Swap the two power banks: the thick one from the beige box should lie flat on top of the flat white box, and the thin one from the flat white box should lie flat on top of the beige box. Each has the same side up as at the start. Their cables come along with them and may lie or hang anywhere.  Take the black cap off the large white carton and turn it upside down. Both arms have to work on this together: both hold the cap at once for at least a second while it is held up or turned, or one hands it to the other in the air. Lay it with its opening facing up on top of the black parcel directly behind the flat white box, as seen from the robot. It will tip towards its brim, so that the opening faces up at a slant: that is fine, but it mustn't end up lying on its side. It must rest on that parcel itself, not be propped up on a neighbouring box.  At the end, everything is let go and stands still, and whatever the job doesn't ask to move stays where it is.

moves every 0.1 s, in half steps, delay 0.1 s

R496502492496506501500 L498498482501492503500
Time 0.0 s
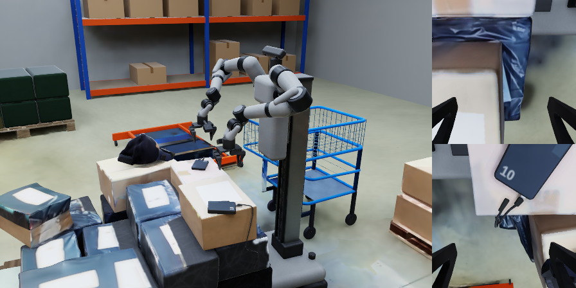C520 R481674746500600501406501466089e512587815 L512677661502600501594498534089e579588626

R495506483494512500500 L493494461502484505500
R494508481492516499500 L490492439505474510500
R502512477491514497500 L492494427505468510500
R501510485494510498500e491498488 L499498444502476505500e519472507
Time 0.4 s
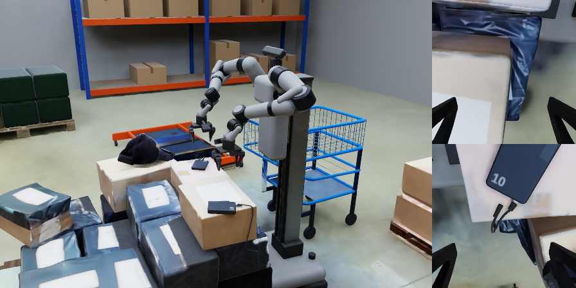C520 R480674744499600497404499473089e511589814 L510675654497600505589501545089e583586626

R500510487494510498500e490494486 L496498446504478506500e514472507
R491502484494512500500 L485488440507474511500
R486496480492508504500 L479484439500476513500
R495506483494510500500 L495494437501474509500
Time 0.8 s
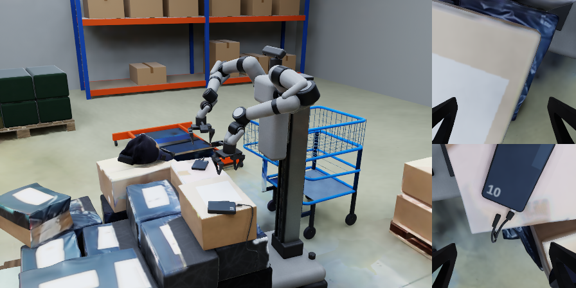C520 R479675741499600492402498480089e509589813 L509674642491599507580503560089e586582627

R503512486494512498500 L494498440507472509500
R500510487494510498500e491502490 L492494440504476508500
R498510487494510498500e493500491 L493492436502476507500
R491504482494512500500 L489492441506472508500
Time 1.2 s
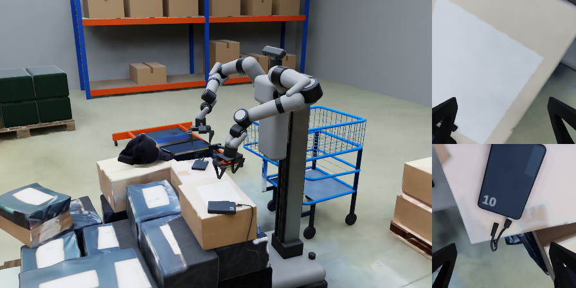C520 R479678739500599489401499488089e508592812 L508673631485598509568504573089e589580627

R490498480493508502500 L490494444504476508500
R500510487494510498500 L494494439501476509500
R500514487492514497500 L490494437505472510500
R498510489494512498500e492506493 L491494442504476508500
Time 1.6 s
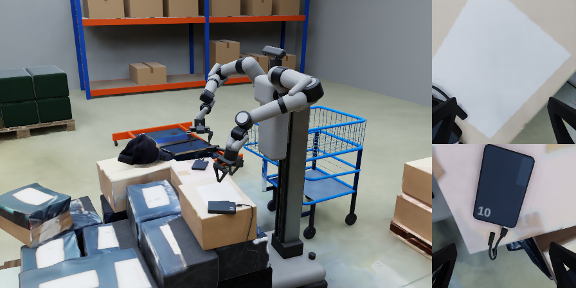C520 R477677735498599483400497495089e507593811 L506672621478597510554504584089e590579627

R500510487494510498500e493502491 L492492440504476508500
R496506482494512500500 L490492439507472511500
R490498480493508502500 L490494444502476507500
R497506484494510498500 L492494444502476507500
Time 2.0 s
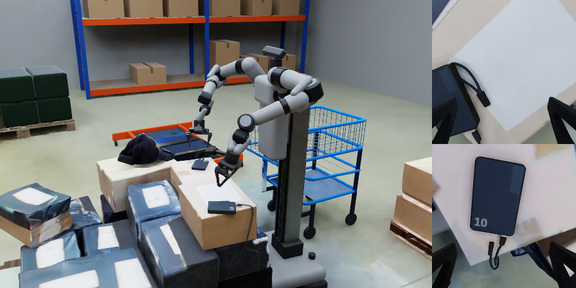C520 R476678732496598479400497503089e506595810 L504670608471595508538504592089e590579627

R502512488495512496500 L489494441506474508500
R498510489494510498500 L492496444504476508500
R500510489494508498500 L492496457504480508500
R497508490496510499500 L488498468504484508500
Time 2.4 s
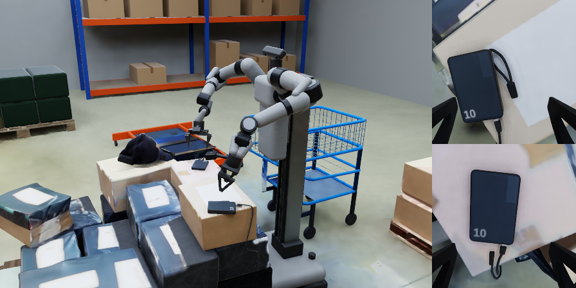C520 R475679730496597476400498509089e505598810 L503669597466594505522502598089e589580626

R498506489496508499500e494502492 L489496464502484507500
R500506489496506499500e496498492 L491498471501488504500
R498502493 L490498480501490503500
R497498490 L493498489501494503500
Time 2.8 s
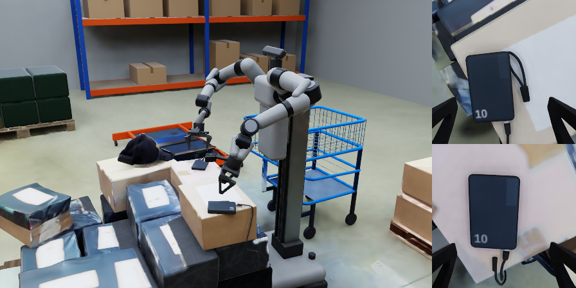C520 R475681729496597475401500515089e504599809 L502668591462592504513501599089e588582626

R497500490496504501500 L497500490501494503500
R496500492496506501500 L498500487501494503500
R494500492496506501500 L497500484499494502500
R500506494 L494498487499494502500
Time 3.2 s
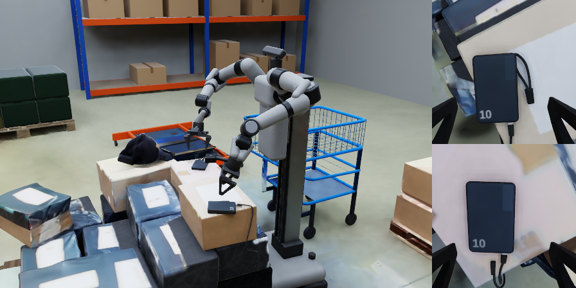C520 R474680728494596473401498517089e504599809 L502668589461592503509500600089e587582625

R500506494496504499500 L493498491
R499504491 L495500490502494501500
R498502493498504499500 L497500490
R499502496
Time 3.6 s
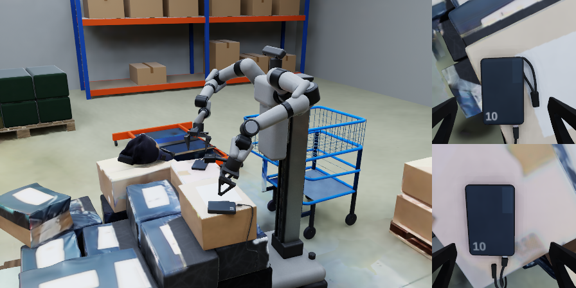C520 R474680727494596472402499519089e504600809 L501667586459591502506500600089e587583625

R501502496
R503504499
hold
hold
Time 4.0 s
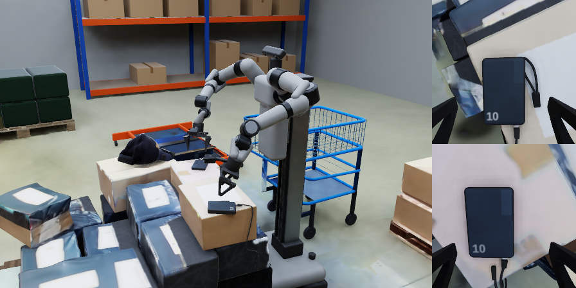C520 R474680726493596472402499519089e504601808 L501667586459591502506500600089e586583625

hold
hold
hold
R508522501 L516518502
R519542500 L532534501
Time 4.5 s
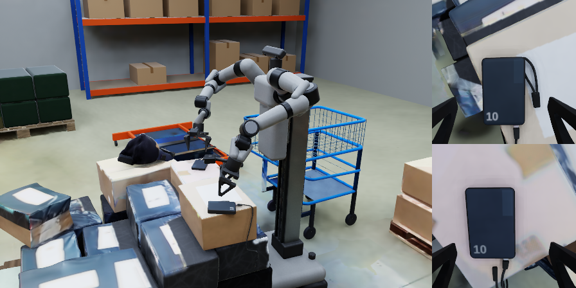C520 R474681726493596472402499520089e504602808 L501668586459591503505500600089e586583625

R523554500498498499500 L549552498
R522552499 L554556498
R511536500 L539540499
R506528496 L523534500497498501500
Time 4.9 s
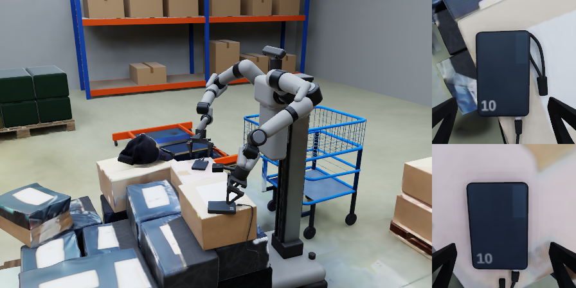C520 R477690726494596471402500520089e504606808 L509677586460592503505499600089e589584625

R503528492 L511532500
R503530492 L502532501
R503530491 L499534504
R501528490 L491528501
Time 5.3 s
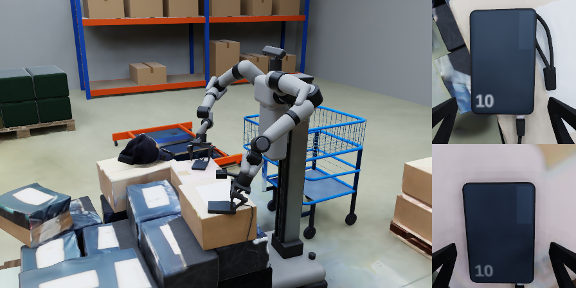C520 R478695725494596471402500520089e504610807 L512683586460591502504499600089e589586625

R501526490 L487524502
R505518493 L491512497
R503508497 L493502495
R501502498499498502460 L495498496497502501460
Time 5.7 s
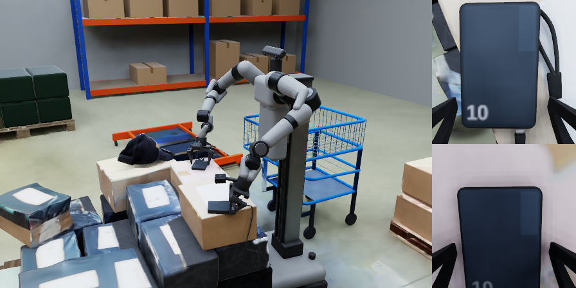C520 R478699724494596471402500520089e504613805 L511687587460591503503498600089e587589624

R500502500501498503460 L498498495497502501460
R500502500502498501470 L499500497497502501471
R499502502502498501473 L500500500499502502479
R500500500500498500473 L500498500499502502479
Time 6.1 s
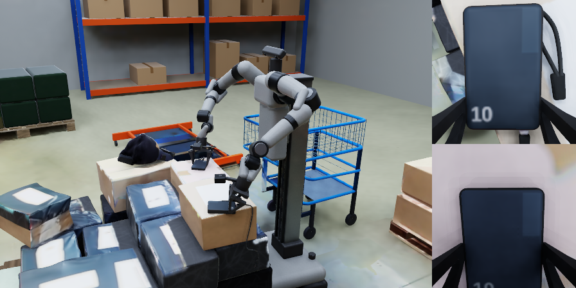C520 R478699724494595471402500520073e504613805 L510687586459591502504500600068e587589624

R500500500500498500473 L500500500500500500479
hold
hold
R501482503 L502480501
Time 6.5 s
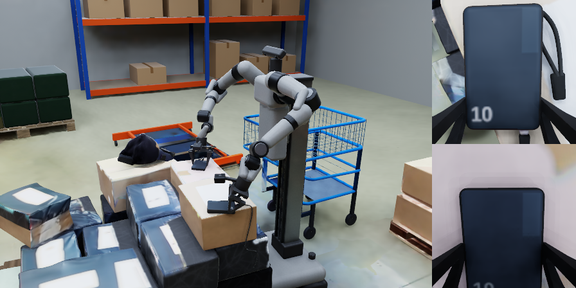C520 R478699724494596471402500519073e504613805 L510687586458591502504500600068e587589624

R501464503 L502460501
R501434496 L501432498
R495414496 L496412494
R487402495 L492418497
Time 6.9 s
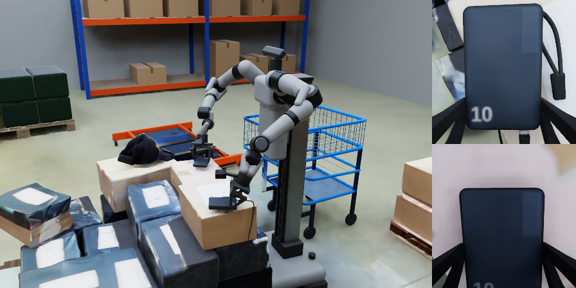C520 R480693724497596471402502518073e503609806 L511680586460592501505501600068e589585625

R484404497498502506490 L494432498
R490432499 L497462503
R492460497 L497482503
R496476501 L496492505
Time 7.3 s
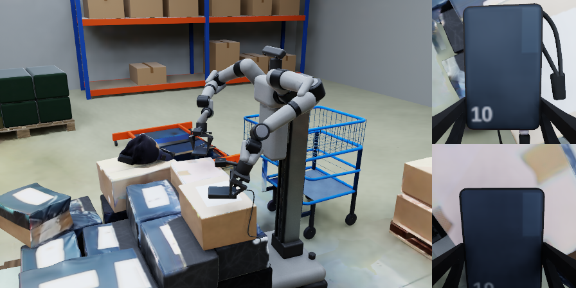C520 R479679724495595471402501518073e504602808 L511671585459591501504501600068e591579627

R497476497 L496494505
R493476495 L496494505
R491476497e499476497 L497494503
R492476497e499474497 L497494503
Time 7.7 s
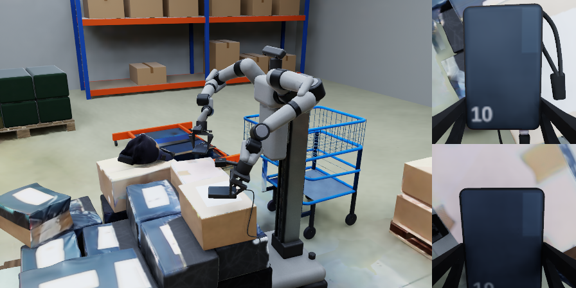C520 R479677724496596471402501518073e504600808 L511671586459591501504501600068e591579627

R493480495 L497494501
R493486495 L498496499
R497490497
R495492496
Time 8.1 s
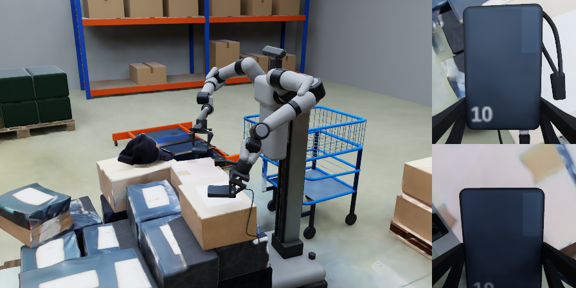C520 R479675724495596471402501518073e504598808 L510670586459591501504500600068e591579627

R496492494
R496490494
R497492497
R497494497
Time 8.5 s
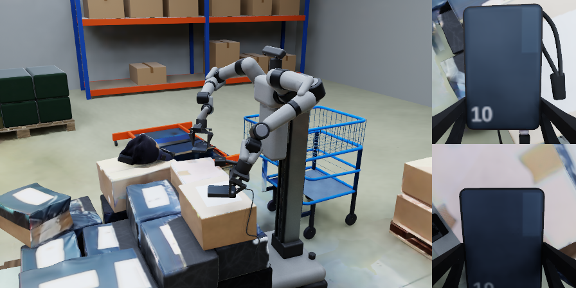C520 R479675724495596471402501518073e504598808 L510670586459591502504500600068e591579627

R496496499
R498498499
R498498499
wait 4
R507500473500494500490 L513498507500508500490
R514498448500490500490 L524498515500516500490
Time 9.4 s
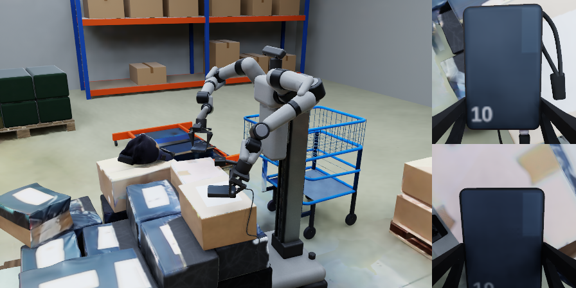C520 R478674723494595471402500519073e503598807 L510670586459591502505500600068e592579627

R522498427500486500490 L531498513498520499490
R522500425501486498490 L529498513498520499490
R520502424503486499490 L526498511497518501490
R517500453500490500490 L516502508497512501490
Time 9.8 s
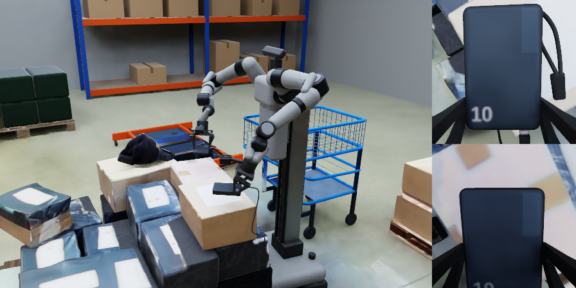C520 R481674711497595470401500511073e498603799 L516669589460591507516499599068e595575629

R519500452500488500490e483504458 L518502509498512499490
R517504447503488499490e481504446 L521502514500516500490
R522500425500484500490 L524502515500518500490
R524498445500488500490 L521504507498512499490
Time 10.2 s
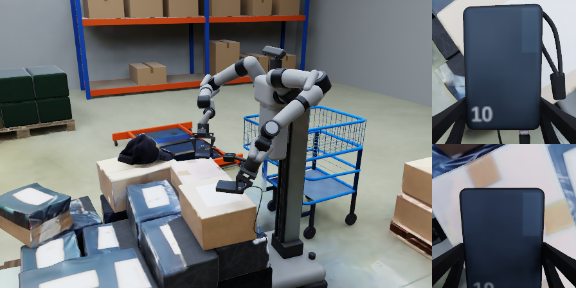C520 R483674700498595470400499504073e494605789 L519668591460591511525499597068e597573630

R519502452503488499490 L519504511498512499490
R518506445504488499490e488496438 L522504516500516500490
R520504433502486501490 L526502516500518500490
R521498446500488500490 L520502509498512499490
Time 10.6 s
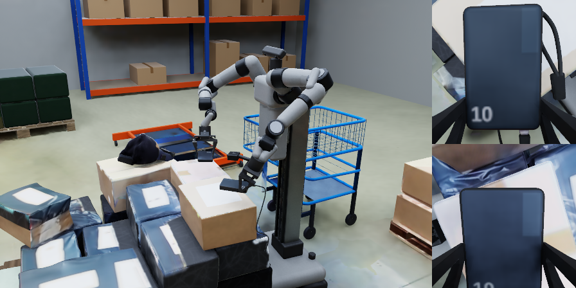C520 R486674689501596471400500497073e491607778 L523668593461591514533500594068e599571631

R519500445500488500490 L519502511498512499490
R515504440502486501490 L520502516500516500490
R518504430502484501490e498484427 L526502516500518500490
R523498449500488500490e500480447 L522504510499512497490
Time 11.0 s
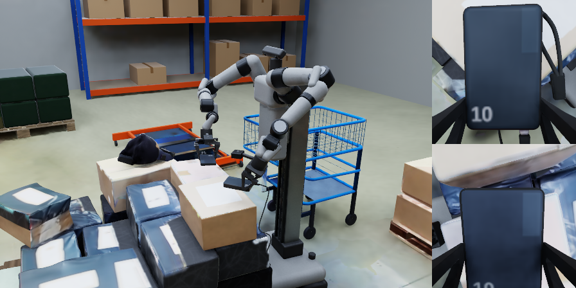C520 R489673677503596471401500489073e490606767 L527667595462591517541500591068e601569633

R519496445499488502490 L518504510501510498490
R516502442502488501490 L514504514500512500490
R521504429502484501490 L519504513500514500490
R524498445498488499490 L516506510501510498490
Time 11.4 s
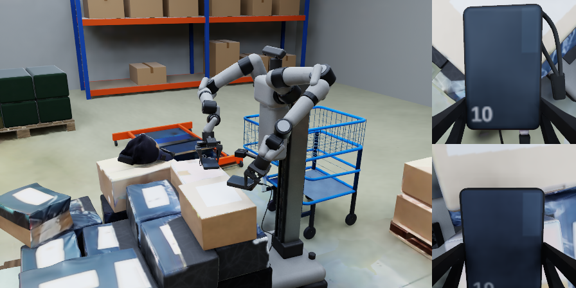C520 R492673666505596472402500482073e491603756 L530667596463591519547500588068e602568634

R521500446500488500490 L508506507
R517506440502488501490 L503504503
R517506429501484503490 L503504503
R526498445498486499490 L503504503
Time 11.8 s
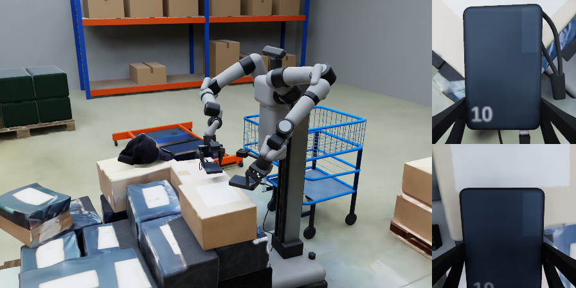C520 R494673654508596472403500474073e493601744 L531667597464591521549499587068e602567634

R522512450499486502490 L503504503
R514530448501488503490 L503504503
R513538441501486503490 L501504503
R528540446501486498490
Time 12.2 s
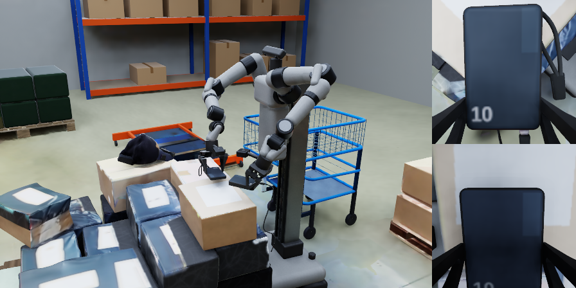C520 R496676644508596472406499467073e498600734 L531667597464591520549500587068e602567634

R527552461501488498490
R515552486503492499490
R510538497
R504520501
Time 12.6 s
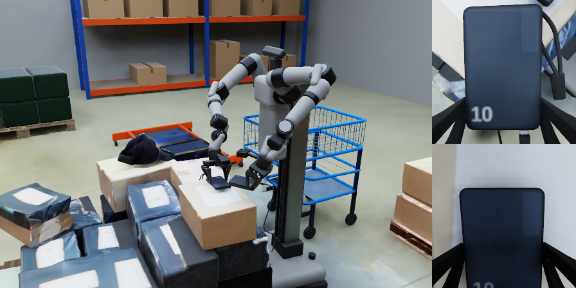C520 R500683636511595472408499460073e503602726 L531668597464591521550500587068e602567634

R501512503
R506510502500498500518
R506510502500498500518
R505510504503500499516
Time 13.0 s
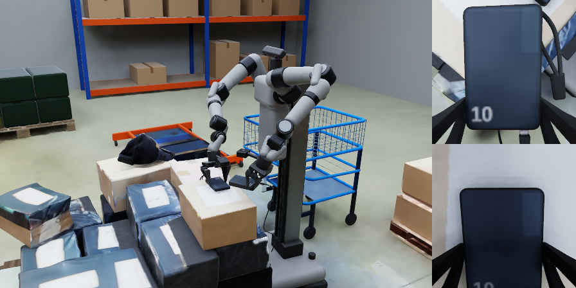C520 R500684636511595472408499460080e503603726 L531668597465591521550500587068e602567634

R502510505
R502508505
R501506504
R501504504
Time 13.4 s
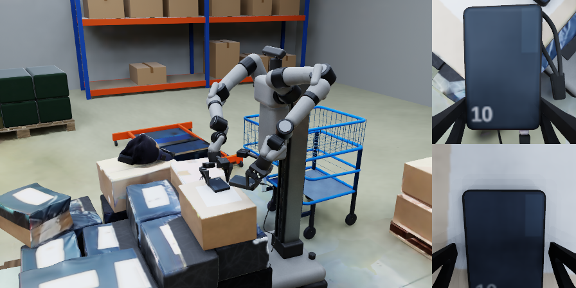C520 R500685636511595472408499460089e503603726 L531668597465591521550500587068e602567634

R499476504
R498448506
R493428514497502501500
R482426527497506501500
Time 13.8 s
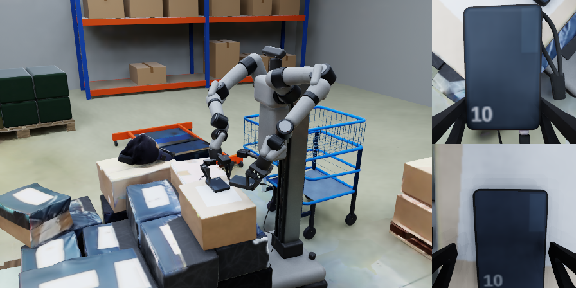C520 R502680637512596473409500459089e502601728 L531668597465591521550500587068e602567634

R473438539499510502500
R465458551497514503500
R465478562495516502500
R461492573497520501500e467526580
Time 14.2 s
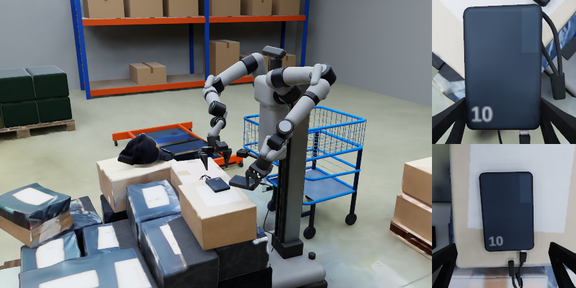C520 R498669645509595470407498464089e496597737 L531668597465591521550500587068e602567634

R469498551498514499500e479524552
R479502548498512499500
R476500555496516501500
R474498567494518498500
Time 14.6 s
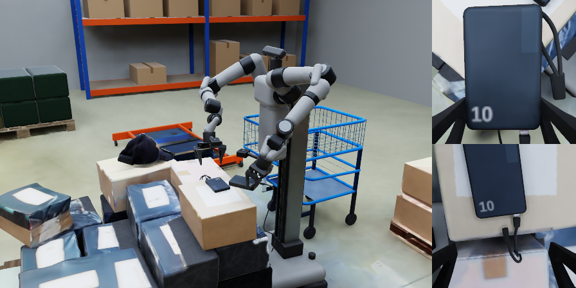C520 R493669656505594468404496474089e492601749 L531668597465591521550500587068e602567634

R470504553498514499500
R472504554500514500500
R478498556496516501500
R476498568494518500500
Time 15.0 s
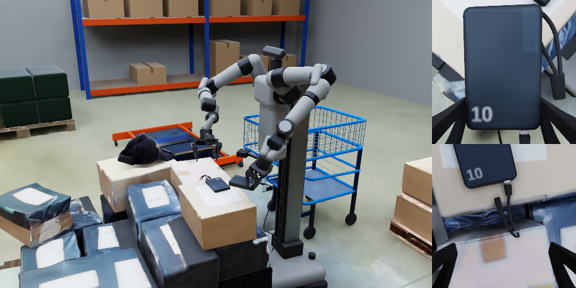C520 R488669666502594465402495483089e490604760 L531668597465591521550500587068e602567634

R472506556500514500500
R473504552498514499500
R477496551494514500500
R471498568494518500500e509492571
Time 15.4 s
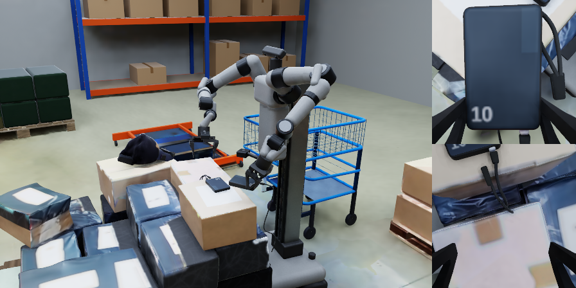C520 R484670677498593463400495492089e490605772 L531668597465591521550500587068e602567634

R473504552497514501500
R477498547497512501500 L497500516499502502490
R478496550496514501500 L491500531500504500490
R471500568494518500500 L488500538
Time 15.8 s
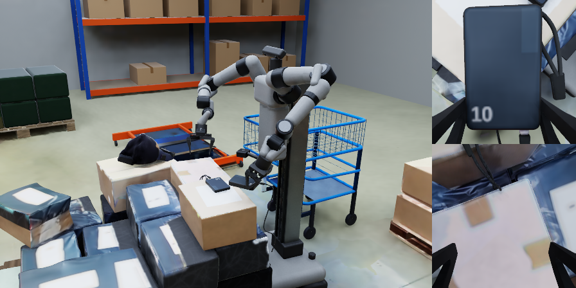C520 R479670688494592461400494501089e492604783 L531668600465591522551498586068e603567634

R471502551497514501500 L492494516496502501490
R476498549497514501500 L493494525496502501490
R476494549494514500500 L491498543496504501490
R469498570494518500500 L482498562498506499490
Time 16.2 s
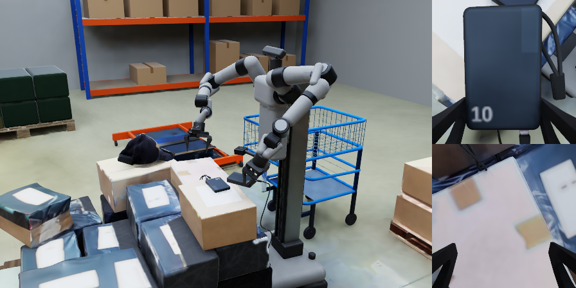C520 R474671699490591460401494510089e495602792 L529669608466591523554499584068e603566635

R474502555497514501500 L487496536
R481498548496512501500e521496542 L489498532497502501490
R478496550494514500500e526492545 L486500546497504501490
R469500570496518501500 L482500568498508499490
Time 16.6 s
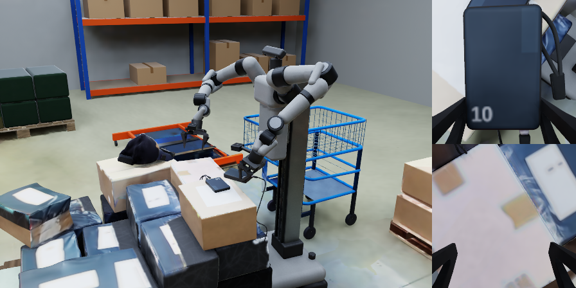C520 R470671709486590459402494520089e500600802 L526669618466591525557499582068e604566636

R475504553497514501500 L487498542
R478496545496512501500 L485498537497504501490
R478496550493514502500 L483500547497504501490
R469496570495518502500 L480500569500508500490
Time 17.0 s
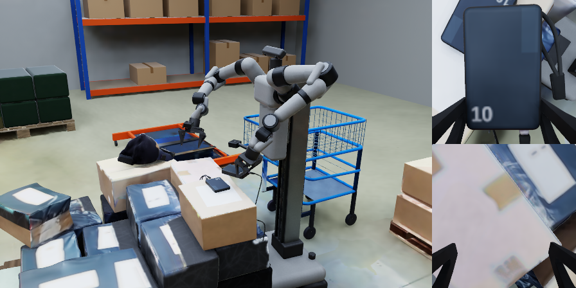C520 R465672720481589458405493529089e505597809 L524669629468591526561499580068e604566636

R477500553498514499500 L483500547500506500490
R480496544496512499500 L482502538497504501490
R476496549494514500500 L479504548496504501490
R471500570496518501500 L471504568498508499490
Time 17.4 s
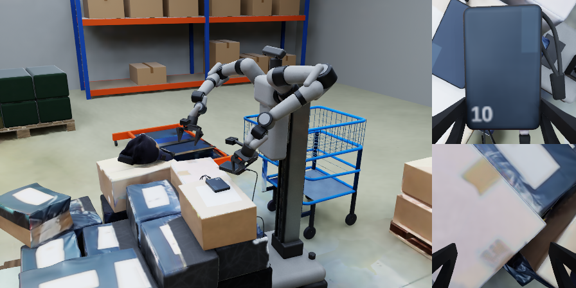C520 R460672731477588458408494538089e510592815 L521670639469591527564499577068e603568635

R477500551497514501500 L478500550500506500490
R479498548496512501500 L478504539497504501490
R472498554494514500500 L474506544497502501490
R466498571496518501500 L466506566500506500490
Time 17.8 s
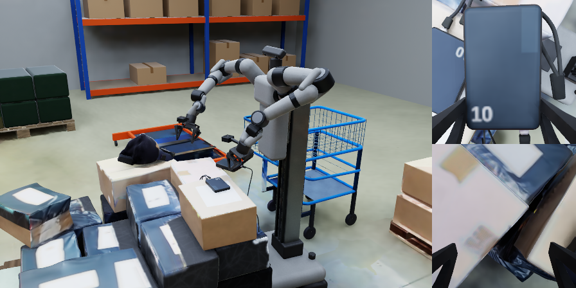C520 R456672742473587458411494546089e514588818 L517671650470591528567499574068e600572632

R474498555497514501500 L474504548
R479496546496514501500 L472506543500504500490
R472498554494516500500 L468510548e454522492
R467500569493518502500 L459510566502504501490e439526491
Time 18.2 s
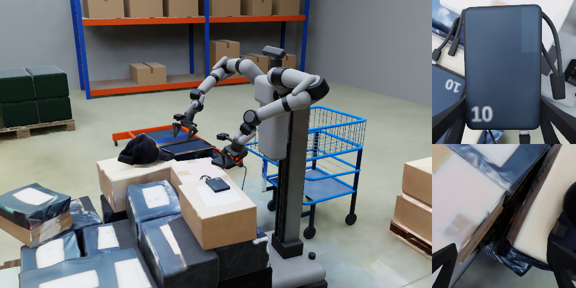C520 R451673753469586459416495554089e518584821 L512673660471591528569499572068e594577629

R474498555497514501500 L464496540499506504490
R479498548497512501500 L451492529495504507490
R473496552495514502500 L463510538498502499490
R468498567493518502500 L455514560
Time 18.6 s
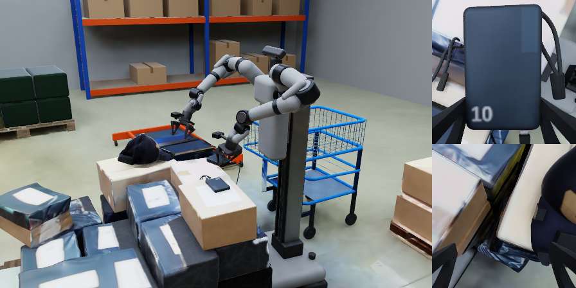C520 R447674764464585460421496562089e521582822 L505674669471591529572500570068e585582627

R475498553497514501500 L472510543
R474502544496512501500 L473516539500502500490
R466508547493512502500 L467522539498502499490e440530506
R460514564495516502500 L455522556e426540510
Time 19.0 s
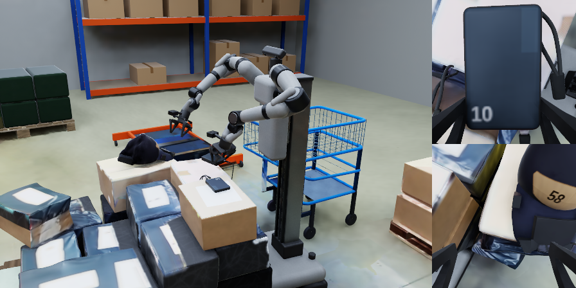C520 R441675775460584462428496569089e523581823 L498677679472591531573500568068e575589627

R476510538497510501500 L474512542
R477512524496506501500 L477526530500502500490
R468518525496506501500 L481550525
R462528535497508501500 L480564533
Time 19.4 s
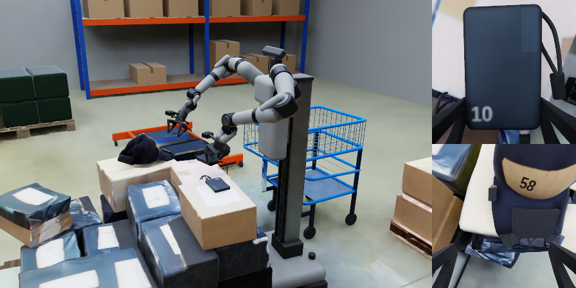C520 R436678785457583464432497574089e521583823 L493681687472591532574499567068e565596628

R468534525 L486556527
R470532513 L493546513
R473528510 L496538501
R476522506 L495530502
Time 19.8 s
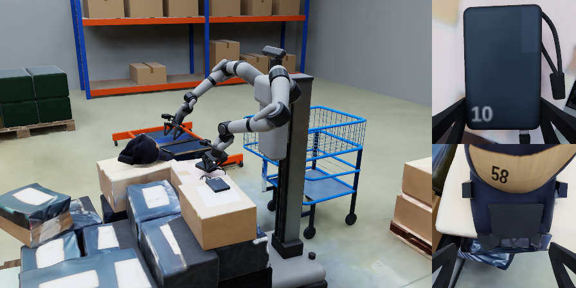C520 R431685791457583465435498576089e518589822 L491692691474591532574498567068e560605630

R482512504 L494520504
R485510501 L497516503
R485508501 L498512499
R485508501 L497512497
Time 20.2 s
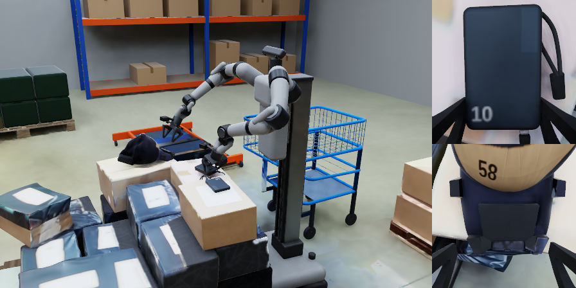C520 R428688792457583465435498576089e516593821 L491695692473591532574498567068e558608631

R487506500 L497510497
R487502500 L497510497
R487502500 L496508499
R487504500 L496510499
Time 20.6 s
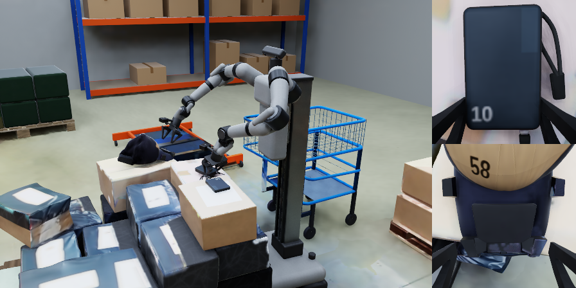C520 R427690793457583465434498576089e515595821 L491697692473591532574498567068e558609631

R489504500 L496508499
R491500497 L497506497
R492496497 L497504497
R492494497 L497502497
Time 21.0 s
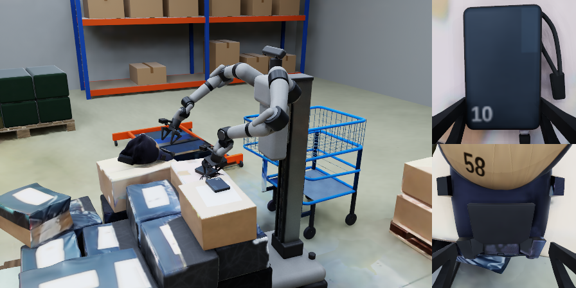C520 R426692794457583465434498575089e514596820 L490698692473591532574498567068e558609631

R492494497 L497502497
R492494497
R492494497
R494494498
R498498499
hold
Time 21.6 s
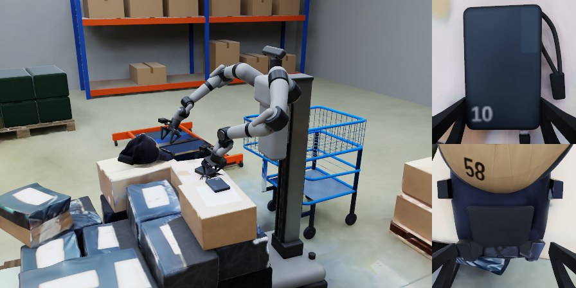C520 R425691793456583464434498575089e514597820 L490698692473591531574499567068e558610631

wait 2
R489518490498502499500 L500504500
R480536480499502497500 L502506501
R484544473 L502506501498502499514
R494542475498500493500 L502504501498502499511
R495534485 L502502501501502498509
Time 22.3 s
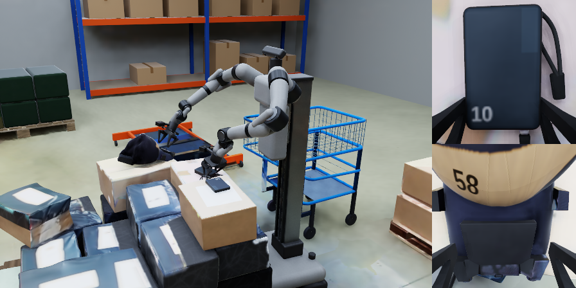C520 R421696790456582464435499576089e511602818 L490699692473591531575500567072e558610632

R491526488 L504502499
R495526490 L510480491
R498526489 L517460487
R500518494 L518438479
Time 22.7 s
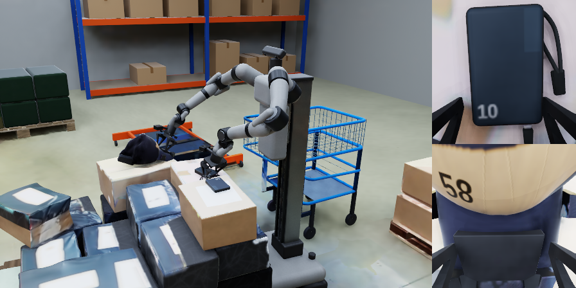C520 R419700788457582464435499576089e509607815 L490697691472591531575501566077e559608631

R505516493 L519430477
R506510500 L517438476
R502504505503500499460 L512444479
R502502505501500498460 L507452486
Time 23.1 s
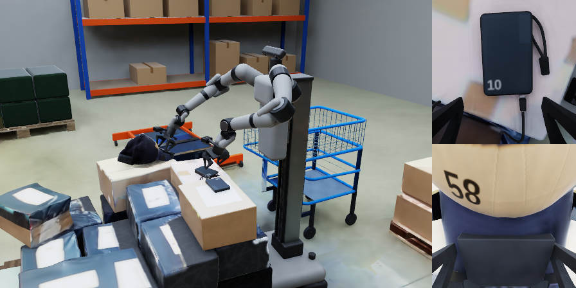C520 R419702787457582463435500576086e509609815 L492685687472591531575501566077e563599629

R505502504501502498460 L507456487
R503502503501502498460 L505464491
R504502501501500498460 L507472492
L508484496
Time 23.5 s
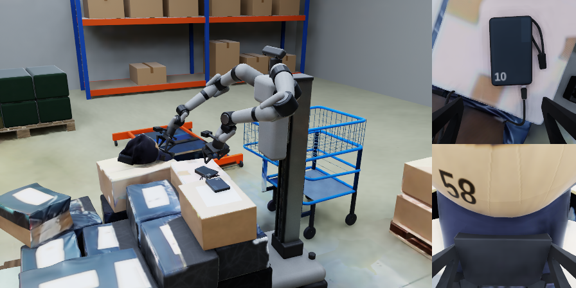C520 R419702787457583463435500576083e509609815 L492677685472591531575501566077e566593628

L509486499
L509486499
L507482498
L505484498
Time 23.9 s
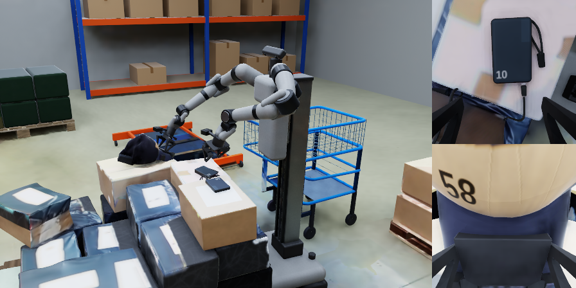C520 R419702787457583463435500576083e509609815 L492675684472591531575501566077e567591628

L507486498
L507488498
L509488499
L508490501
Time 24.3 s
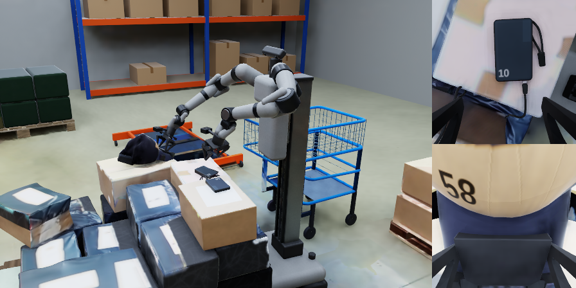C520 R419702787457583463435500576083e509609815 L492673683471591531575501566077e568590628

L508494503
L508496503
L508498503
L508496503
L508496503
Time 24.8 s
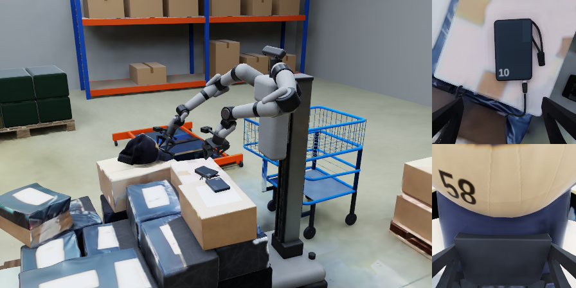C520 R419702787458583463435500576083e509608815 L492672683472591531575501566077e568589628

L506498502
hold
hold
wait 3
R500474500 L496496494497504508468
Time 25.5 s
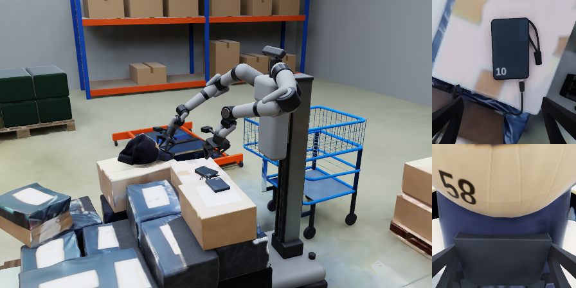C520 R419702787458583463435500576083e509608815 L493672683473591531575500566077e568589628

R501448498 L491492488495510513468
R501428492496500499490 L485488482493514519482
R488406487493500502490 L483486481495514521500
R483396481490500503490 L485486482495514521500
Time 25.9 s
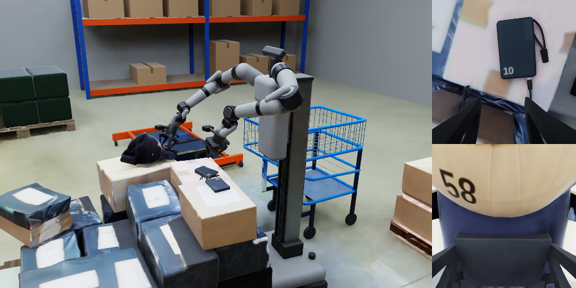C520 R423697786462585463435504576083e510603816 L491670681467589530579508561044e571587628

R482424485492498504490 L491492488495510513500
R491438471488496498490 L489492488495510513500
R504440453480496491490 L486486486495516520500
R502426441477496492490 L486486480495516521500e520476505
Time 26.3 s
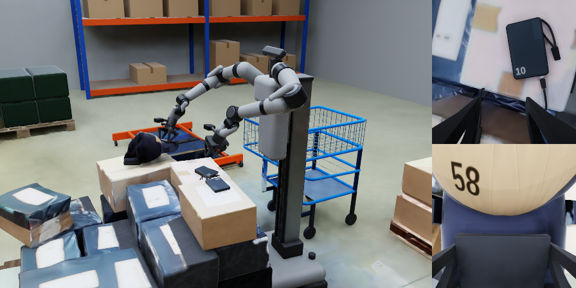C520 R425687783467584457435512575083e511597818 L489668678460587531582518554045e575585627

R499426436475494493490 L487486478492516523500e520476505
R504436434472494488490 L478482471491518526500
R501448443477496492490 L480484474493514521500
R498446440477496492490 L486490474493514519500
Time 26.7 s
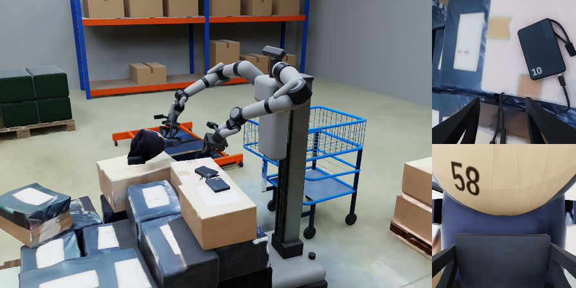C520 R430680773478580445436531570083e511594818 L486664675451581533584533543045e579581628

R504442429472494490490 L485488478492518523500
R500444434473494493490 L489492477493514519500
R499446436475496493490 L490494475493514519500
R505442432472496488490 L487490478492518523500
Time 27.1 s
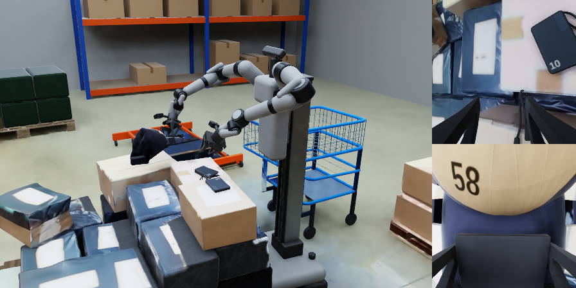C520 R434675763488573433438547563083e510594817 L483661672444575535582546533045e582580628

R501446437476494491490 L489494477493514519500
R499446436475494493490 L487490476495512520500
R505444432472496490490 L483486475493516525500
R504446440476496491490 L485488476493514521500
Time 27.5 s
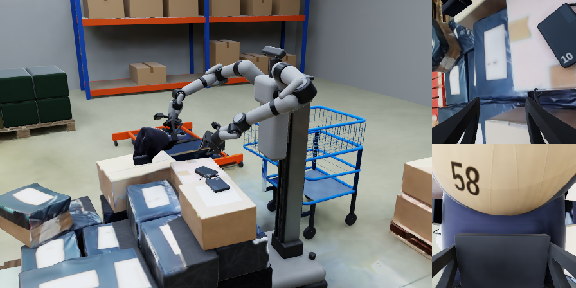C520 R438670752498564423443562553083e509595816 L481659669439569539579558521045e583580628

R503446437474496491490 L487490476493514521500
R505442432471496487490 L484484479493518525500
R503444437474496491490 L487490478495514521500
R505446438474496491490 L488492479495514520500
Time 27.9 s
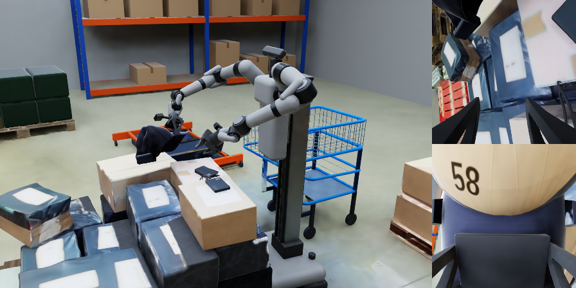C520 R443665741507551414450576542083e507597814 L478656664433562542571570510045e583581628

R508442435472496490490 L488488481494518523500
R504446440474496491490 L486488480493514519500
R508448437472496490490 L488490487495516520500
R511444432469496487490 L485486488496520524500
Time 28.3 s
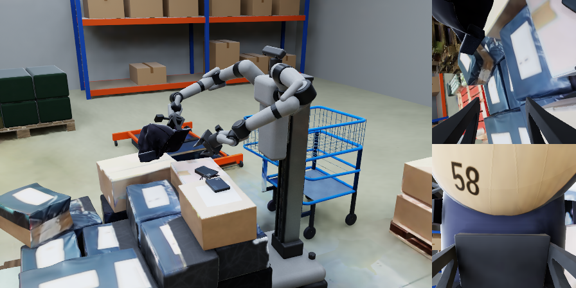C520 R447660731514538409457586529083e505600812 L476653659430555546562579500045e582582627

R510450442474496489490 L488492485495516520500
R512452443475496487490 L490492486495516520500
R512448436469496485490 L487488489496520524500
R510452442472496488490 L488492485495516520500
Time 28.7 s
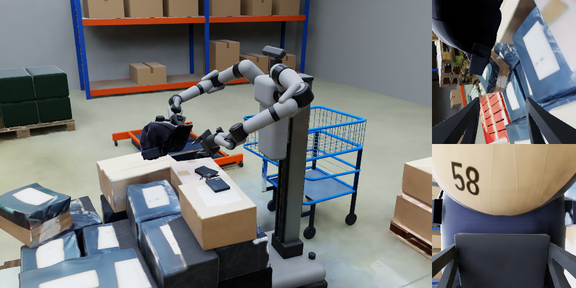C520 R451654721520523405467593515083e503604809 L473650656428546552549587490045e580584627

R513452441472496488490 L491494488496516518500
R514448437469498485490 L489490490495520521500
R512452443473498486490 L488490487495516520500
R514454441473496486490 L491494488498516518500e490538492
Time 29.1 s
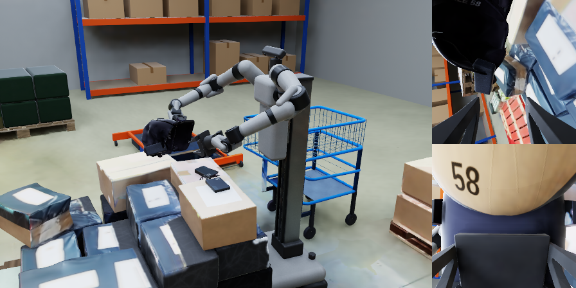C520 R455649710523505403478597500083e501609805 L470647652428539557535592481045e576588626

R515454440472496484490 L491492490496520522500e489548490
R515458446473496486490 L496502488497516516500
R518456443472496484490 L499508491497518514500
R515454446472498484490 L491494488497520520500
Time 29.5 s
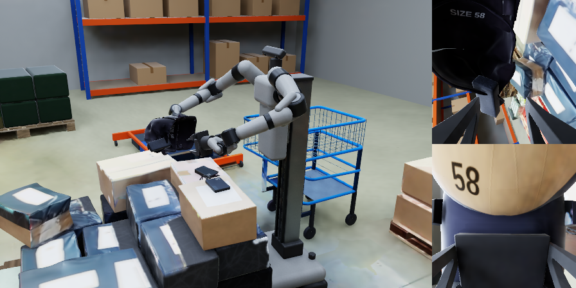C520 R459644700526489404489598485083e499614800 L468645648430532564519595474045e574595625

R513456452475498487490 L489490490498516518500e496572494
R508464465482498491490 L488512509500514513500
R501468475485500495490 L487534531500514506500
R497470478487500495490 L478520532502512507500
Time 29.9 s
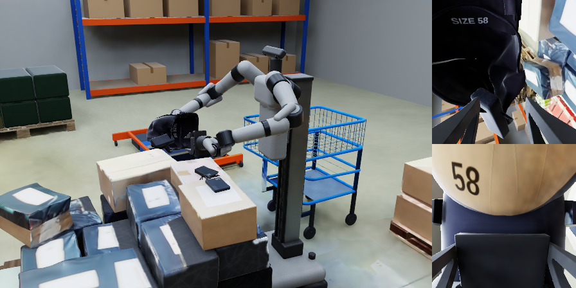C520 R463640692527476407498597475083e498618796 L464642646432526569504595469045e572605624

R498474482487500495490 L481504517500510506500
R495476490490502499490 L487504512501506504500
R493478495492502499490 L492510516e495544509
R492478497493502502490 L495514515e499548508
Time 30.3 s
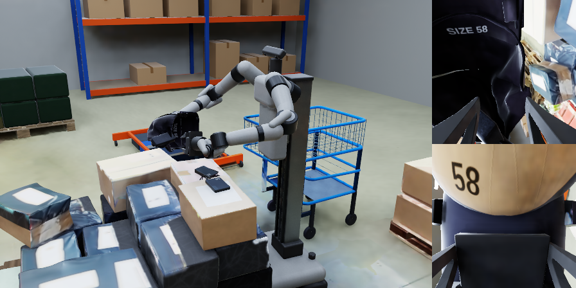C520 R464639690527472408501596471083e498620795 L460642649434523571498595468045e567612626

R492478497493502502490 L498520518
R492478497493502502490 L499518521
R492478497493502502490 L498512516
R492480497493502502490 L497510514e498540512
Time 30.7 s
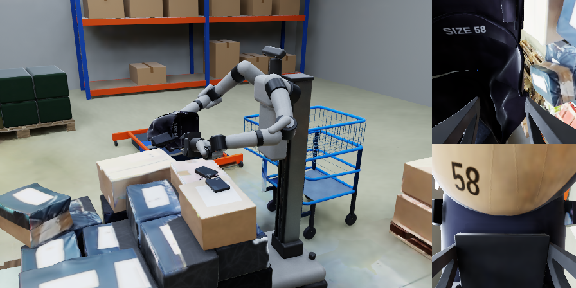C520 R464639690527472408501596471083e498620795 L459643651434522572499595470045e567618627

R492486497 L496510511e497548514
R496492499 L502512513
L507518515
L506510508
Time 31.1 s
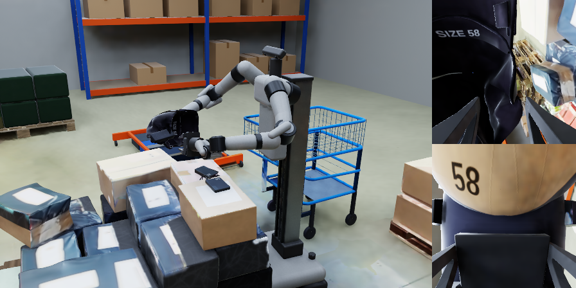C520 R463637689527470409500595469083e498620794 L458643652434522572499595469045e566623628

L504506508
L504506506
L502504505
L501504503
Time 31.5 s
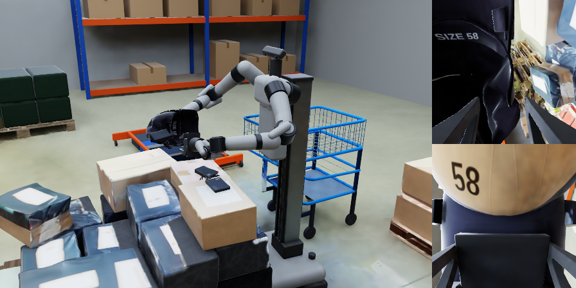C520 R463637689526469409500595468083e498620794 L458644652434522572499595470045e567623628

L501504503
L500504500
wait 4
L499504508499492502500
L498508516501482504500
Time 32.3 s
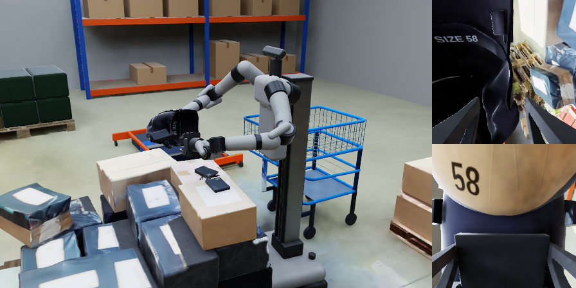C520 R463636689526469409500595468083e498620794 L458644653434523572499595469045e567624628

L497516527502474505500
L493528525503470503500e552546510
L484524526502480501500e522548516
L478516520504490499500
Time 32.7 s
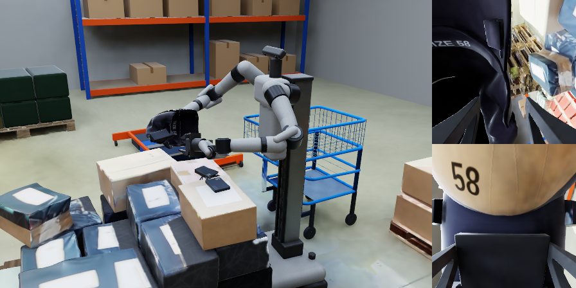C520 R463636689526469409500595468083e498620794 L457648659424521561500595468045e574629629

L473502516
L476500506
L480500503
L482500502
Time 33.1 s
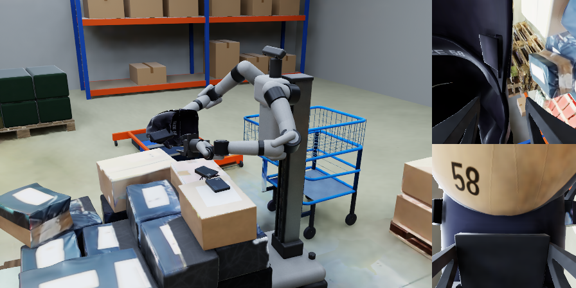C520 R463636689526469409500595468083e498620794 L453649663423519560501596471045e573633631

L483500500
L485500499
L486500497
L486502497
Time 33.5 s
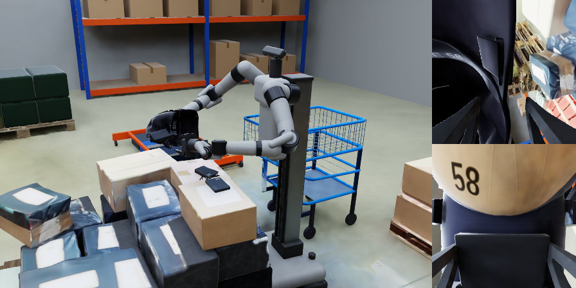C520 R463636689526469409500595468083e498620795 L451649665423519560501596471045e571634632

L485500499
L488500498
L491500495
L494500492
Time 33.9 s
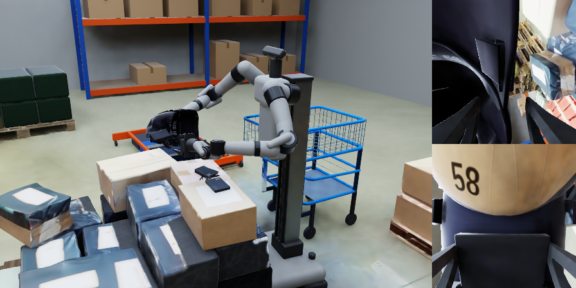C520 R463636689526469409500595468083e498620795 L450650666423519560501596471045e570635633

L496500492498496499460
L496500492500496500460
L496500492500496500470
L497498497499498502490
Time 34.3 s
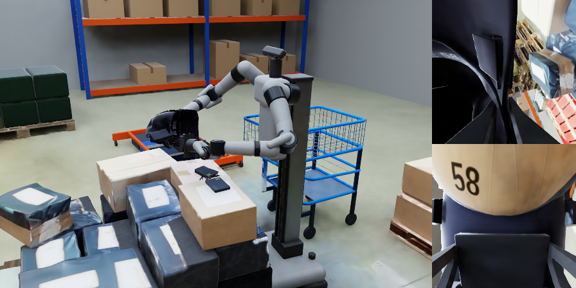C520 R463637689526469409500595468083e498620795 L449650665422519559501595470011e570635633

L497496497499498502490
L498498495500498500490
L499500496
hold
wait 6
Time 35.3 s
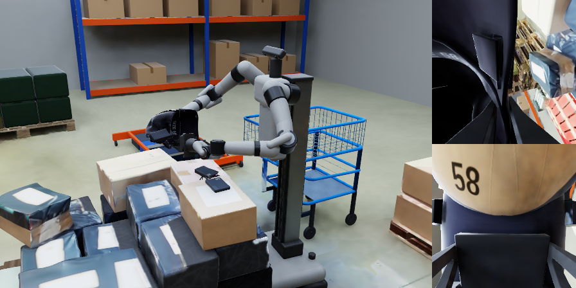C520 R463636689526469408500595468083e498620795 L449650665422519559501595470011e570635633

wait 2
R500500500500500500514
R500500500500500500508
R500500500500500500507
hold
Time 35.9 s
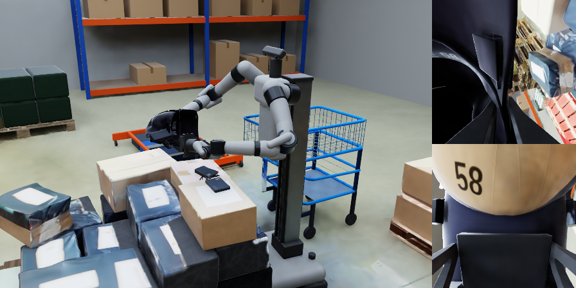C520 R462636689526469409500595468088e498620795 L449650665422520559501595470011e570635633

hold
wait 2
R495510520
R491516537
R483520560
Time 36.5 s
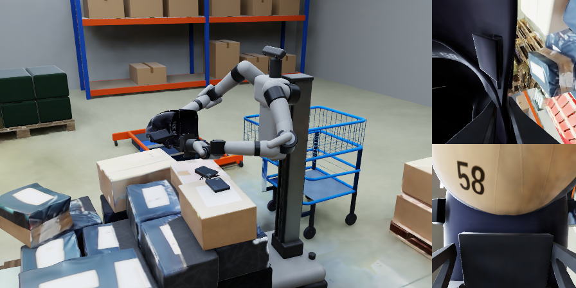C520 R463636690527468409500594467090e498620795 L449650665422519559501595470011e570635633

R478528575
R478532567506502500500
R492534565507500498500 L496500505497496497490
R498528571 L493498508496494492490
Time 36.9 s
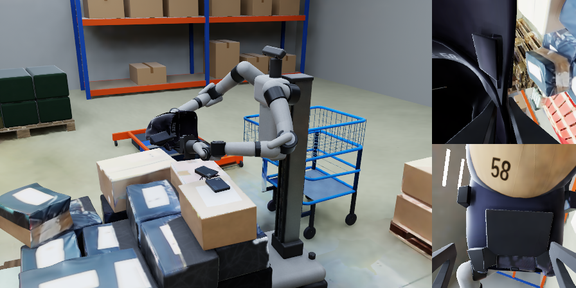C520 R459637702527467410499594466090e499618799 L449651664421521557504595469011e570635633

R499524570 L496498511497494490490
R504520573506502500500 L494502511495490485490
R512512574 L490502511491484482490
R511512563506500500500 L493502514493488485490
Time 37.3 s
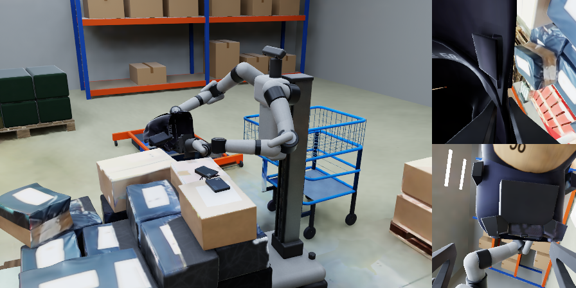C520 R459638715527466410500594465090e502616805 L447654664419532549515592465011e571634632

R508514556506502500500 L490502516493486483490
R510510550 L486506510490480475490
R508512532 L486504514489480473490
R503516516506500500500 L485500518490480475490
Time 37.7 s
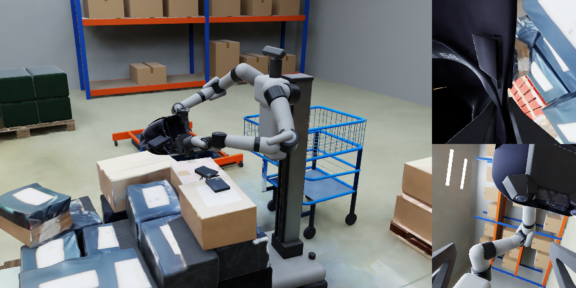C520 R461638725526467409500594465090e505612810 L445658664420550534536585461011e571633632

R502514505 L483500519490480475490
R503512503 L482500521488480474490
R503512503 L479498518487480476490
R501512503 L479494518487480478490
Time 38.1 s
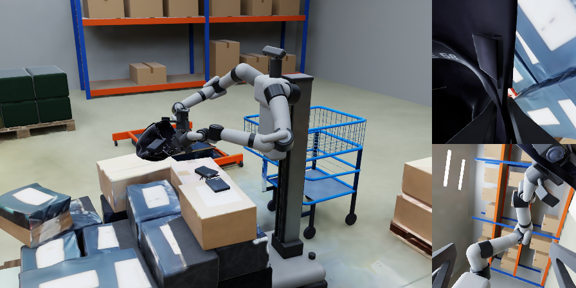C520 R461638726526468409499594467090e506612811 L443662665429569517560571462011e565633633

R501510503 L479496518487480476490
R501506503 L478500513486478474490
R499504502 L476500513485478476490
L476500513485478476490
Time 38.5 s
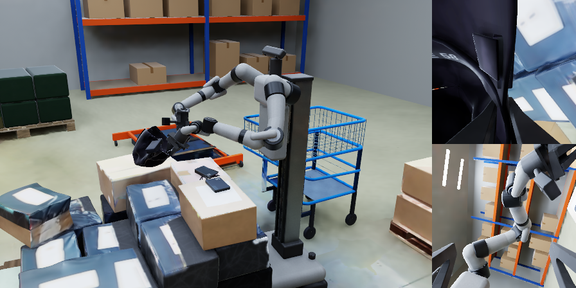C520 R461639726527469409499595467090e506612811 L441665666443582499578553468011e556632638

L477498517485480476490e431472533
L477496517487480476490e428462534
L476496515485478476490
L474498512485478476490
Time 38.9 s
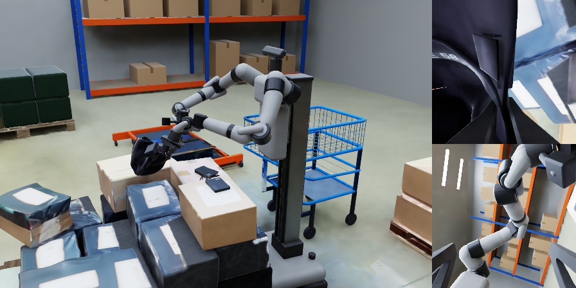C520 R461639726527469409499595468090e506612811 L438669667464591483592532478011e543628644

L476522519485480476490
L478542520485480476490e429460568
L485558518489486483490e446466555
L488554517494494492490
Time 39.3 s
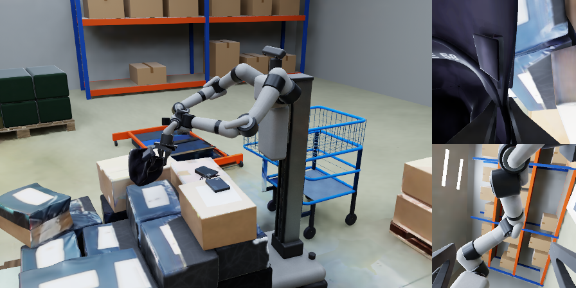C520 R461640726527469409499595468090e506612811 L436678667486594469599512491011e531623655

L483554511496498499490
L488538511
L491544514
L489554507e489500526
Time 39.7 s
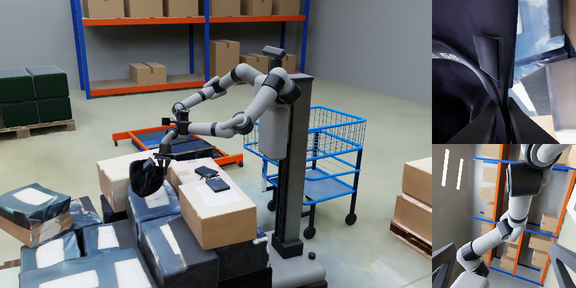C520 R461640726527469409499595468090e506612811 L435689668491594467600507495011e526624662

L490566509e486502533
L496562511
L493550514
L488532517501506504490
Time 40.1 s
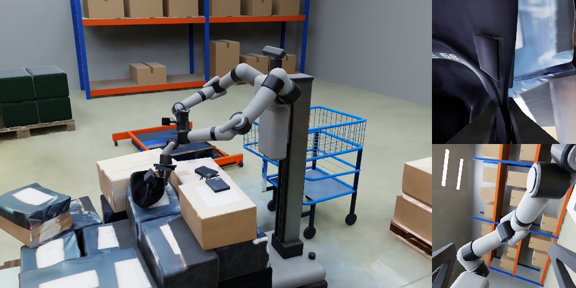C520 R461640726527469409499595468090e506612811 L436703667492594466600507496011e525625667

L490524516501506503490
L490510509
L490500511
L492498510499504502532
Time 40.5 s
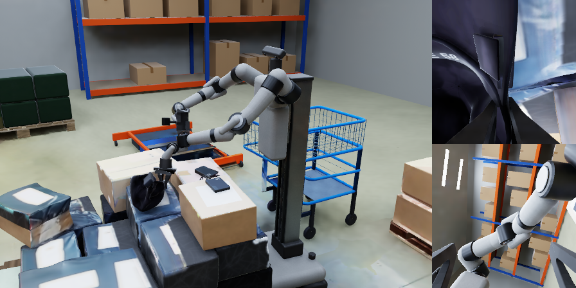C520 R461640726527469409499595468090e506612811 L435707668491594467600508495011e524626670

L492498510499504504532
L494498511499504502526
L498502506500504500506
L499502504
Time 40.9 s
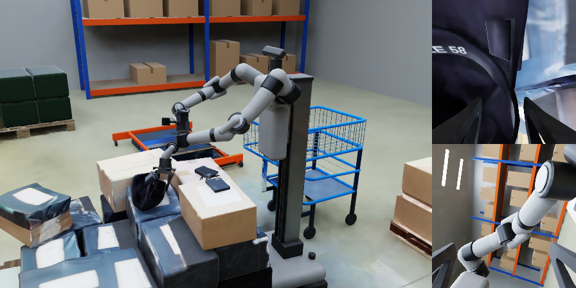C520 R461640726527469409499595468090e506612811 L434706669490594467599509495041e523626671

L499500504
hold
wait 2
L504480508
L505460515
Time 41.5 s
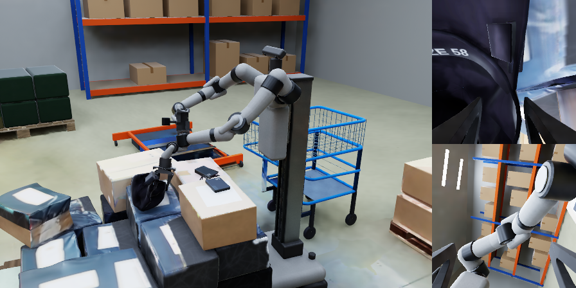C520 R461640726527469409499595468090e506612811 L434706670489594467599509493041e523626670

L509438518
L511428512
L512438508
L517440500
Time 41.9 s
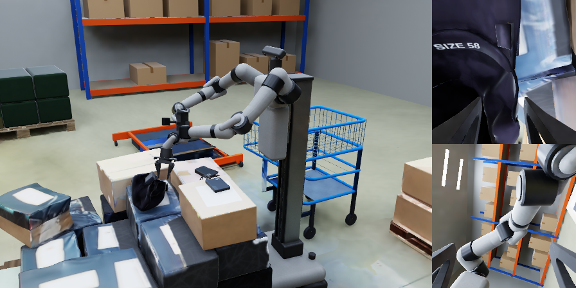C520 R461640726527469409499595468090e506612811 L434694674487594467599510491041e525624665

L526436492e508452460
L525436490e508442460
L520436480
L521444478
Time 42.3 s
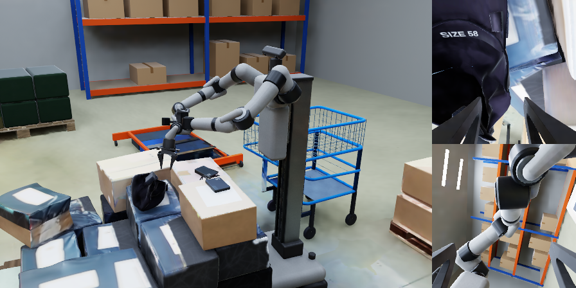C520 R461640726527469409499595468090e506612811 L438683675487594467599510491041e527616659

L526462480
L523472483e507454479
L518480485e502452488
L505472487
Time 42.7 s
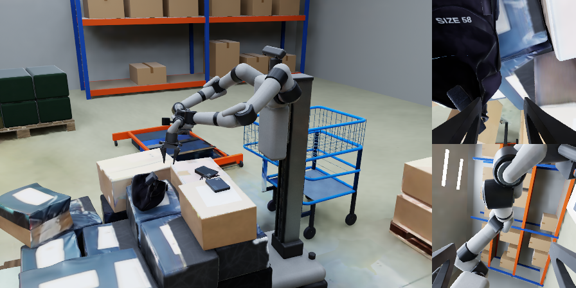C520 R461640726527469409499595468090e506612811 L443676673490594467599508491041e529610653

L503474486
L509486493
L510490495e501470498
L509488493e500464500
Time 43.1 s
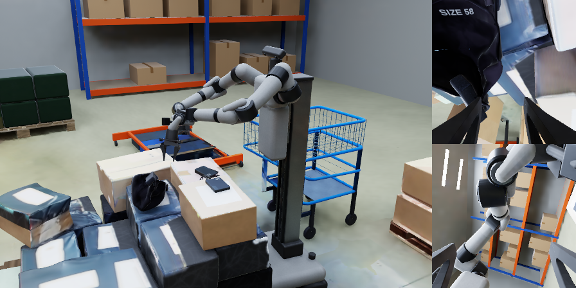C520 R461640726527469409499595468090e506612811 L443672671488594467599509491041e529605652

L503482491
L501482485
L505490491
L505496498
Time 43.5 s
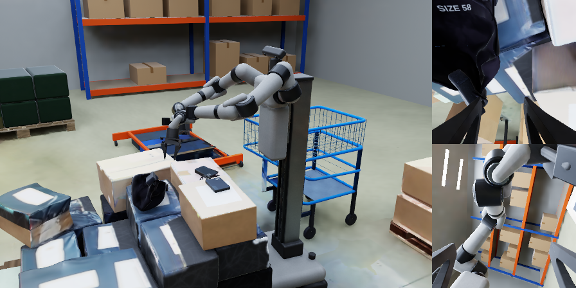C520 R461640726527469409499595468090e506612811 L444670670488593466599509492041e530601652

L504496501e499484504
L504498499e499484504
L501494496
L499496496
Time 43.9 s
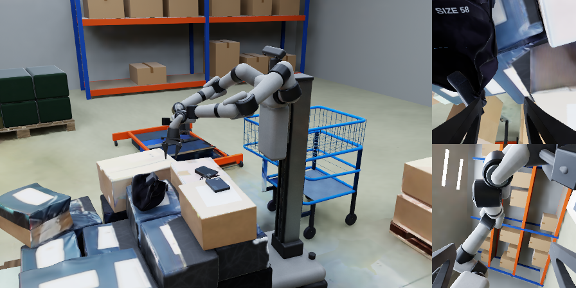C520 R461640726527469409499595468090e506612811 L444670670489594467599509491041e530599652

hold
hold
hold
hold
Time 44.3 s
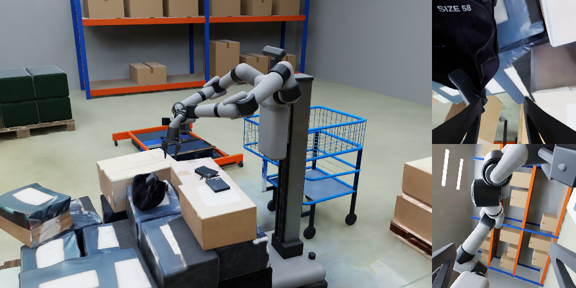C520 R461640726527469409499595468090e506612811 L444669670489594467599509492041e530599652

hold
hold
hold
hold
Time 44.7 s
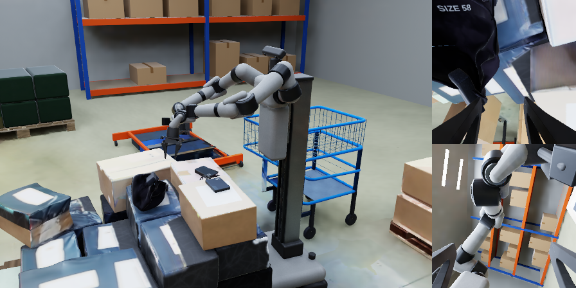C520 R461640726527469409499595468090e506612811 L444669670489594467599509493041e530599652

hold
hold
hold
hold
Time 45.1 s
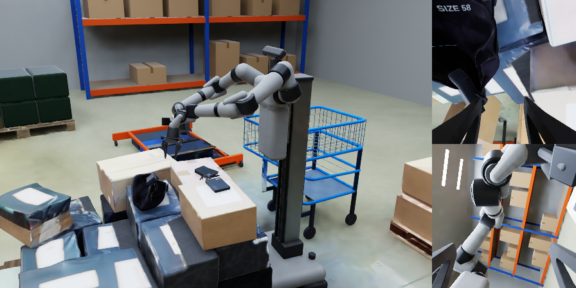C520 R461640726527469409499595468090e506612811 L444669670489594467599509493041e530599652

hold
hold
hold
hold
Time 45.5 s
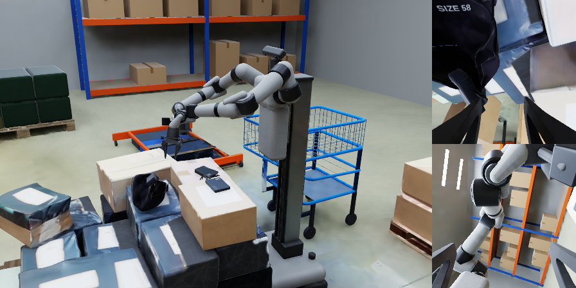C520 R461640726527469409499595468090e506612811 L444669670489594467599509493041e530599652

done
